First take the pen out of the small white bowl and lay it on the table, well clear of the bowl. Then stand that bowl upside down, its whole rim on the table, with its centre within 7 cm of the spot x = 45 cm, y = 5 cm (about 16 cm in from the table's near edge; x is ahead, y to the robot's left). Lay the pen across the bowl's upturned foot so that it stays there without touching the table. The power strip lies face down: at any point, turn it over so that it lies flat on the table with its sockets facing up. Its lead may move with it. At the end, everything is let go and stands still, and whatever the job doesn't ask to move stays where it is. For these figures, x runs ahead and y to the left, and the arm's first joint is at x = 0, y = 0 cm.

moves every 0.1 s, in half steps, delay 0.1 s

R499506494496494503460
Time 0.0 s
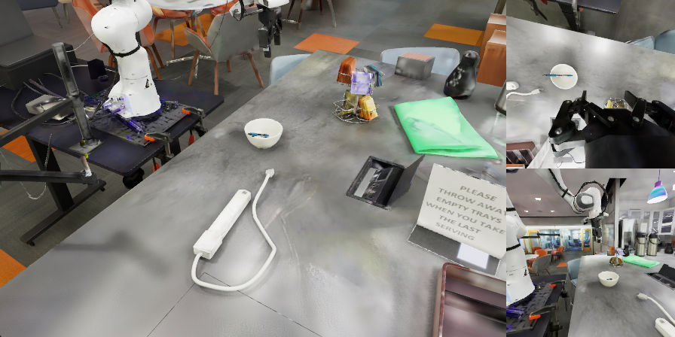C538 R514627567511599506540490591088e397519583

R498510490494488503460
R496520478489476506460
R496528470483464509461
R496540456479450516471
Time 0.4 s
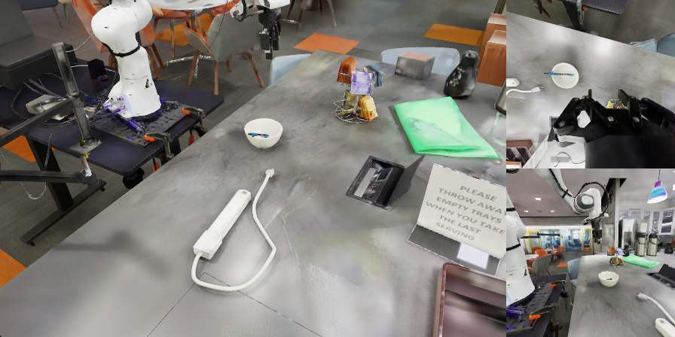C538 R513628566509599504534493594060e398519583

R496550446475438521481
R499556439474430525491
R500558433475426529500
R501556429478426535500
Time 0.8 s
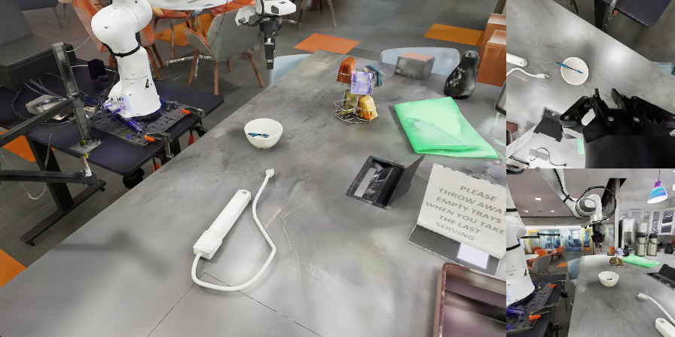C538 R511636559501600493505507600036e403520581

R501556427479426539500
R503554426481426540500
R504554426482426544500
R504554426484428546500
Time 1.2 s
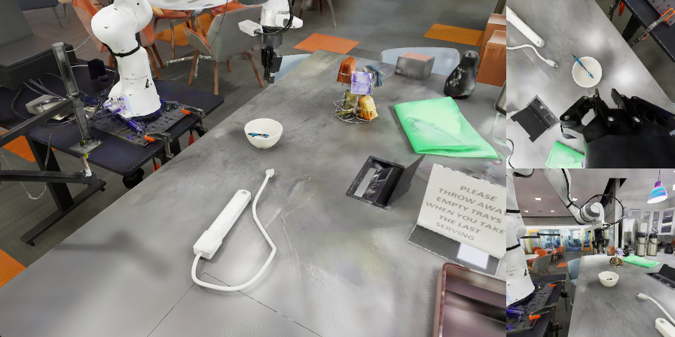C538 R509645552491598481471515594036e412522578

R504554426486428547500
R507550428488434547500
R506548432490440547500
R504548436493454538500
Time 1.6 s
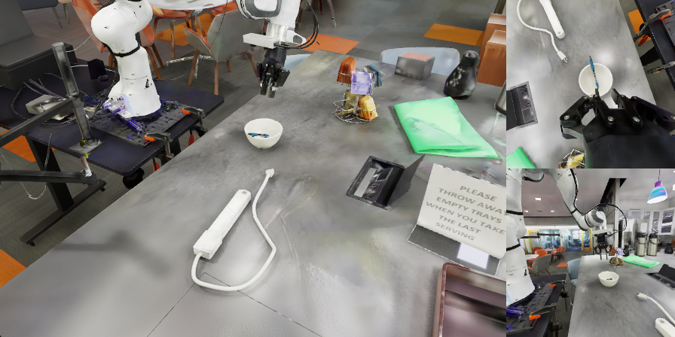C538 R507654543479592468436512576036e422526574

R501552441496464531500
R498548447496476521500
R498542456496486513500
R502522467497492507500
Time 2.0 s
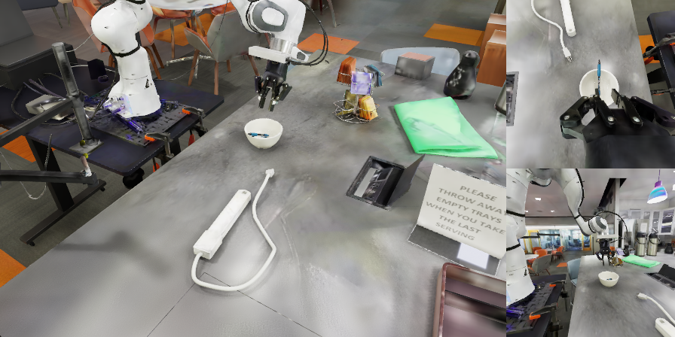C538 R506662536472588461420501561036e430531571

R510508478
R515498483
R517494485
R515494485
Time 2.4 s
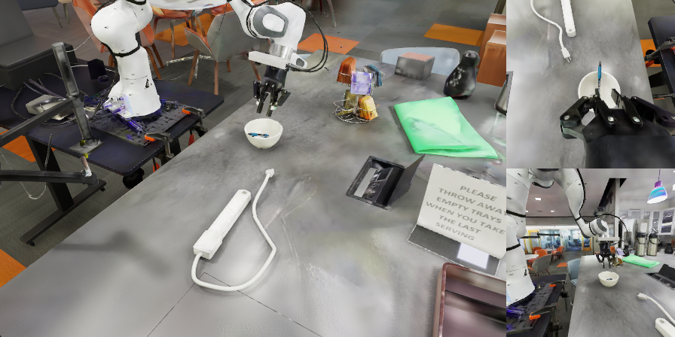C538 R504666533470586460419499559036e432532570

R515494485
R512496488
R509500492
R505502495
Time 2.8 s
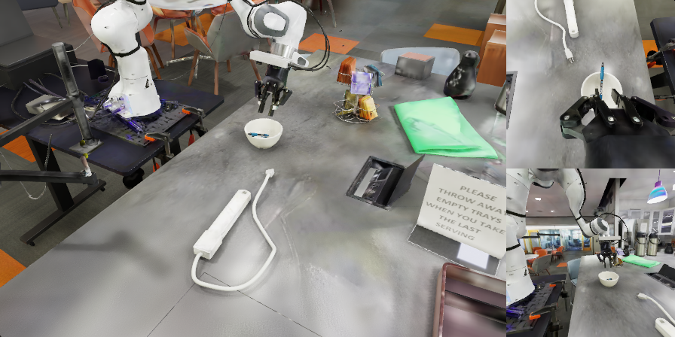C538 R506665532471586459419500558036e433533569

R502504500
hold
hold
hold
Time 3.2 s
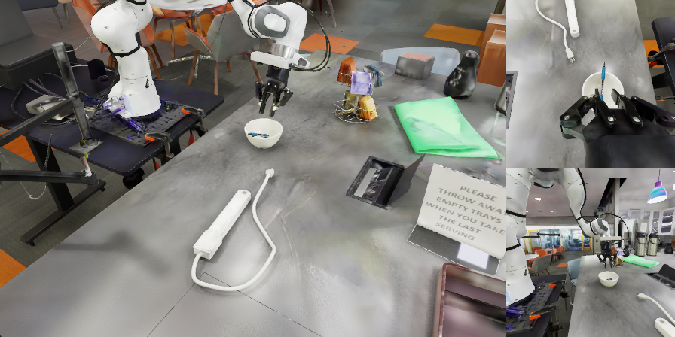C538 R506665531471586459418500558036e433533569

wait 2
R491526494
R481548487
R475566484
R473558489
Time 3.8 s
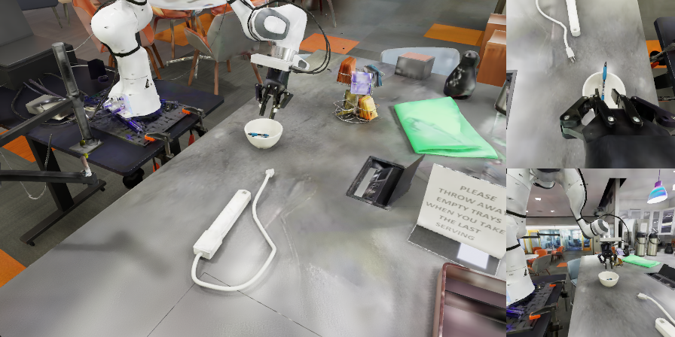C538 R506668530471586459418500557036e434534568

R473552489
R476540490
R478534490
R478530492
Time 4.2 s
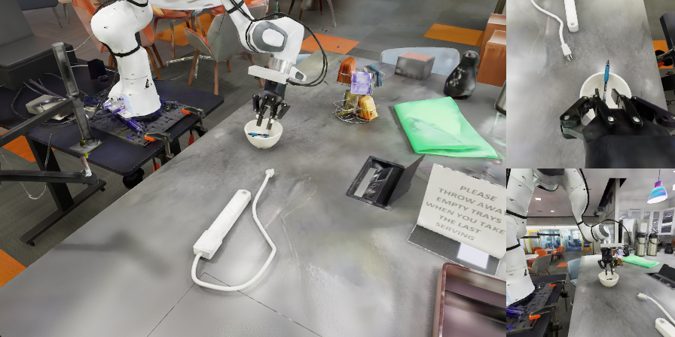C538 R504676528471586459418499557036e437537566

R480526493
R483522495
R483520497
R483520497
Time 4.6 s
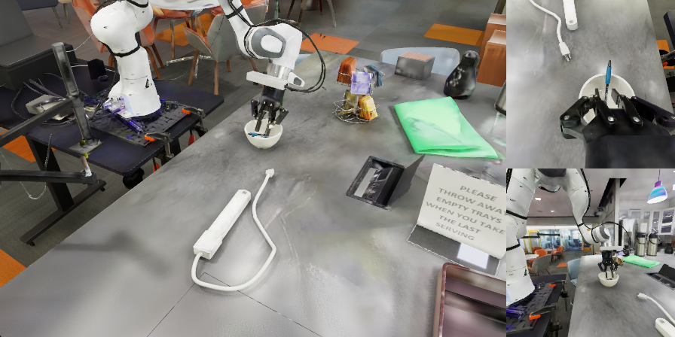C538 R502680526471586459417499556036e439538565

R483520497
R483516497
R484510501
R486506503
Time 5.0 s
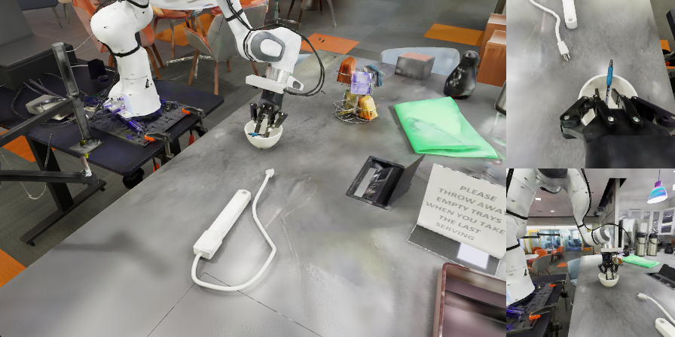C538 R502682525471586459417499556036e440539564

R489502504
R489502504
R489500504
R489500504
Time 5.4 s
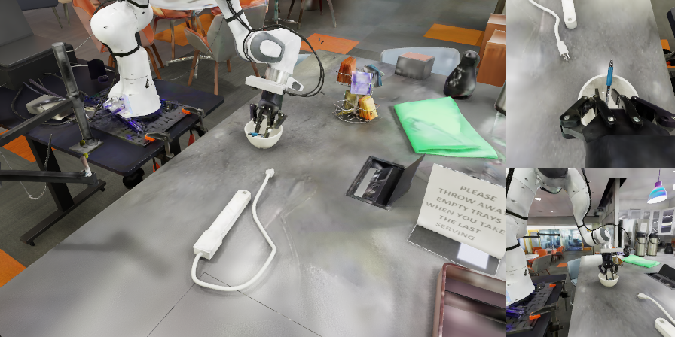C538 R501683525471586459418499557036e440539564

R491498504
R494496501
R496494501
R498492498
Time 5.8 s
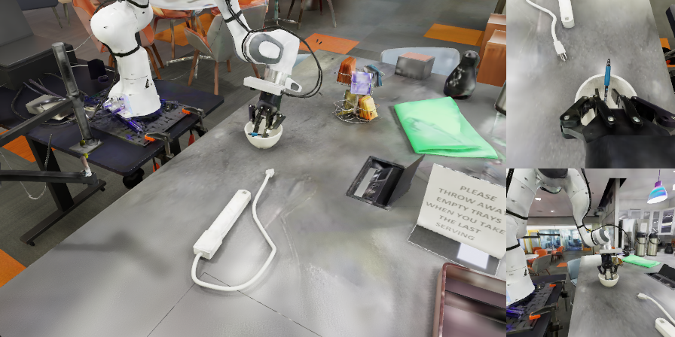C538 R500684525470586459418500558036e440539564

R498492498
R498492500
R498496500
hold
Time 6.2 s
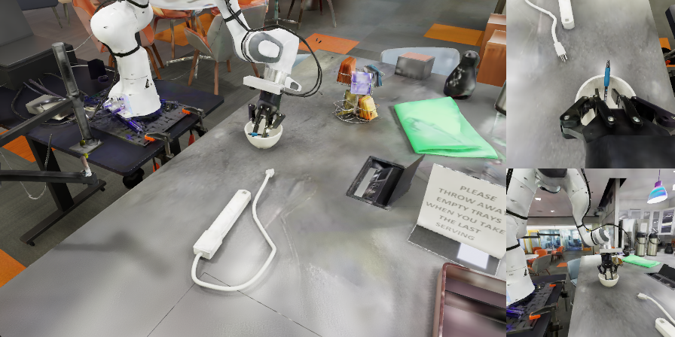C538 R500683525471586459419500558036e439539564

hold
hold
hold
hold
R502500500500500502464
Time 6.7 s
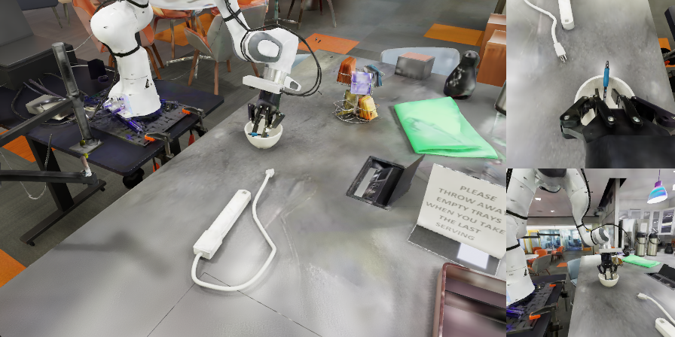C538 R500683525471586459418500558036e439539564

R502500500500500502464
R502500500500500502467
R502500500500500502477
R502500500500500502487
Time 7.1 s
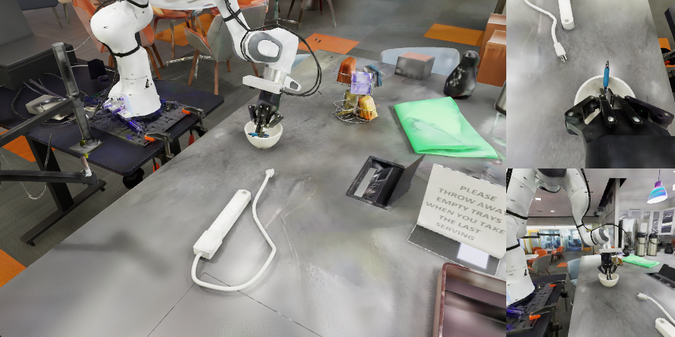C538 R500683525471586459418500558011e439539564

R502500500500500502491
R502500500500500502491
R502500500500500502491
R502454502509500494491
R504406501518500488491
R506376521530502478491
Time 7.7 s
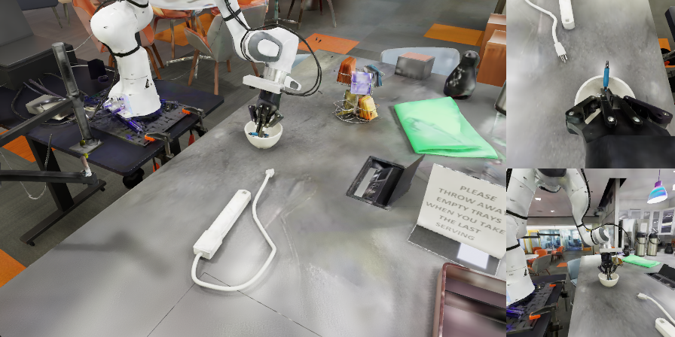C538 R500681525471587460418499558009e437537565

R503360540539502470491
R497400570534500473491
R493448593527498479491
R492492609519498484491
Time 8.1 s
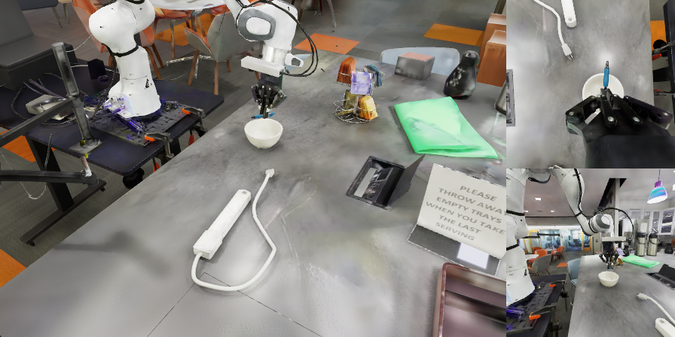C538 R504664529481595475419499558009e426529567

R493514593516500489491
R498522588514500489491
R502522587514502489491
R508520596514502487491
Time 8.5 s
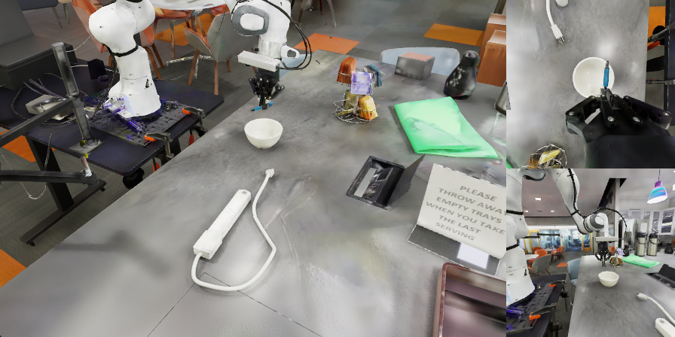C538 R504665542486597483418498557009e422527570

R505514580510502490491
R506514584510502490491
R506516588510504490491
R508518598512506488491
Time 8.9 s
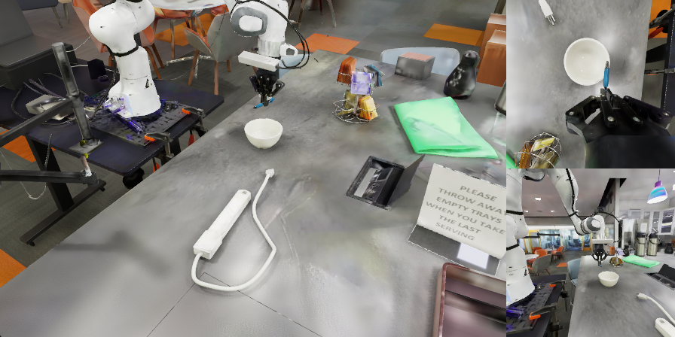C538 R506667554490599488417498556009e422527571

R505516582510506490491
R506518584510506490491
R508520588512506490491
R512524597514506489491
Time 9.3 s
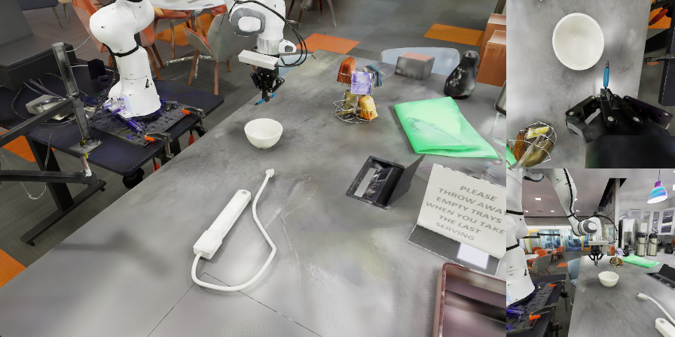C538 R507669565494600493417499556009e423527573

R509522582513506492491
R508540576511506492491
R509556572511506492491
R509570572511506492491
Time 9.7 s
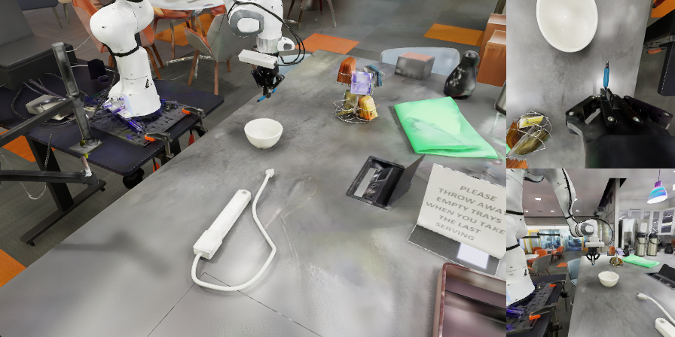C538 R509672576498600498417500556009e425527574

R507562562509506494491
R504564544507506497491
R505560526504506497491
R506556513
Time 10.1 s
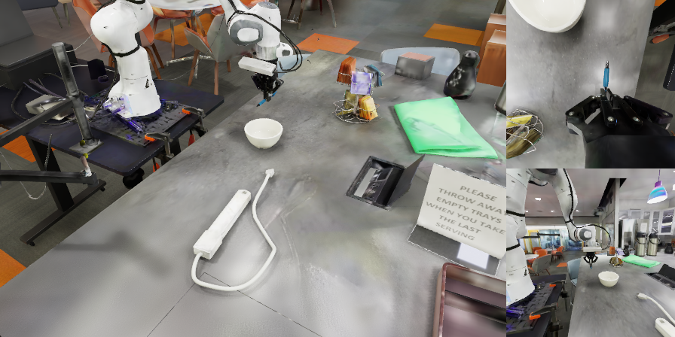C538 R509679584500600502417499556009e430530574

R507552507
R509546506
R511538506
R513534506
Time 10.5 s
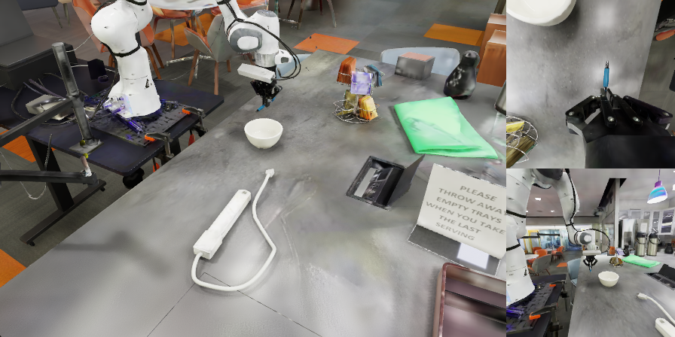C538 R509686585500600503418498557009e435534572

R513530506
R513530506
R511530506
R511526506
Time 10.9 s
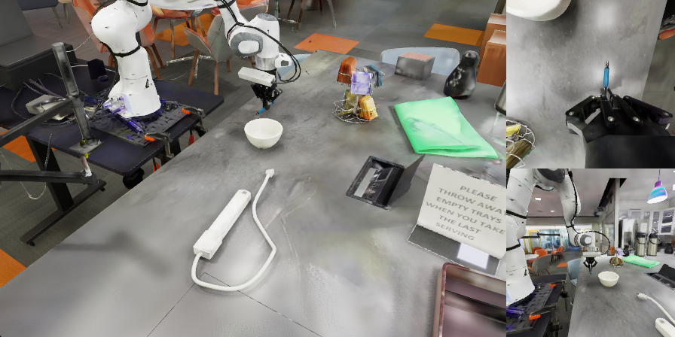C538 R509689585500600503418498557009e437535572

R511520504
R511514504
R511510502
R511508502
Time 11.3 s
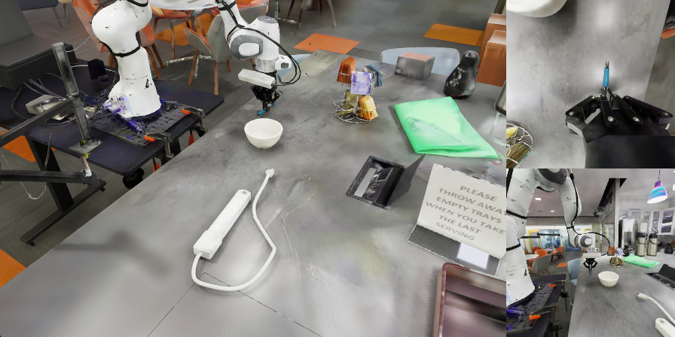C538 R509691586500600503418498557009e439537572

R511510502
R509508504
R507508503
R504504501
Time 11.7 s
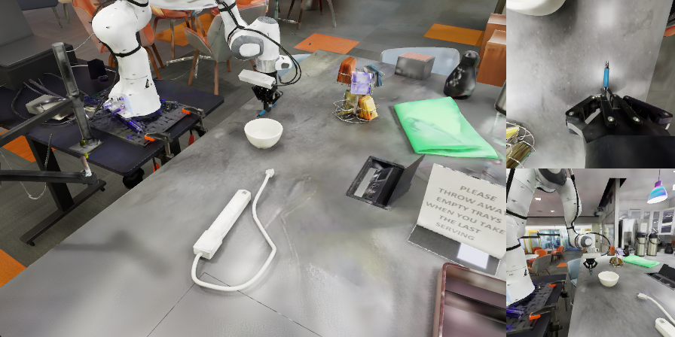C538 R510692586501600502418499558009e439537572

hold
hold
hold
hold
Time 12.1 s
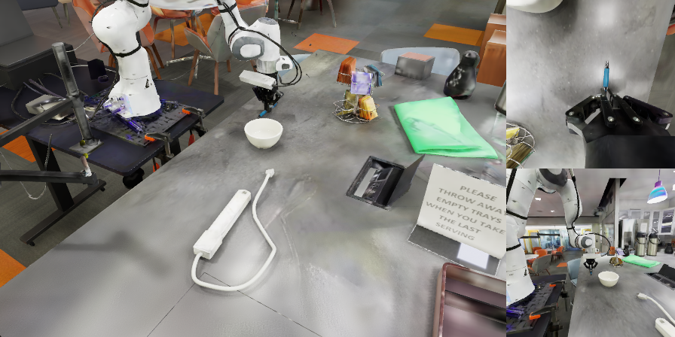C538 R510693586501600502419499558009e440538572

hold
R498498500500498500533
R498498500500498500533
R498498500502500500532
R498496500502500500522
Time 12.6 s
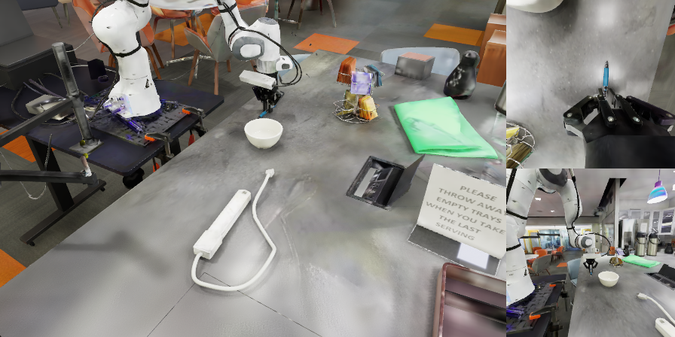C538 R511692586501600502419499558024e440538572

R498478500502500500513
R498460500
R496424501
R494392499
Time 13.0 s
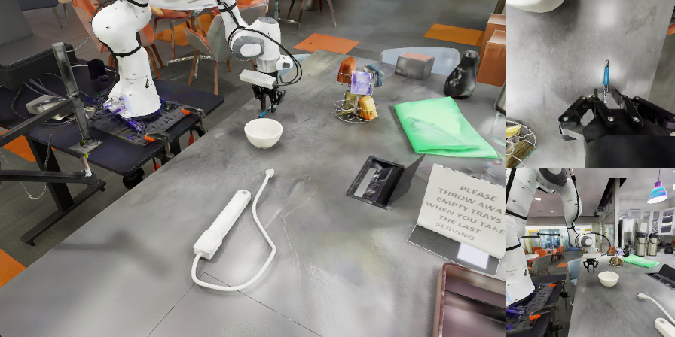C538 R512691586502600503419500558042e439537572

R488366478506502497500
R482354457511506492500
R478376425519510482500
R471406400524514477500
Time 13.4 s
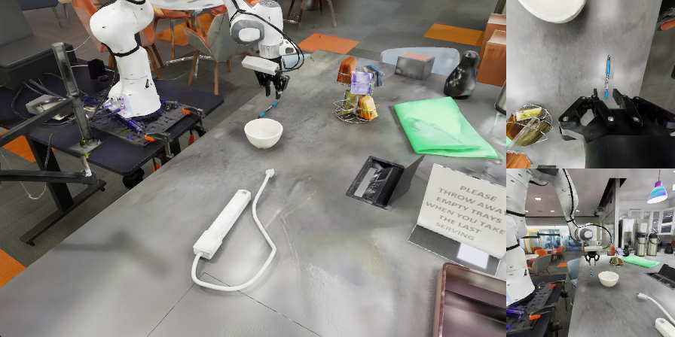C538 R515677585506600506420501560042e430531573

R470440383532516474500
R479464376535518469500
R488478370540520464500
R498484368544520461500
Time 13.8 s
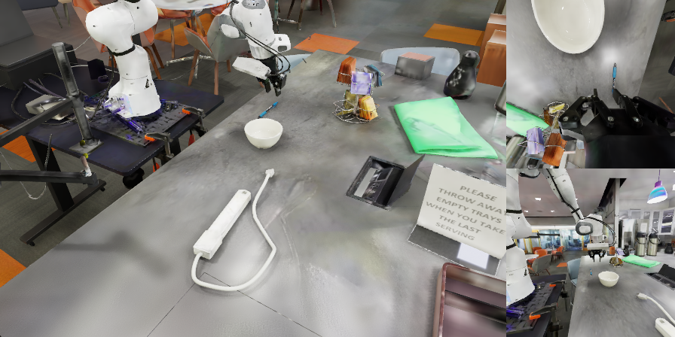C538 R515664567522595523427501569042e418525570

R506484367550520460500
R520480368555520459500
R534478367561518458500
R540480364563518458500
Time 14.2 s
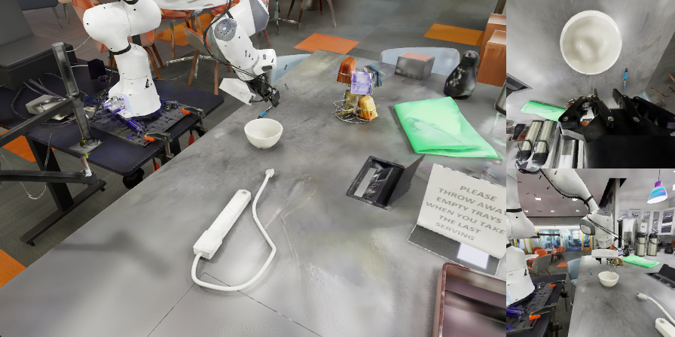C538 R512662545542582539437496577042e415526561

R541484372562516460500
R543488380558514461500
R541506405551512466500
R539518426543508470500
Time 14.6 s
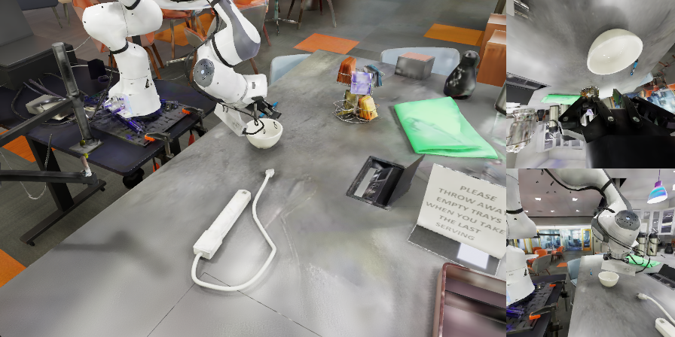C538 R514660525557562554442483580042e414534543

R533530459530504476500
R527532483519502482500
R524518498512500486500
R523500504508500488500
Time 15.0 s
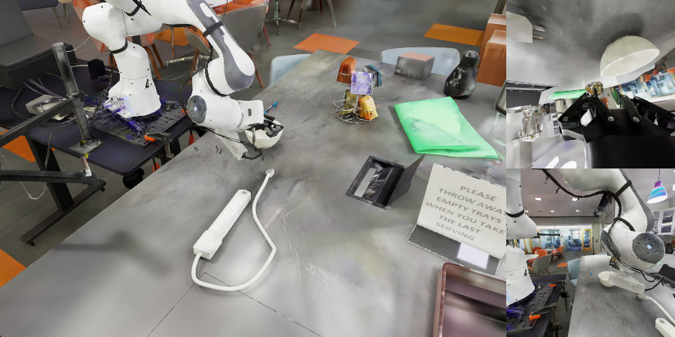C538 R515666517563550559444477579042e415543530

R521486502506500489500
R518480501504500489500
R516478501504500489500
R515480503504500489500
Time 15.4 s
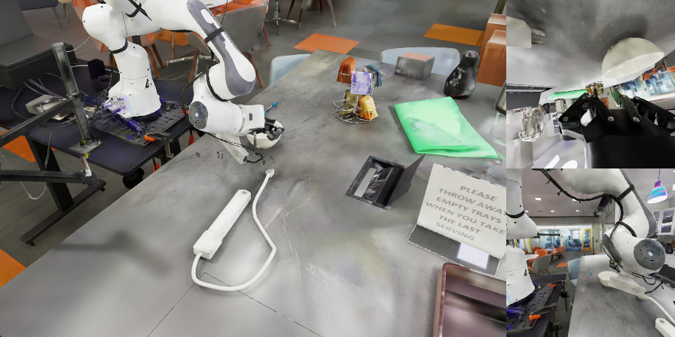C538 R516668517563548560443476579042e415545528

R513486502502500491500
R506492501
R504498501
hold
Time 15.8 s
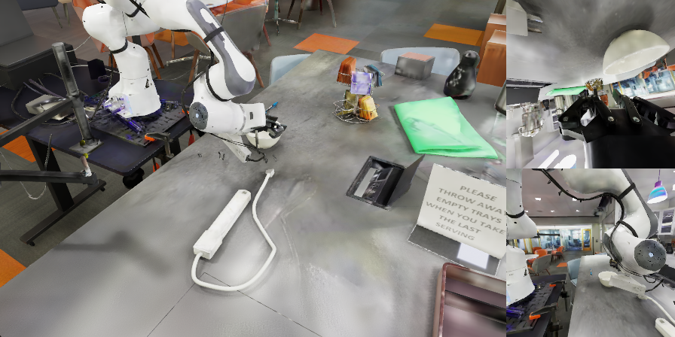C538 R518666518565545561442477579042e415545528

hold
hold
R499522504
R498538509
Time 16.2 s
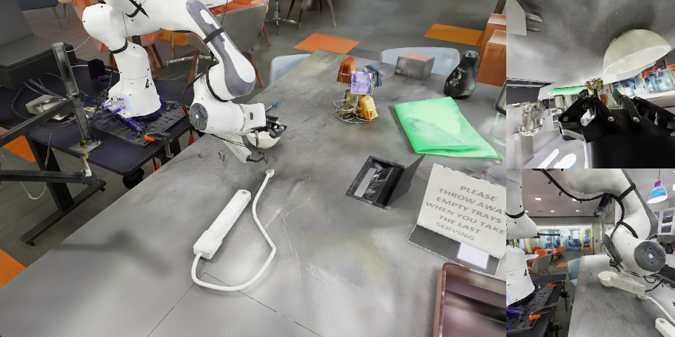C538 R518666518565545561442478579042e415546528

R496550511
R497544507
R498544500
R497540496
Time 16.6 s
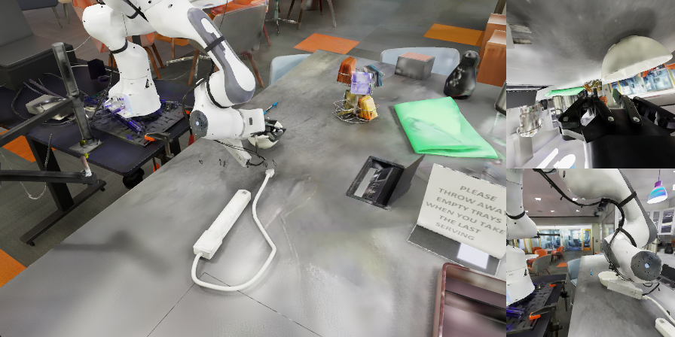C538 R517671521565543562441477578042e416549525

R497536494494502503500
R497534494495502505500
R497532494495502505500
R497532494495502505500
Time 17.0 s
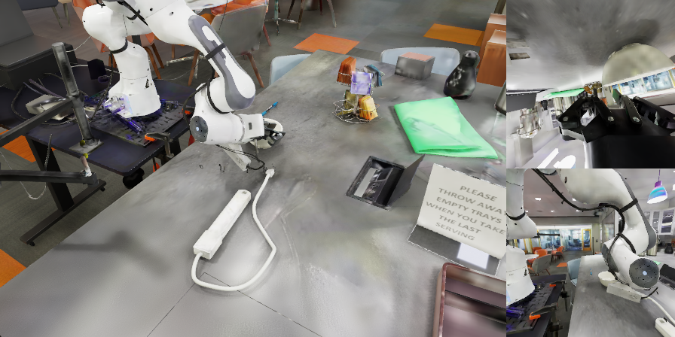C538 R517674521566543562441477577042e417551524

R497532496494502503500
R497532496494502503500
R497526496495502505500
R497520494495502505500
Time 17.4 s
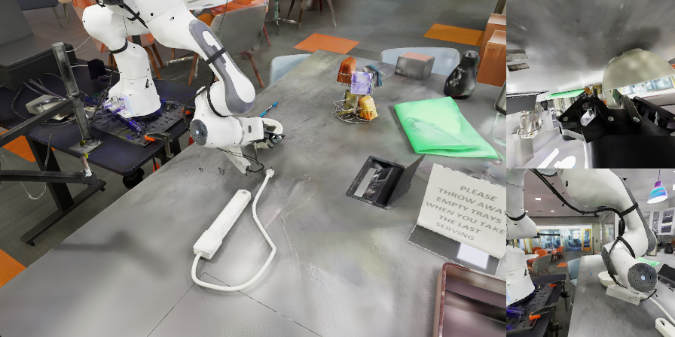C538 R517677521566542562441477578042e417553522

R499514492495502505500
R499512492495502505500
R499512492495502505500
R499512494495502505500
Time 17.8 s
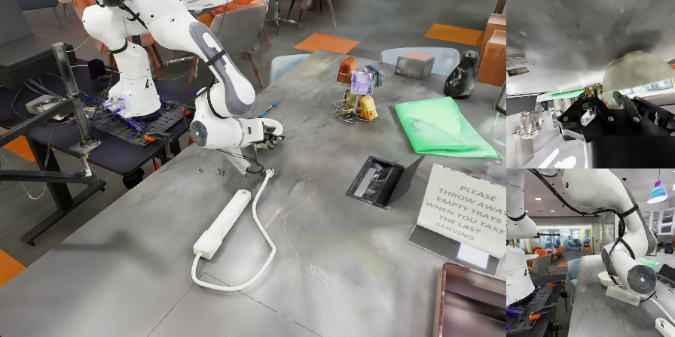C538 R517678521566542562442477578042e417553522

R499510496495500505500
R500506500
hold
hold
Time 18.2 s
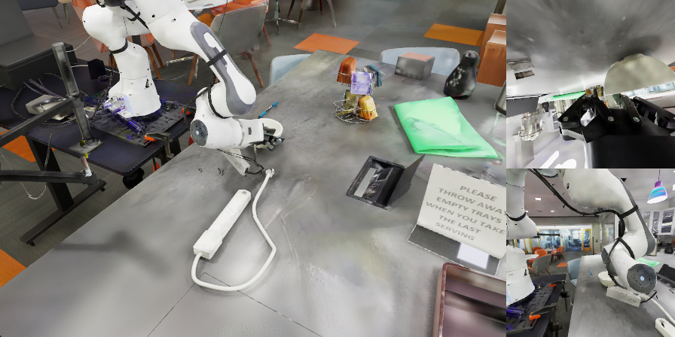C538 R517679521565545561442477578042e418553522

hold
R498496498
R496496499
R496496499
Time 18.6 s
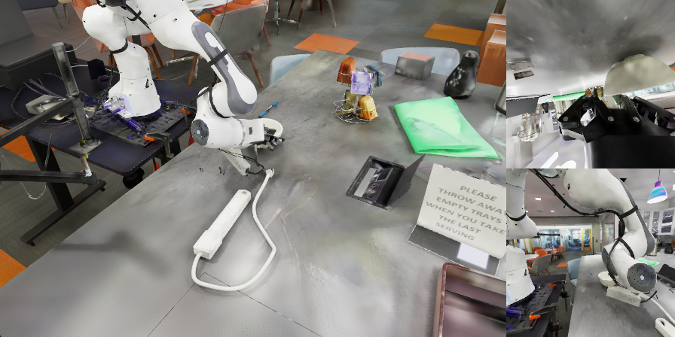C538 R517680521565545561442478579042e418553522

R496496501
R498496500
R498496502
R498496502502500500460
R496496503502500500460
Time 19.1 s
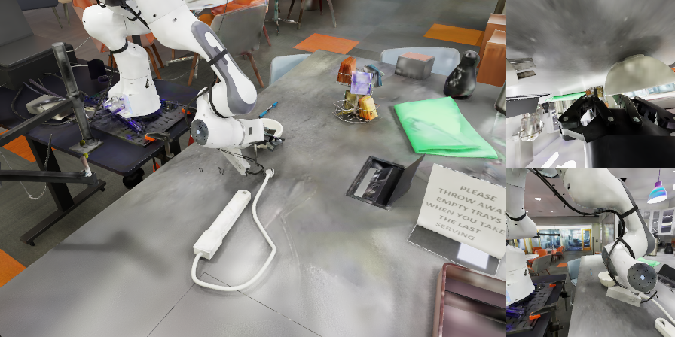C538 R517680520565545561442478579041e418553523

R496498503502500500460
R496498503502500500471
R496498503502500500481
R496498503500500500491
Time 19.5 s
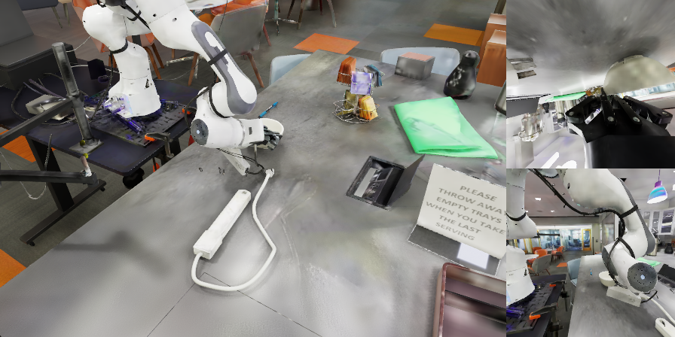C538 R517680520565545561443477579009e418553523

R496498503500500500491
R496498503500500500491
R496498503
R496498503
R498498502
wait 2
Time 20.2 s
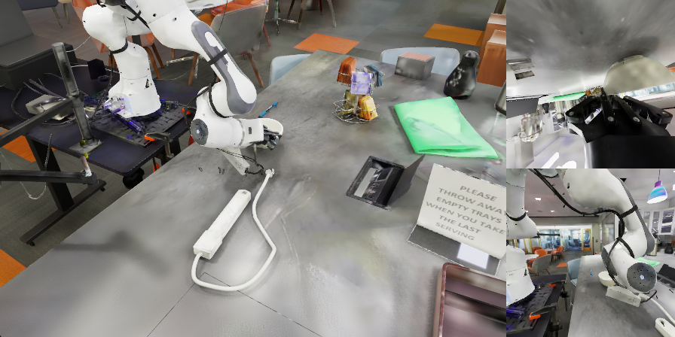C538 R516680521565546561443477579009e418553523

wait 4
R502476500504502501491
R500454500509504504491
R495414507526512518491
R488382512540518529491
R474398525557526544491
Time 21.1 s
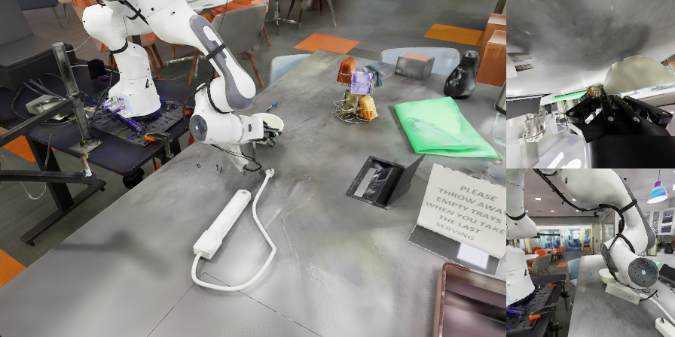C538 R516674520565544561447469579009e417550525

R460424534569532556491
R449460542577534565491
R443482545582536570491
R443492545583534572491
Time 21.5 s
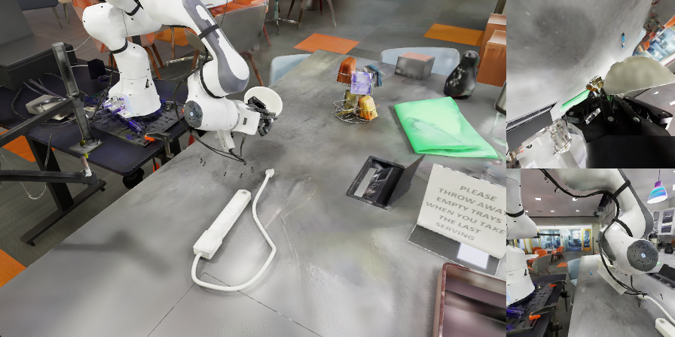C538 R512662524564541565473433569009e414542531

R447492542583534574491
R448490540583532574491
R450490540581530576491
R450490540580528579491
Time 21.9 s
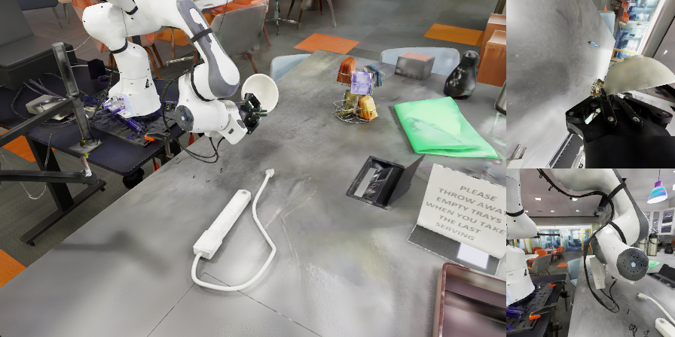C538 R504662530562535570513407536009e413541532

R448492540580526581491
R449496542578522581491
R449498542579520583491
R451502542579518583491
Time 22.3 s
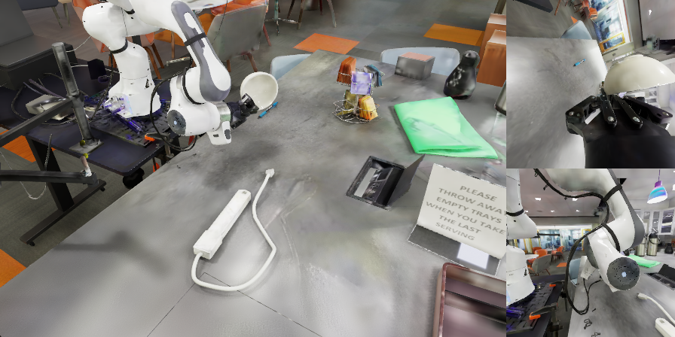C538 R497661535561530574551414493009e412540532

R453504541577518585491
R453508541577516587491
R453510541577514587491
R455510541575512586491
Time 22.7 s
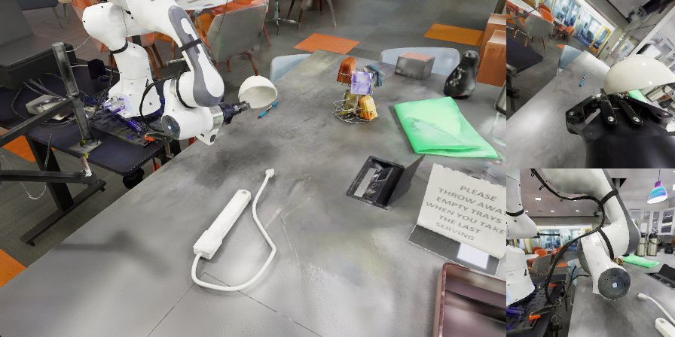C538 R490661541558525578577452458009e412540532

R454512539573510584491
R458514536570508581491
R462516536565506575491
R467538531557504567491
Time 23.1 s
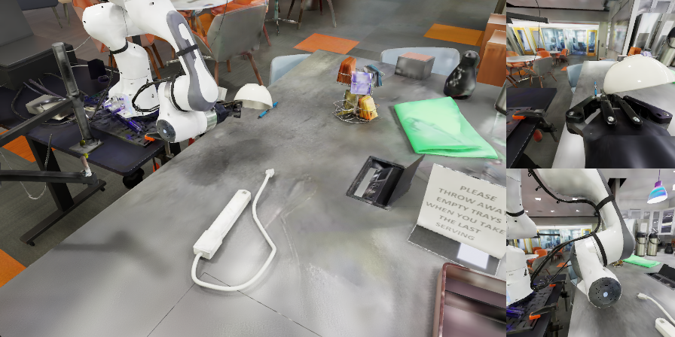C538 R484662546556520581582504443009e412541532

R471558528549500558491
R479576520536498540491
R486588513525496526491
R494586503517494513491
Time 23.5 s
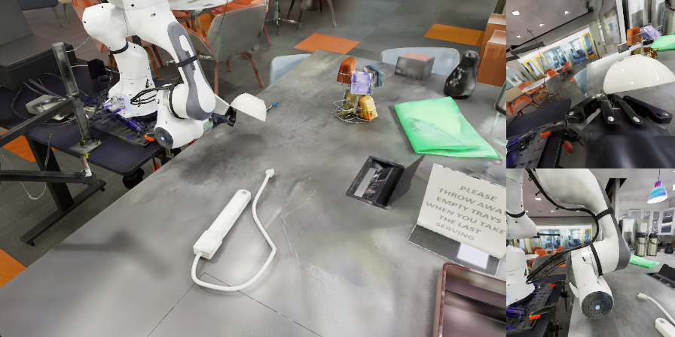C538 R479667550554516582574537444009e414544528

R501584496510494508491
R503572495505492505491
R503560495503492504491
R503546495501492504491
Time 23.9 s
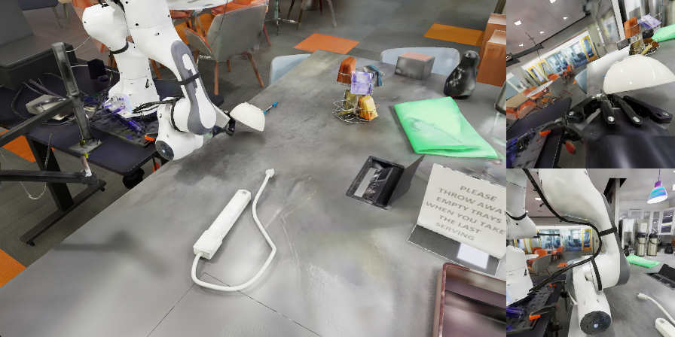C538 R479675551554514583572542446009e416552523

R501536496498492502491
R502530498498492502491
R500528498498492502491
R498528500498492502491
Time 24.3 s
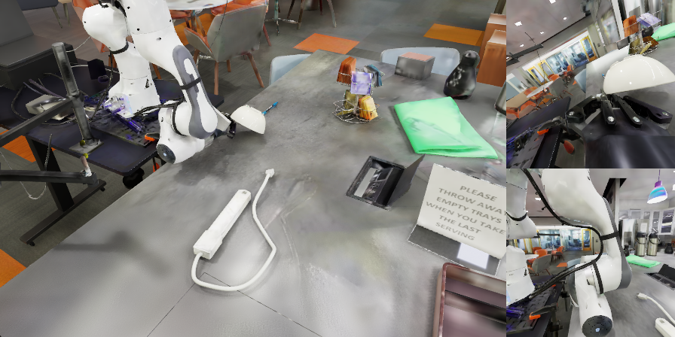C538 R479677550554513583572543446009e417554522

R498528500498492502491
R500524500500494502491
R502518500
R502510500
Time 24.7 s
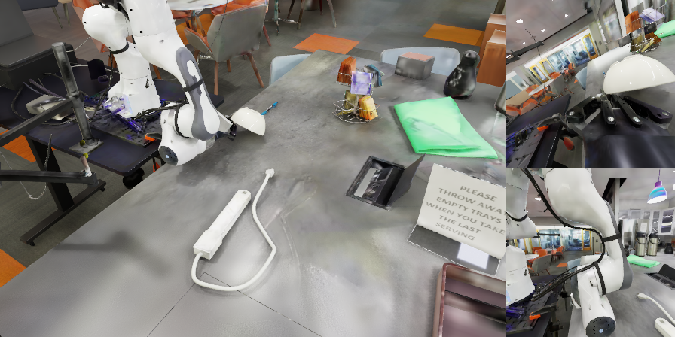C538 R479679550552515584573543447009e418555521

hold
hold
hold
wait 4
R498498498500500502515
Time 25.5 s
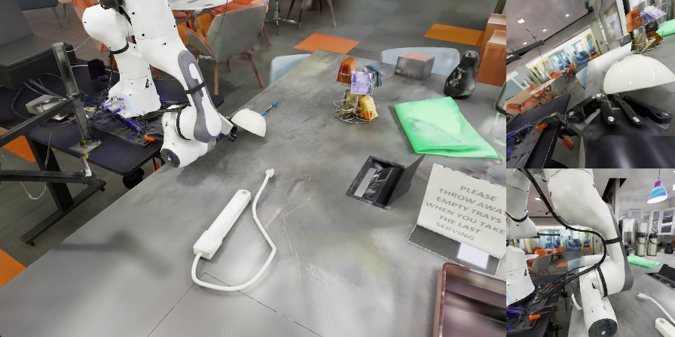C538 R479680550551514585574543448009e419557520

R498498498500500502515
R498498498500500500515
R500496500500500500507
R498502500491498496500
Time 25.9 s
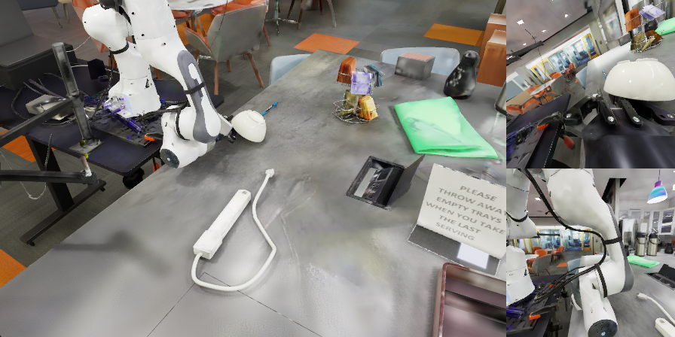C538 R479680550551514585573544448024e419557520

R498510498482498491500
R495518497473496489500
R493520497467494486500
R494518501465492484500
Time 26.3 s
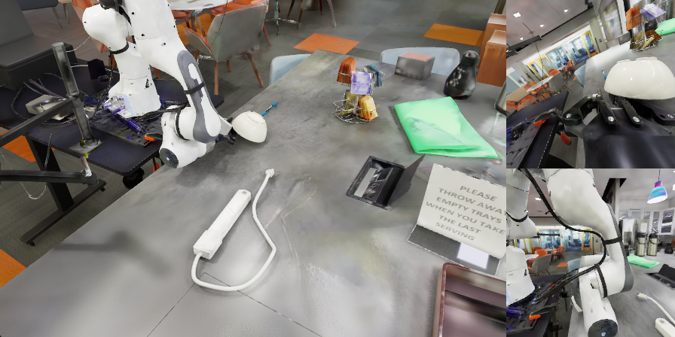C538 R479683549551518584575539446024e419556521

R493514503465492484500
R489512508463490485500
R489512508463490487500
R483510507465490486500
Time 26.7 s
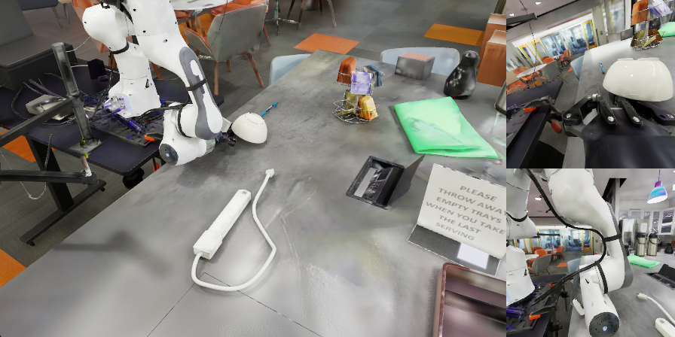C538 R478687547550528582579525444024e420555522

R476508504467490488500
R465502500476494490500
R457496496484496493500
R446488492489498496500
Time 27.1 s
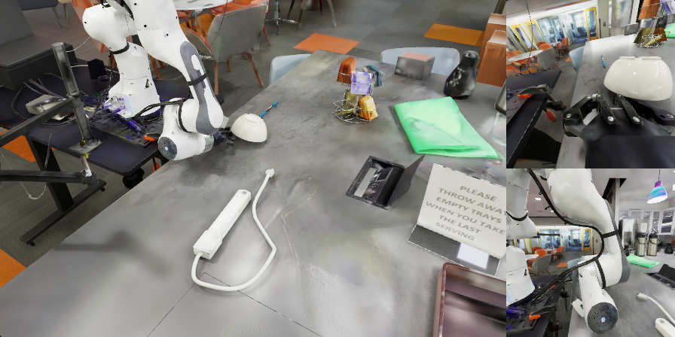C538 R476689546548535580582515444024e420552524

R441482489491498496500
R446450492486500501500
R453418497480500504500
R476378513460498516500
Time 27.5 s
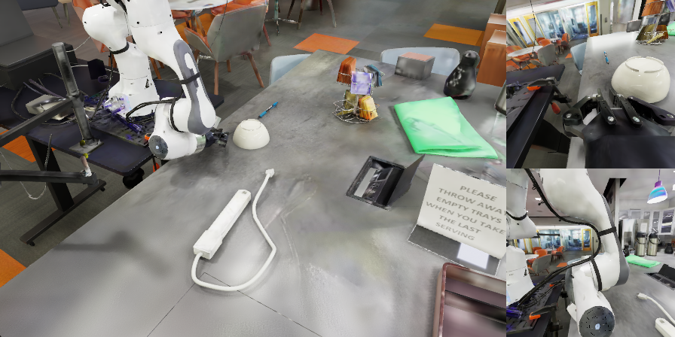C538 R469689543547539579582513444024e417549527

R495350527444498527500
R532366565428496538500
R562390602420494541500
R586430633418496542500
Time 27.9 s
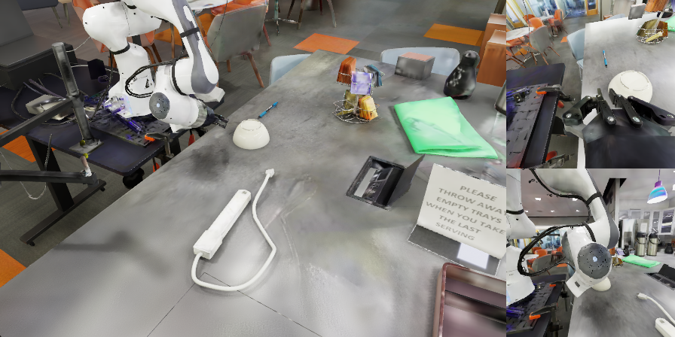C538 R472673543540561569581511443024e412531547

R594466643422498539500
R585490629431500533500
R577504608440502527500
R566512581448502524500
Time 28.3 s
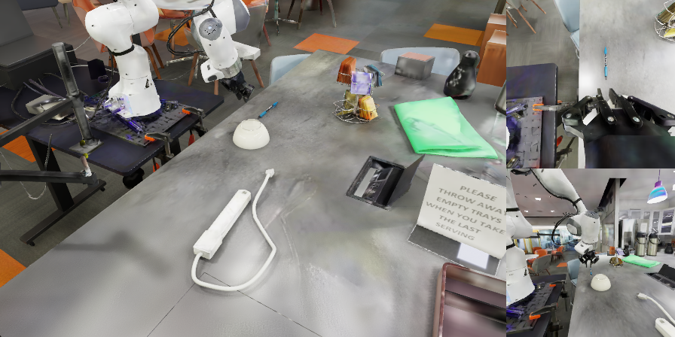C538 R489666565522589541582506443024e408521575

R565514565453502523500
R570516558461502519500
R576516559465502519500
R579526563468502516500
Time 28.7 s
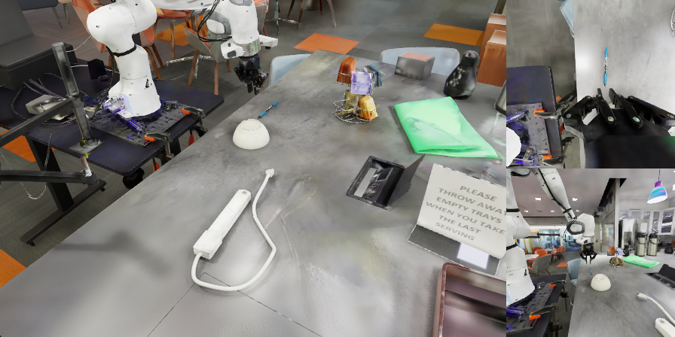C538 R498666576509598516582501443024e411522579

R580534567473502517500
R559546552483502515500
R543556533490500512500
R525546514496500509500
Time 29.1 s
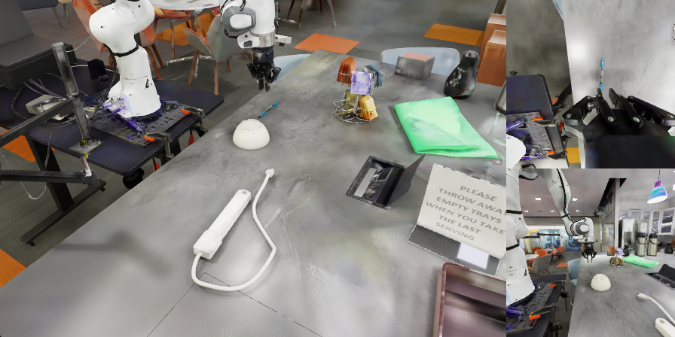C538 R508669585504600501581498442024e420525577

R511534502499500506500
R504520501
R503508504
R501504506
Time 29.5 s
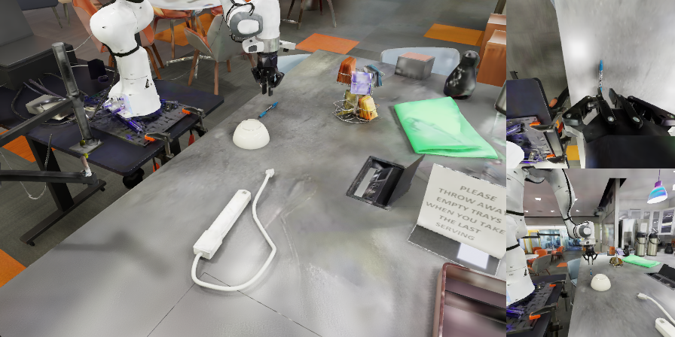C538 R510673585501600500581499441024e426528575

R499504506
R499504506
R498504502
hold
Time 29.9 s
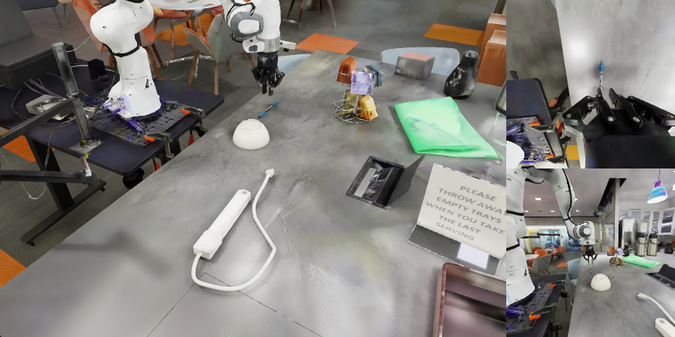C538 R510674586501600500581499441024e426528575

hold
hold
hold
hold
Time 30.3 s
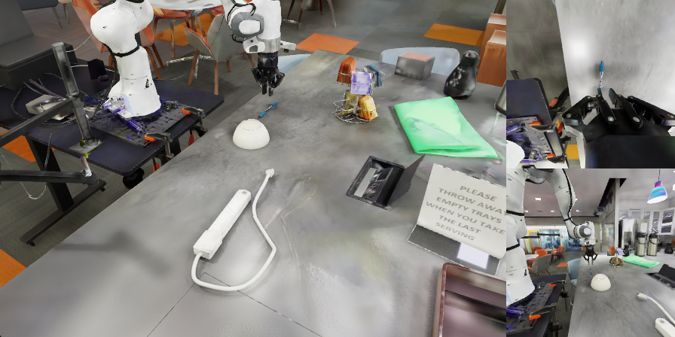C538 R510674586500600500581499442024e427528575

R500530502500496500512
R503554504500494500512
R505570505500494500510
R510560508
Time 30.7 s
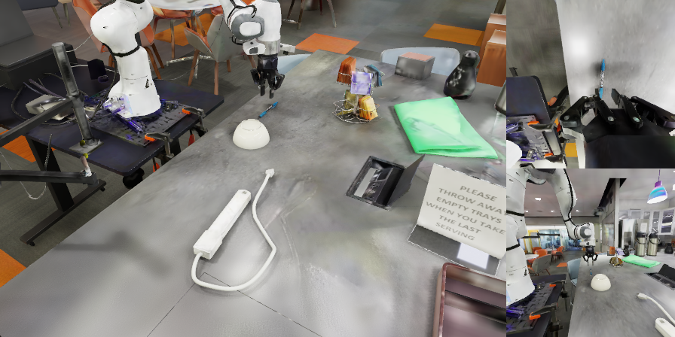C538 R509677585499600498583500444036e429529574

R512554508
R514544508
R514538508503502495500
R512534508503504495500
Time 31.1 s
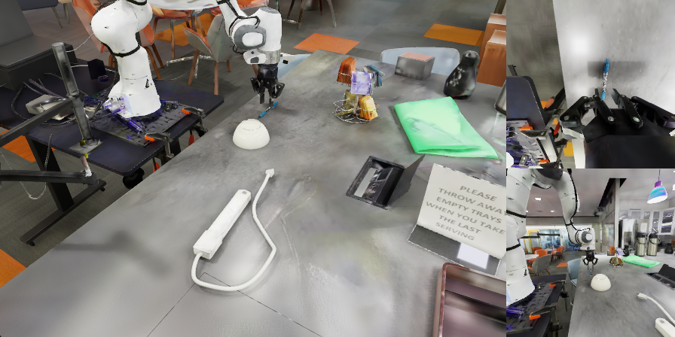C538 R509685585498600498584501445037e435534573

R512530508503504493500
R512526508503502493500
R510522508501502494500
R510520508501502494500
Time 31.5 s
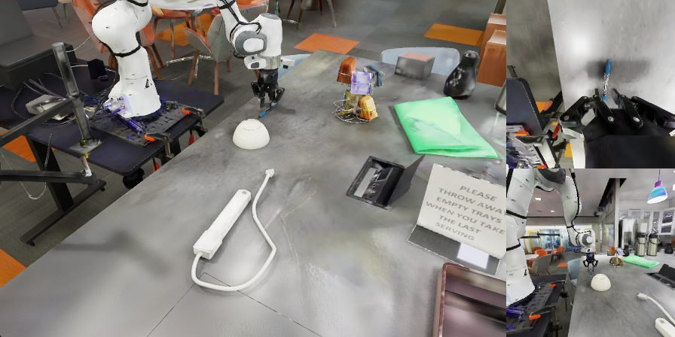C538 R509690585497600499583501445037e438536572

R510520508503502493500
R510514508503502493500
R510510508503502493500
R509504506503502493500
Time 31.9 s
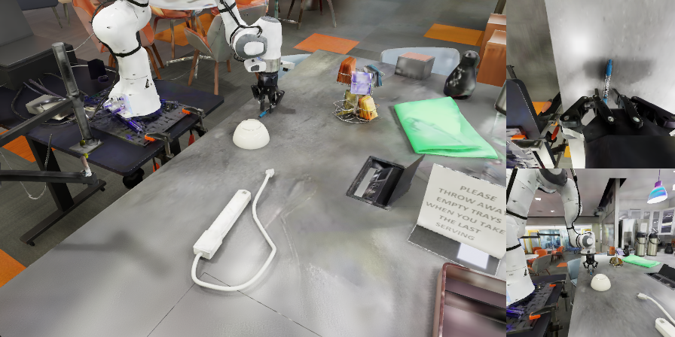C538 R509692585498600498584501445037e440538573

R510500508503502493500
R510500508503502493500
R510498508503502493500
R505500507
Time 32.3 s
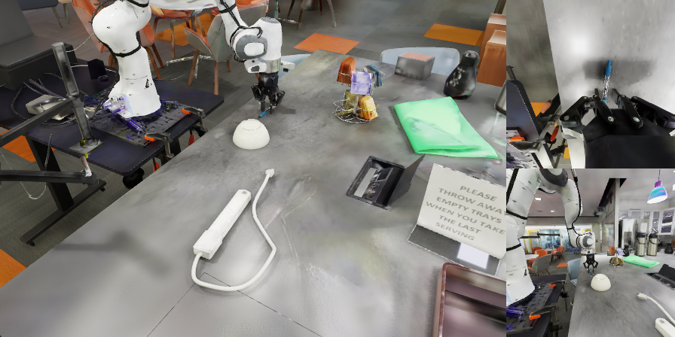C538 R510693585498600499583501445037e441538573

R501500504
hold
R494500501
R494500499
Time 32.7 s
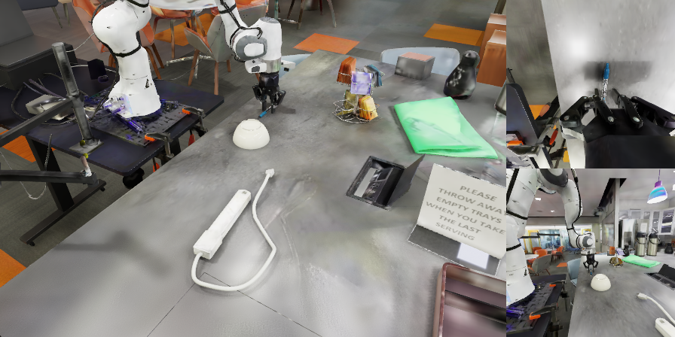C538 R511693586500600500583499444037e441538572

R494500499
R496498499
R498498498
hold
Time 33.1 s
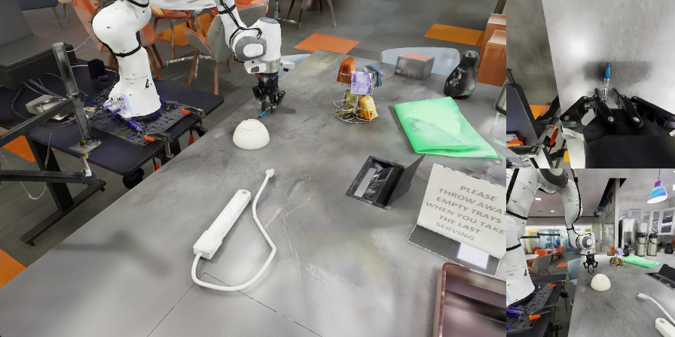C538 R511693586500600500583500444037e441538572

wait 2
R498496500500500500464
R500496500500500500464
R498496500500500500466
R498498500500500502476
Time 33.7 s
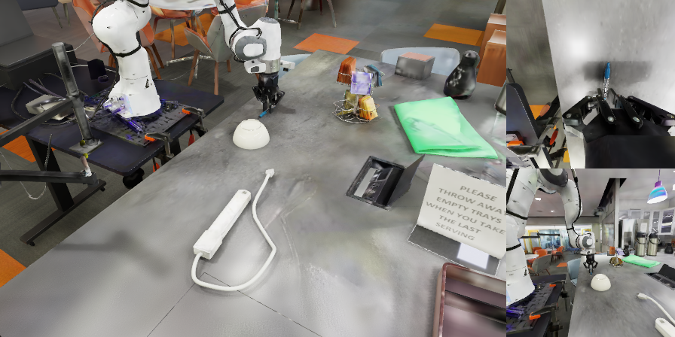C538 R511693586501600500583499444019e441538572

R498500500500500502487
R498500500500500502491
R498500500500500502491
R498500498500500502491
R498452498
R498404498
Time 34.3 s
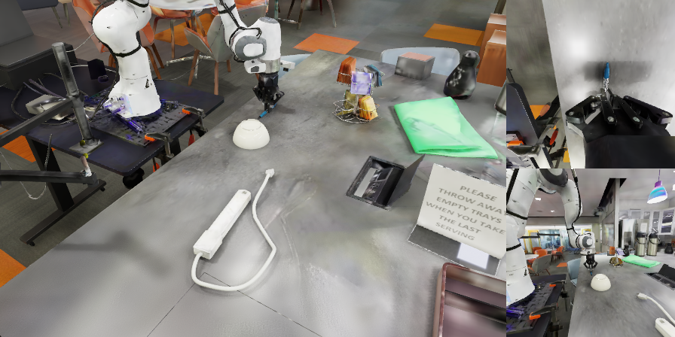C538 R511693586501600500583499444009e440537573

R495362493500498502491
R488334482498494500491
R471360455498484500491
R457396433498476500491
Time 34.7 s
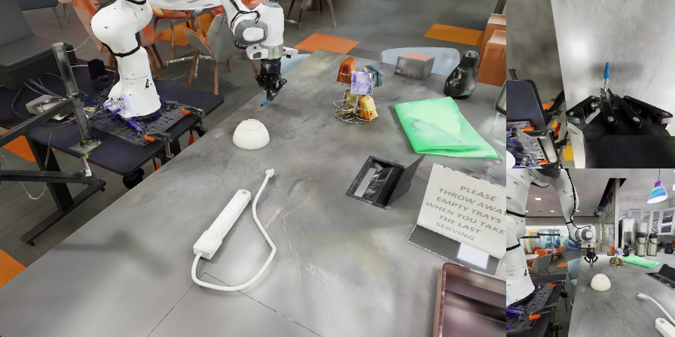C538 R513677586501600500583500445009e431531574

R448432418498470502491
R447466410500468502491
R451486410501466504491
R455496411503464504491
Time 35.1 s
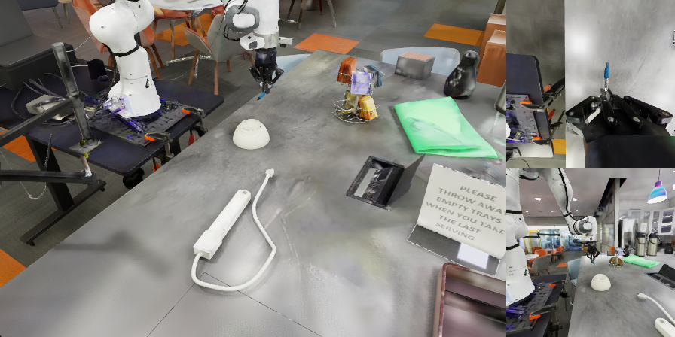C538 R507666573501600499590498457009e419524576

R468498435502472502491
R469498433502472500491
R470496428502470500491
R469496418502468498491
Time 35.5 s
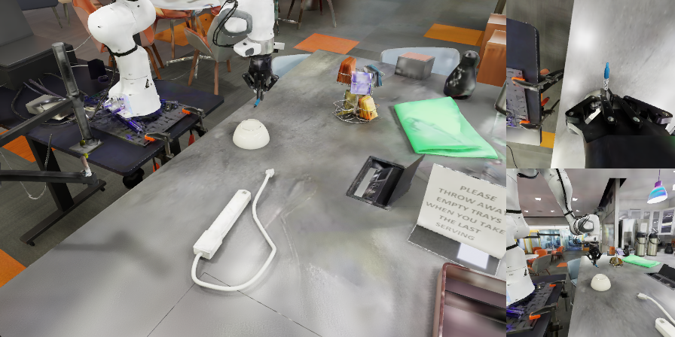C538 R502667562499600499596501470009e416524574

R477494433502474498491
R477496429501474496491
R476498427501472496491
R473500422501470496491
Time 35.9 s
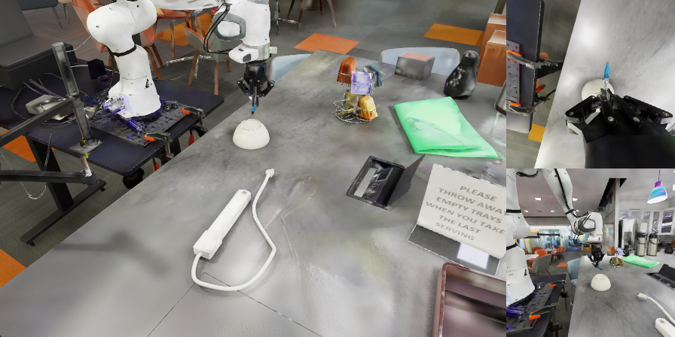C538 R498667552499600499598501482009e415523572

R477500433501474496491
R485514450501480496491
R492524469501486496491
R498532480502490498491
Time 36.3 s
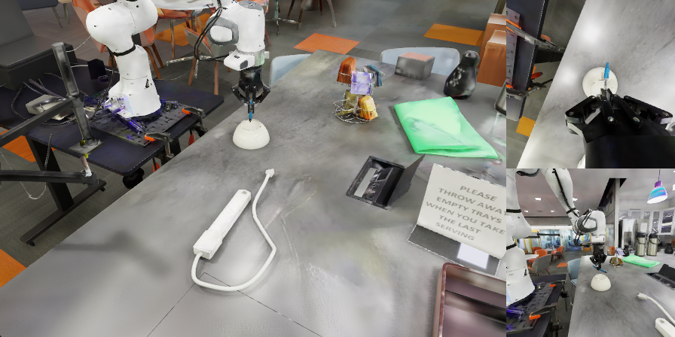C538 R494668542499600499600501494009e414523570

R501538484502490498491
R503538483502492498491
R505536481500492498491
R505532481500492498491
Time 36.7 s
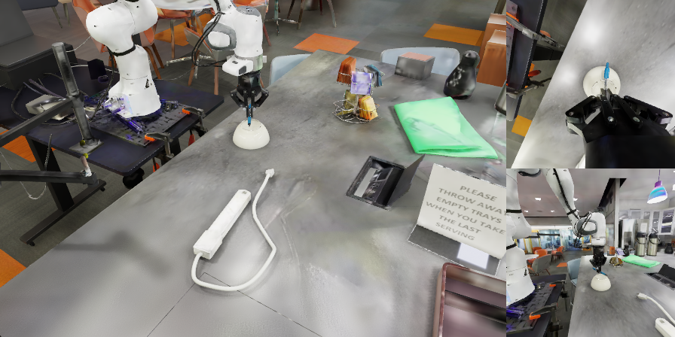C538 R493671541500600500600500498009e415524568

R505528481500492498491
R505526481500494498491
R507524480500494498491
R507520482
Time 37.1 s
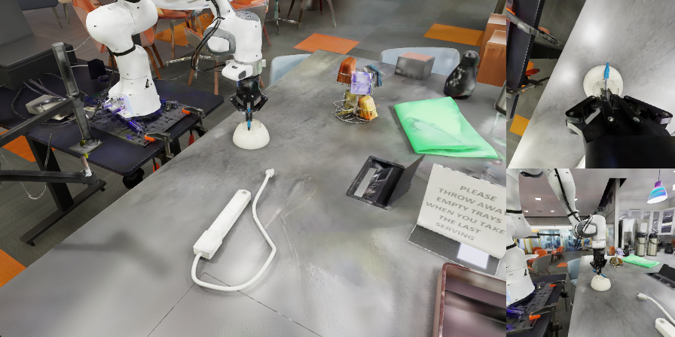C538 R492675539500600500600500499009e417525566

R508516486
R510512486
R510510486
R510508486
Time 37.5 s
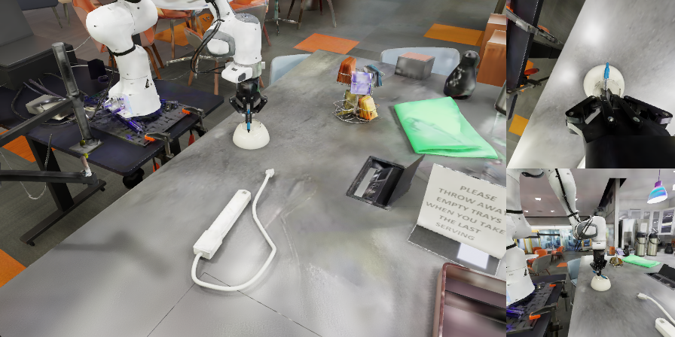C538 R492676539500600500600500500009e418526565

R510508486
R508508488
R509506492
R509504494
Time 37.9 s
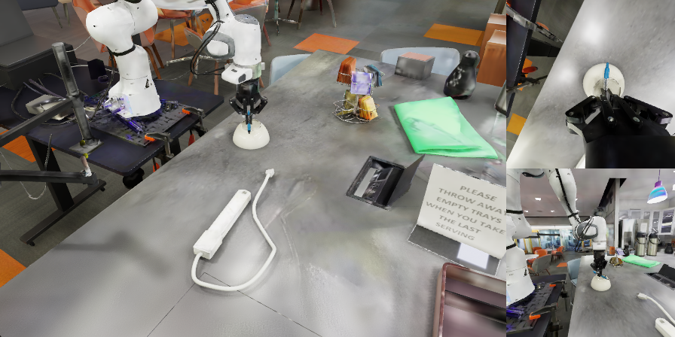C538 R492677538500600500600500501009e419526565

R508500499
R504498499
hold
hold
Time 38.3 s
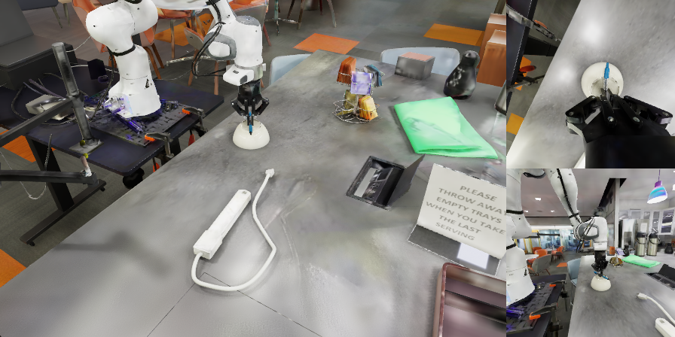C538 R493677537501600500600499502009e420527564

hold
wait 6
R496498503500500500540
R496498503500500500540
R496498503500500500540
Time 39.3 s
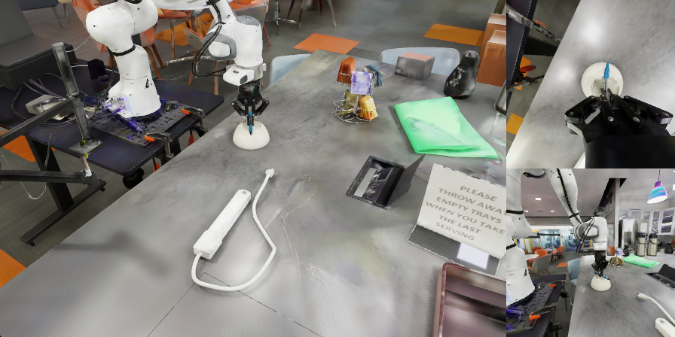C538 R493677537501600500600499502015e420527564

R496498503500500500540
R496472503500500500534
R496448503500500500525
R496416491496486503515
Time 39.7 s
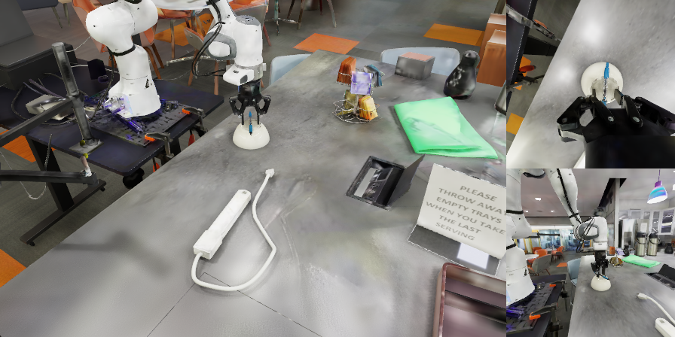C538 R493677537501600500600499502053e419526564

R496390478493472505506
R496412456487450508500
R497442438486434511500
R494476426483422517500
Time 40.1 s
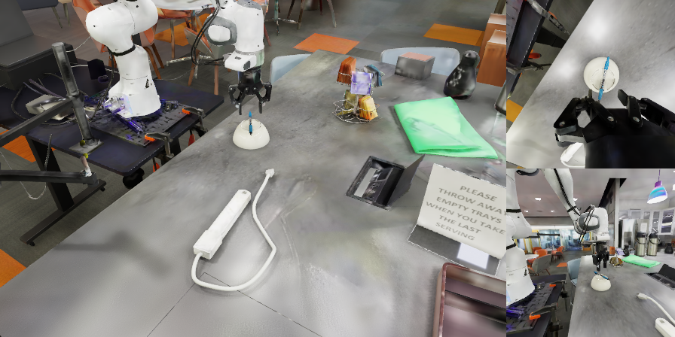C538 R493665533499600495598502519064e412523569

R495500418484416521500
R498508413484414525500
R504514412487414527500
R508516411487414531500
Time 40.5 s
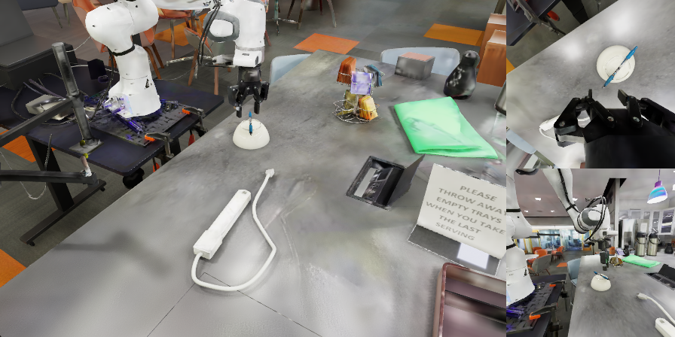C538 R491662522494598483581514557064e411523569

R510516411488414533500
R512516410490416534500
R513516408491416536500
R513516408491418540500
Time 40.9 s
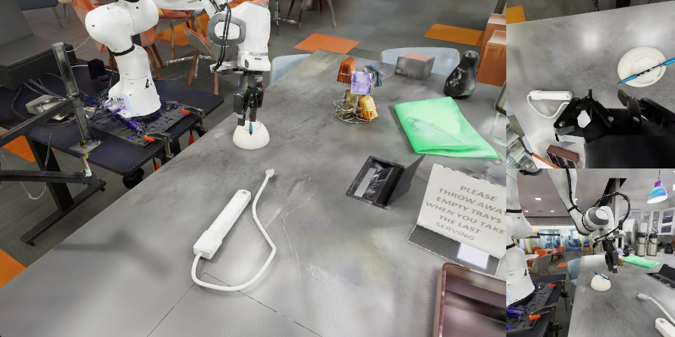C538 R490662510488595473546530584064e415525564

R513516408492418542500
R514518410494418544500
R514518410494420546500
R513518408497420547500
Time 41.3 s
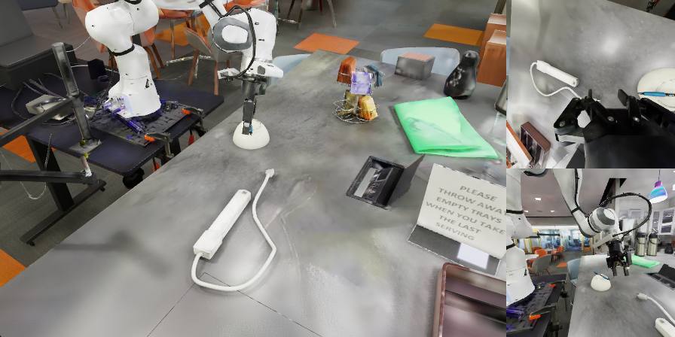C538 R490663497483591462500539592064e419528560

R513518408497422549500
R516518410498424553500
R516518410498424555500
R518518411500426557500
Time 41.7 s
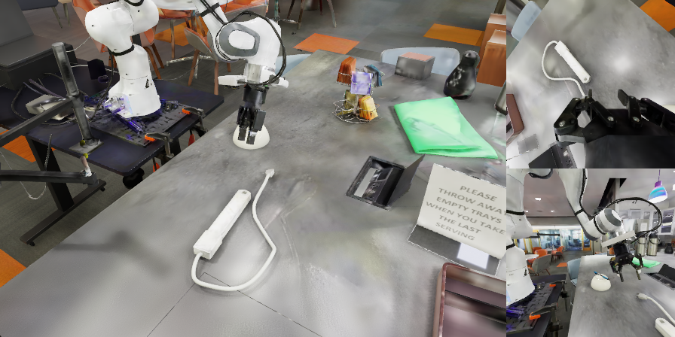C538 R489664485477585452455535582064e423531555

R518520411501428559500
R516524414502434557500
R517528417502438557500
R516552434502452544500
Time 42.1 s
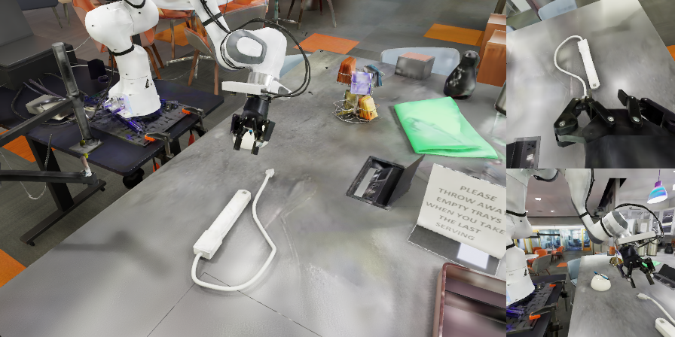C538 R488664473473577443421516559064e427535551

R519576448502464534500
R518584468502478522500
R519582480501486514500
R520558488499492506500
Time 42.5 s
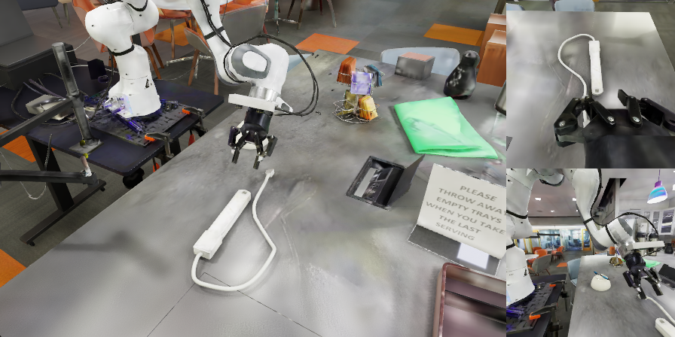C538 R488672466470573439411501545064e431541546

R523534492
R523518494
R522510496
R520510496
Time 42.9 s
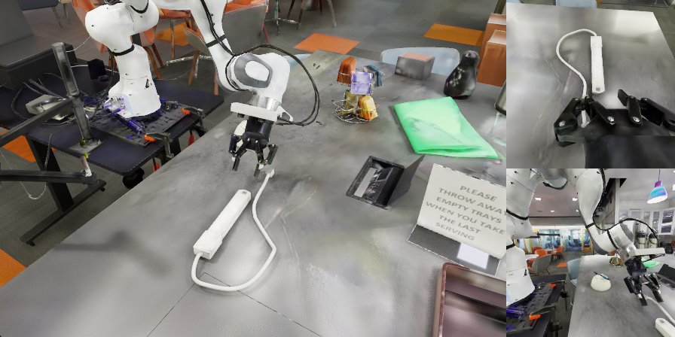C538 R488676465470573438410499543064e434545543

R518510499
R514512499
R510512500
R506508499
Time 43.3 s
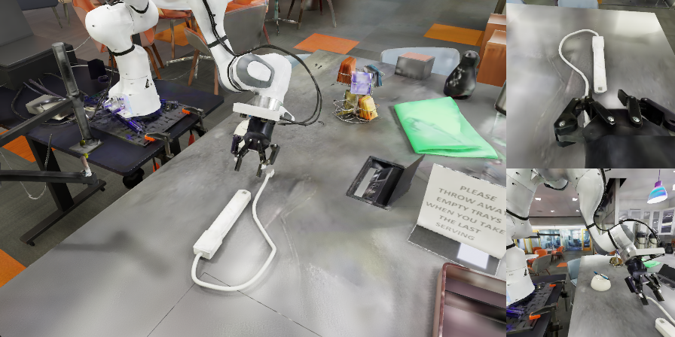C538 R490677465470572437409499542064e435545544

R502504498
hold
hold
hold
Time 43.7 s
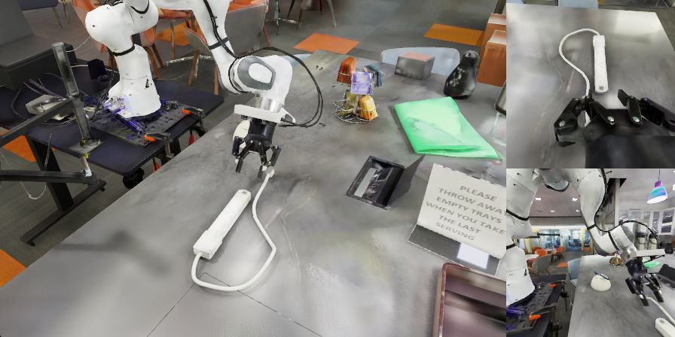C538 R491678465470572437409499542064e436546543

hold
hold
R491520483
R484538468
R478550457
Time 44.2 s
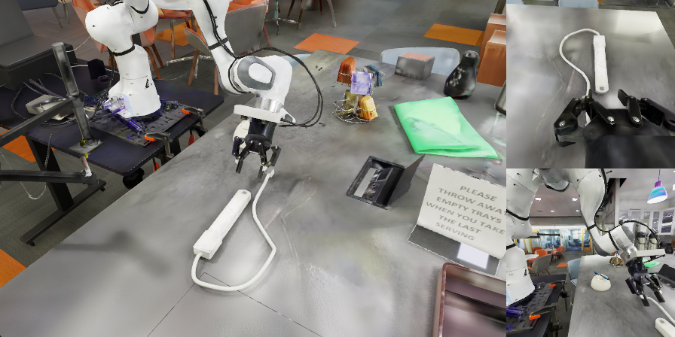C538 R491678464471572437409500542064e436546543

R483546464
R488544466
R493538471
R495534472
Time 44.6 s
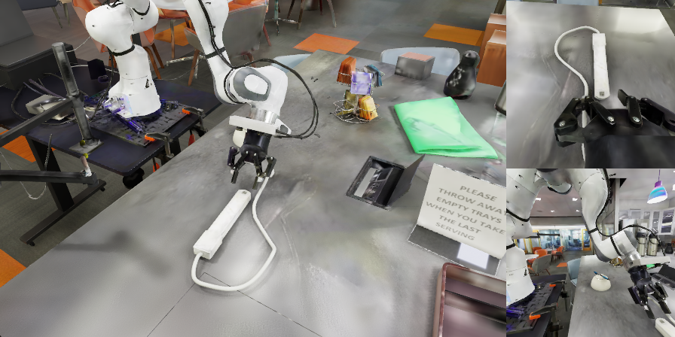C538 R487684459470572437409499542064e437550540

R495530474
R496526476
R496524478
R496522480
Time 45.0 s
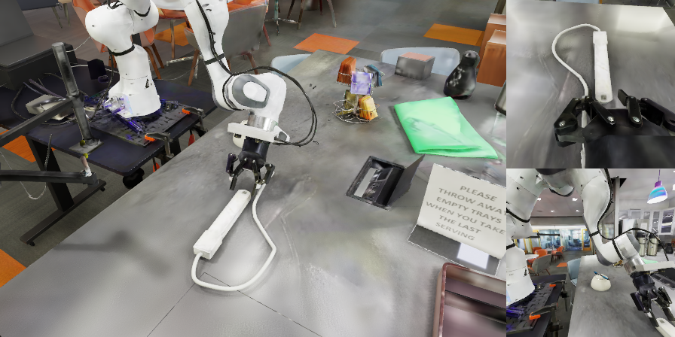C538 R486688456470572437409499542064e438553538

R497522482
R495522483
R497518486
R498514490
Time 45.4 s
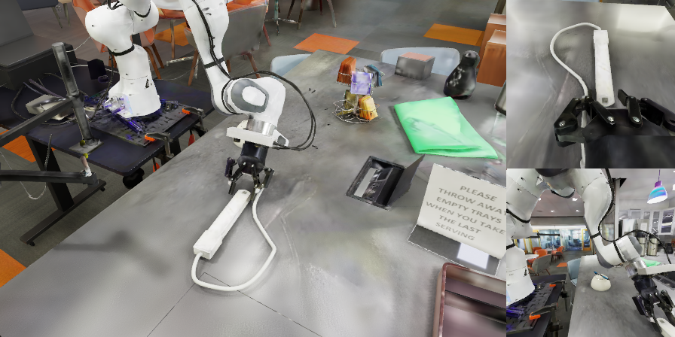C538 R485690454470571437409499542064e439555537

R501510494
R501506494
R501506496
R501506496
R499506496
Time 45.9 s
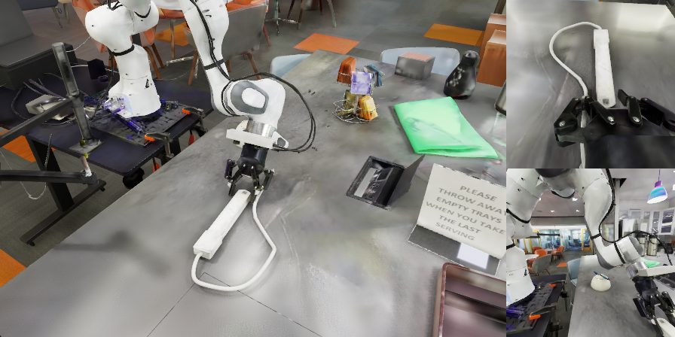C538 R485690453470572437409499542064e439555536

R500506498
hold
hold
R503500504
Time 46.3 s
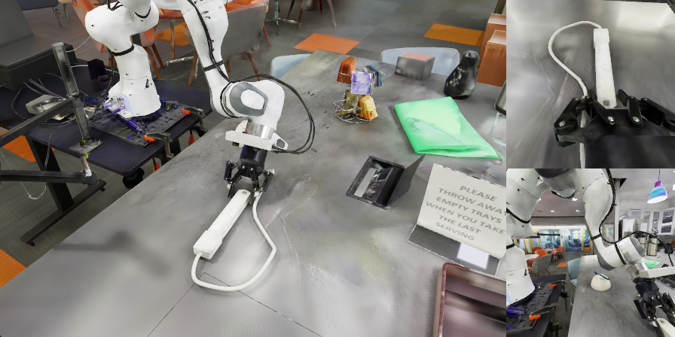C538 R485691452471572437409500542064e439556536

R503498504
hold
hold
hold
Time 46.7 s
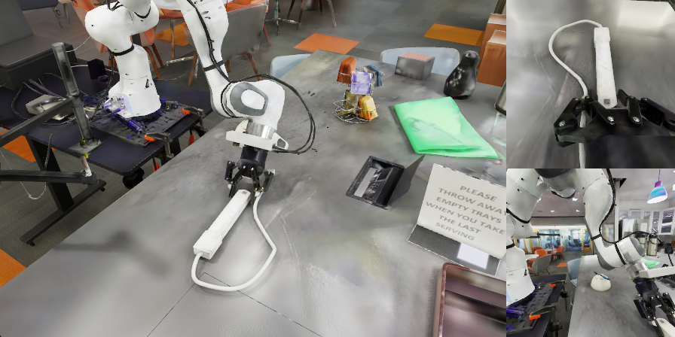C538 R485691453471572437409500542064e439556535

hold
hold
R498496500500500502460
R498496498500500502460
R498496500500500502460
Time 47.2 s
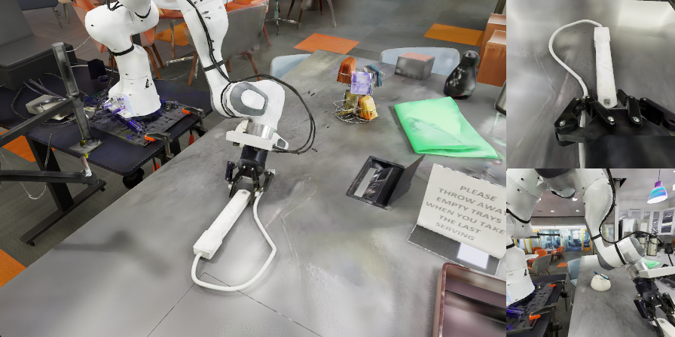C538 R485692453471572437409500542057e439556535

R496498501500500502460
R496498501500500502460
R496496499500500502460
R496498501500500502460
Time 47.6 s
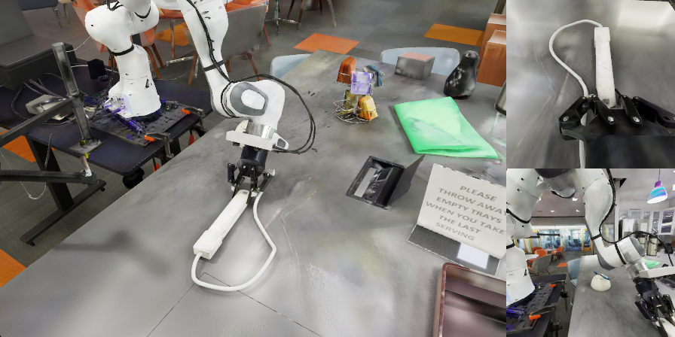C538 R485691453471572437409500542041e439556535

R496498501
R496474499500502500490
R495450495
R495406487494510487490
R492364479487520476490
R489340474479536453490
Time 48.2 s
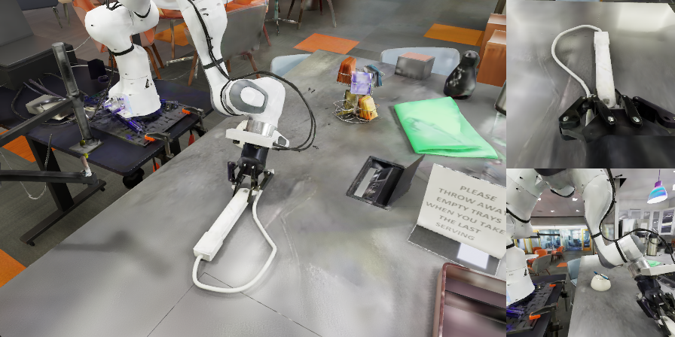C538 R486687450472572437410503543041e437554536

R485334472472548436490
R481356473469558422490
R476378472466560415490
R476400470465562411490
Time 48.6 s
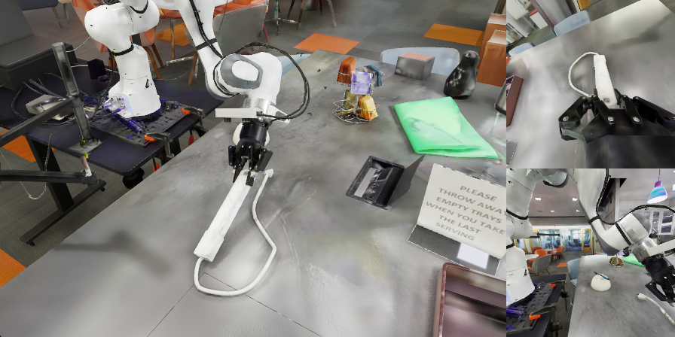C538 R487665443478570432428535559042e430544540

R478414468463562411490
R477420464463562409490
R479422461463562409490
R476422460463562409490
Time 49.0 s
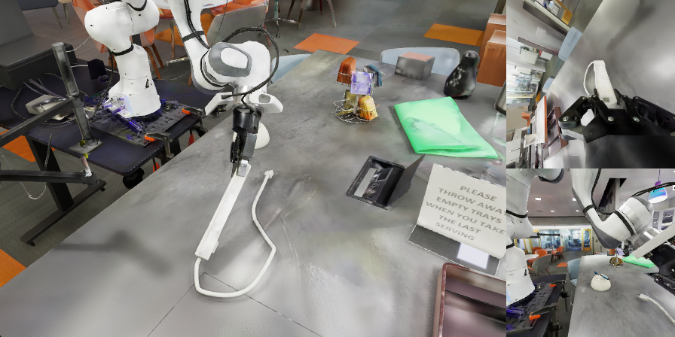C538 R484654436485564425472570566041e426539543

R476422460463562409490
R476424458463560409490
R475426456463560409490
R473428454463562409490
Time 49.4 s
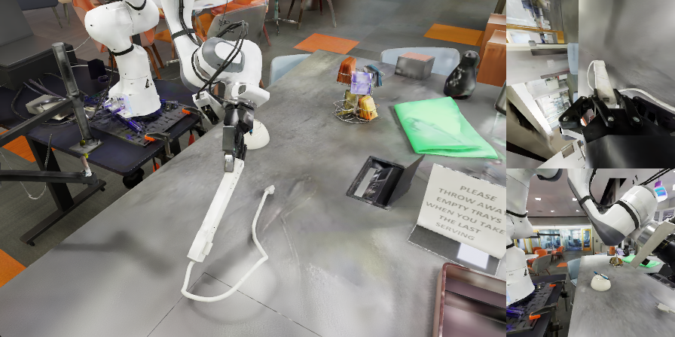C538 R481646428487557419527581552041e424538544

R473426454461562410490
R472428456461564410490
R470430461459564412490
R468434469461564412490
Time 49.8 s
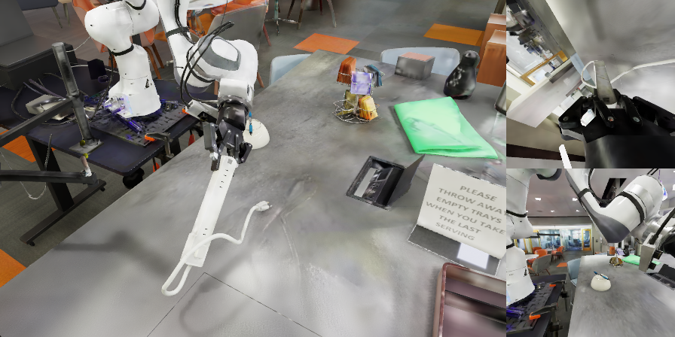C538 R476640422484550415574563523041e423537544

R463438478461564412490
R468456504469564412490
R471472528478566413490
R493512571501554431490
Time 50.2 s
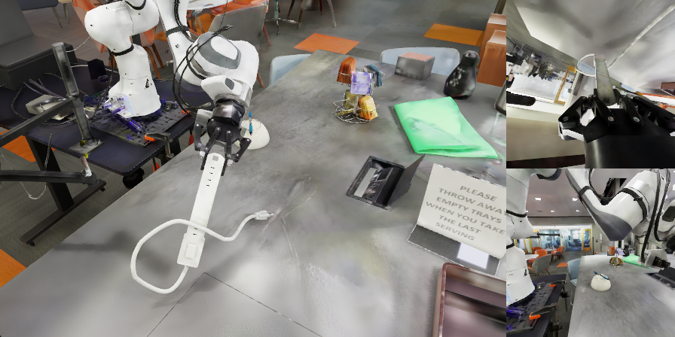C538 R471636418477545414596525487041e423537544

R510544610523538449490
R524576630542522464490
R530600639553512470490
R528612627560504473490
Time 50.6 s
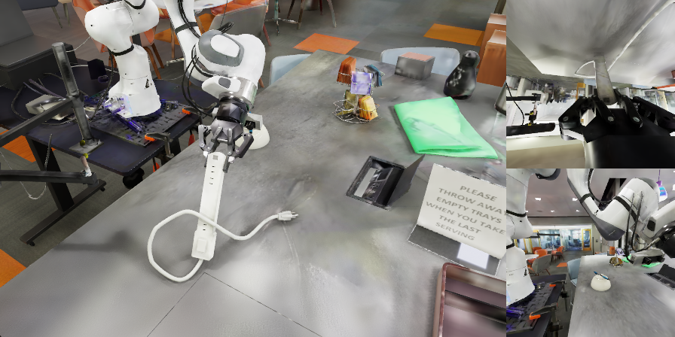C538 R473644430474560424595502469041e423536545

R523618612562502474490
R516616588557500477490
R515618570549500481490
R512618555538500485490
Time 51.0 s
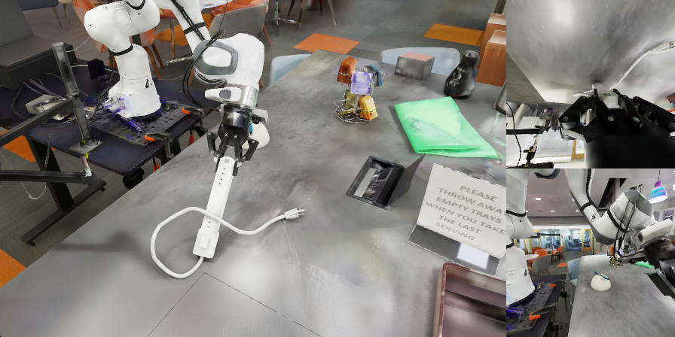C538 R477660445481581445595500468042e422537543

R511618547528500489490
R509610537521500492490
R508602531517500493490
R508586523511500494490
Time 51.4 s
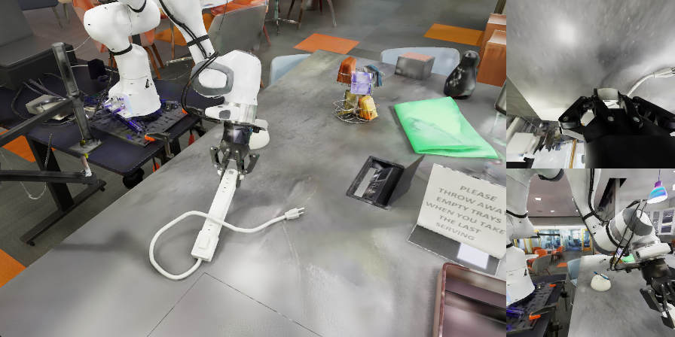C538 R478676452485589457595501469041e424542538

R511574514507502495490
R511560506505502495490
R511550502501504496490
R510538498
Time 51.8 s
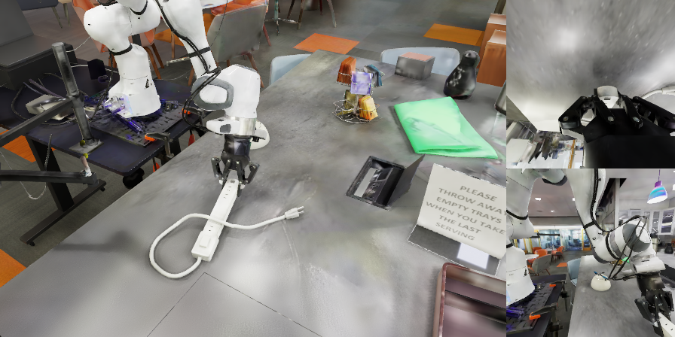C538 R479687456486591461595502469041e427546535

R509528496
R507518495
R507510495
R505506493
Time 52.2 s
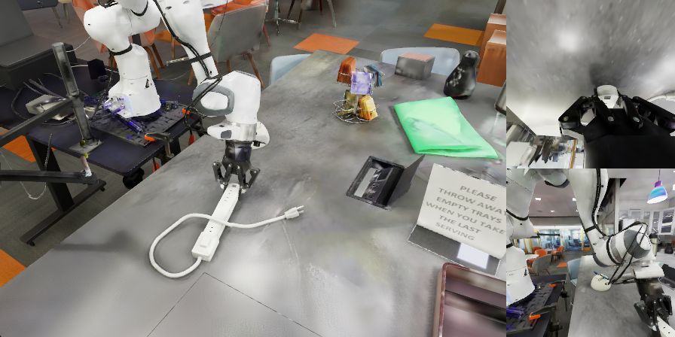C538 R479691456486592462595501468041e428549533

R505504493
R505502493
R503500495
R503500495
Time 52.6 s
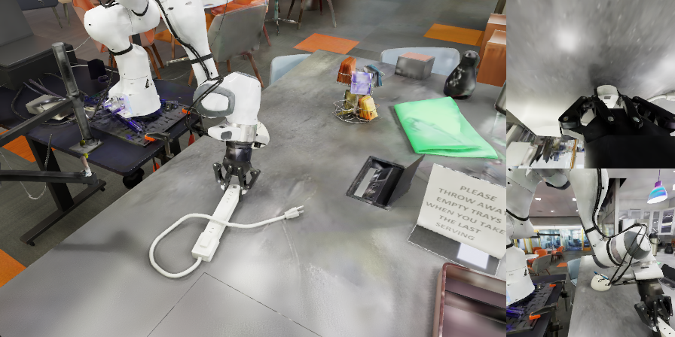C538 R480692456487591461595500468041e430549533

R502498498
hold
hold
hold
R500498500502498500515
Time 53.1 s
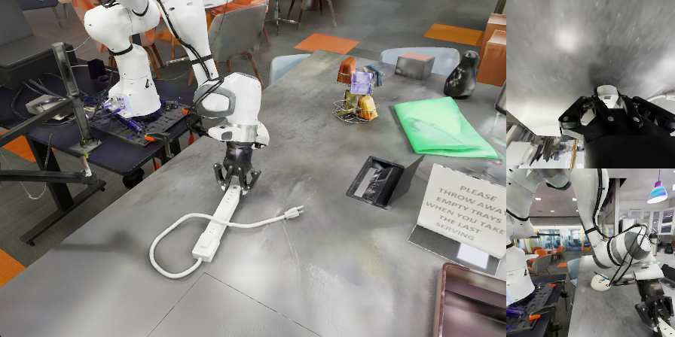C538 R480692455487591461595500468041e430550534

R500498500502498500515
R500498500502498500515
R498498502502500500509
R498482513
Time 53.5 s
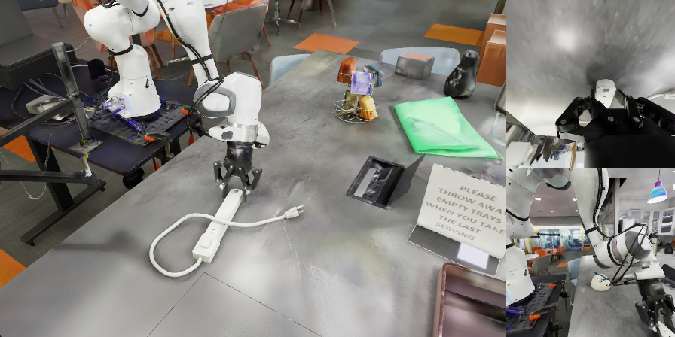C538 R481691455487591460595499468056e430549534

R500464522
R504424534
R505390548
R495360552
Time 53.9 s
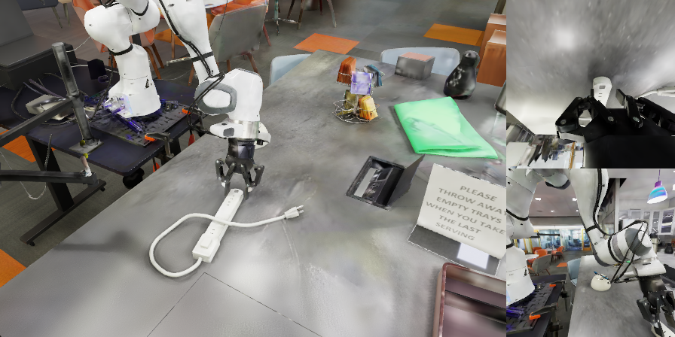C538 R482689454488591460595498469056e430548534

R485340550505502505500
R476380545505502505500
R469426540505502505500
R466474537507504505500
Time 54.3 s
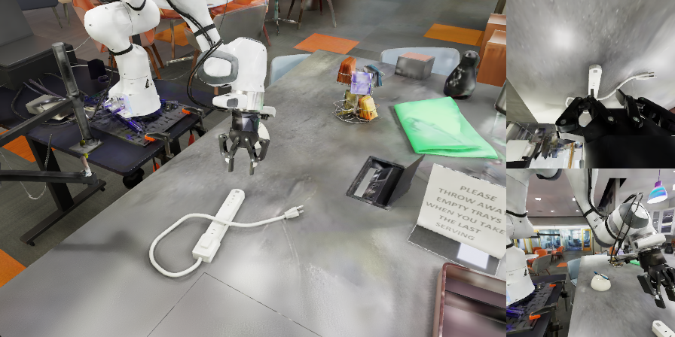C538 R486667457490590458595497470056e423538543

R467502533509504504500
R473508529509504504500
R478506524507504505500
R483500519505502503500
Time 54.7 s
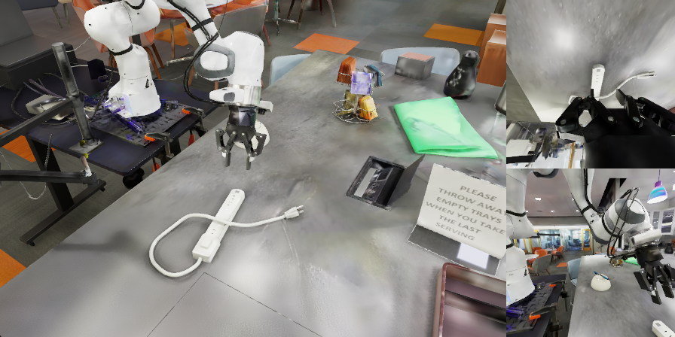C538 R484665459489591459595497469056e421535545

R490494514
R495492507
R496492503
R498496500
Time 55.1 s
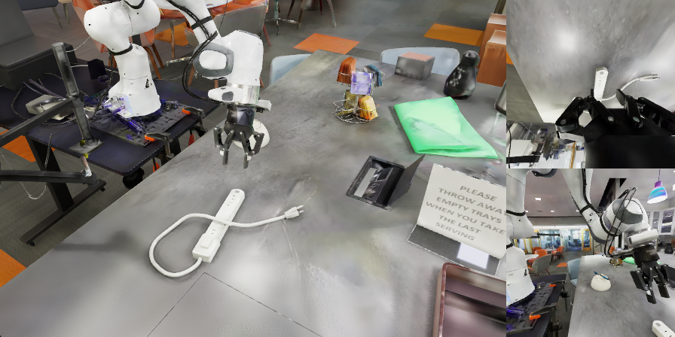C538 R482666461487591461595500468056e420534546

hold
hold
R502504498
R504502497
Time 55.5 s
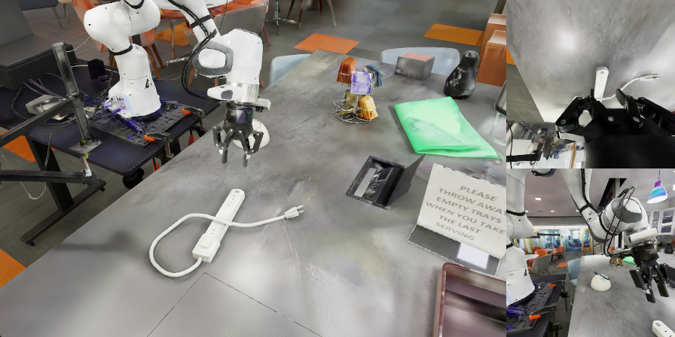C538 R482665462487591461595500468056e420534546

R504502497
R504502497
R504502497
R504502497
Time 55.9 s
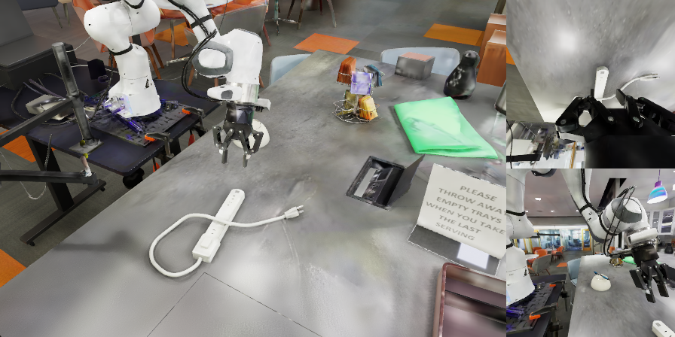C538 R482665462487591461595500468056e420534546

R504502497
R504502497
R504502497
R504502497
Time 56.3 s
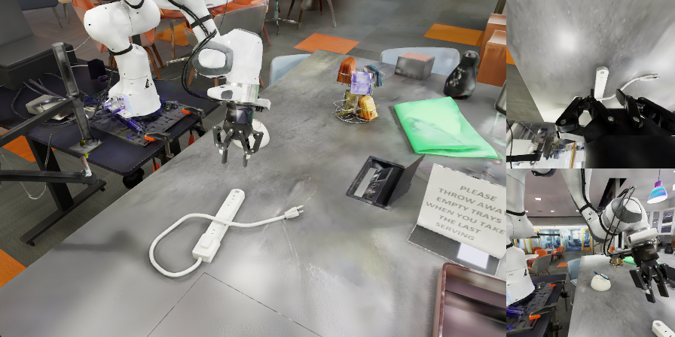C538 R482665462487591461595500468056e420534546

R504502497
R504502497
R504502497
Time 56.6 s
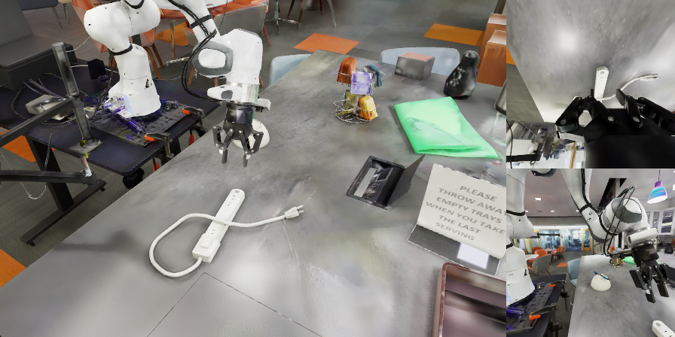C538 R482665462487591461595500468056e420534546

R504502497
R504502497
R504502497
R504502497
done
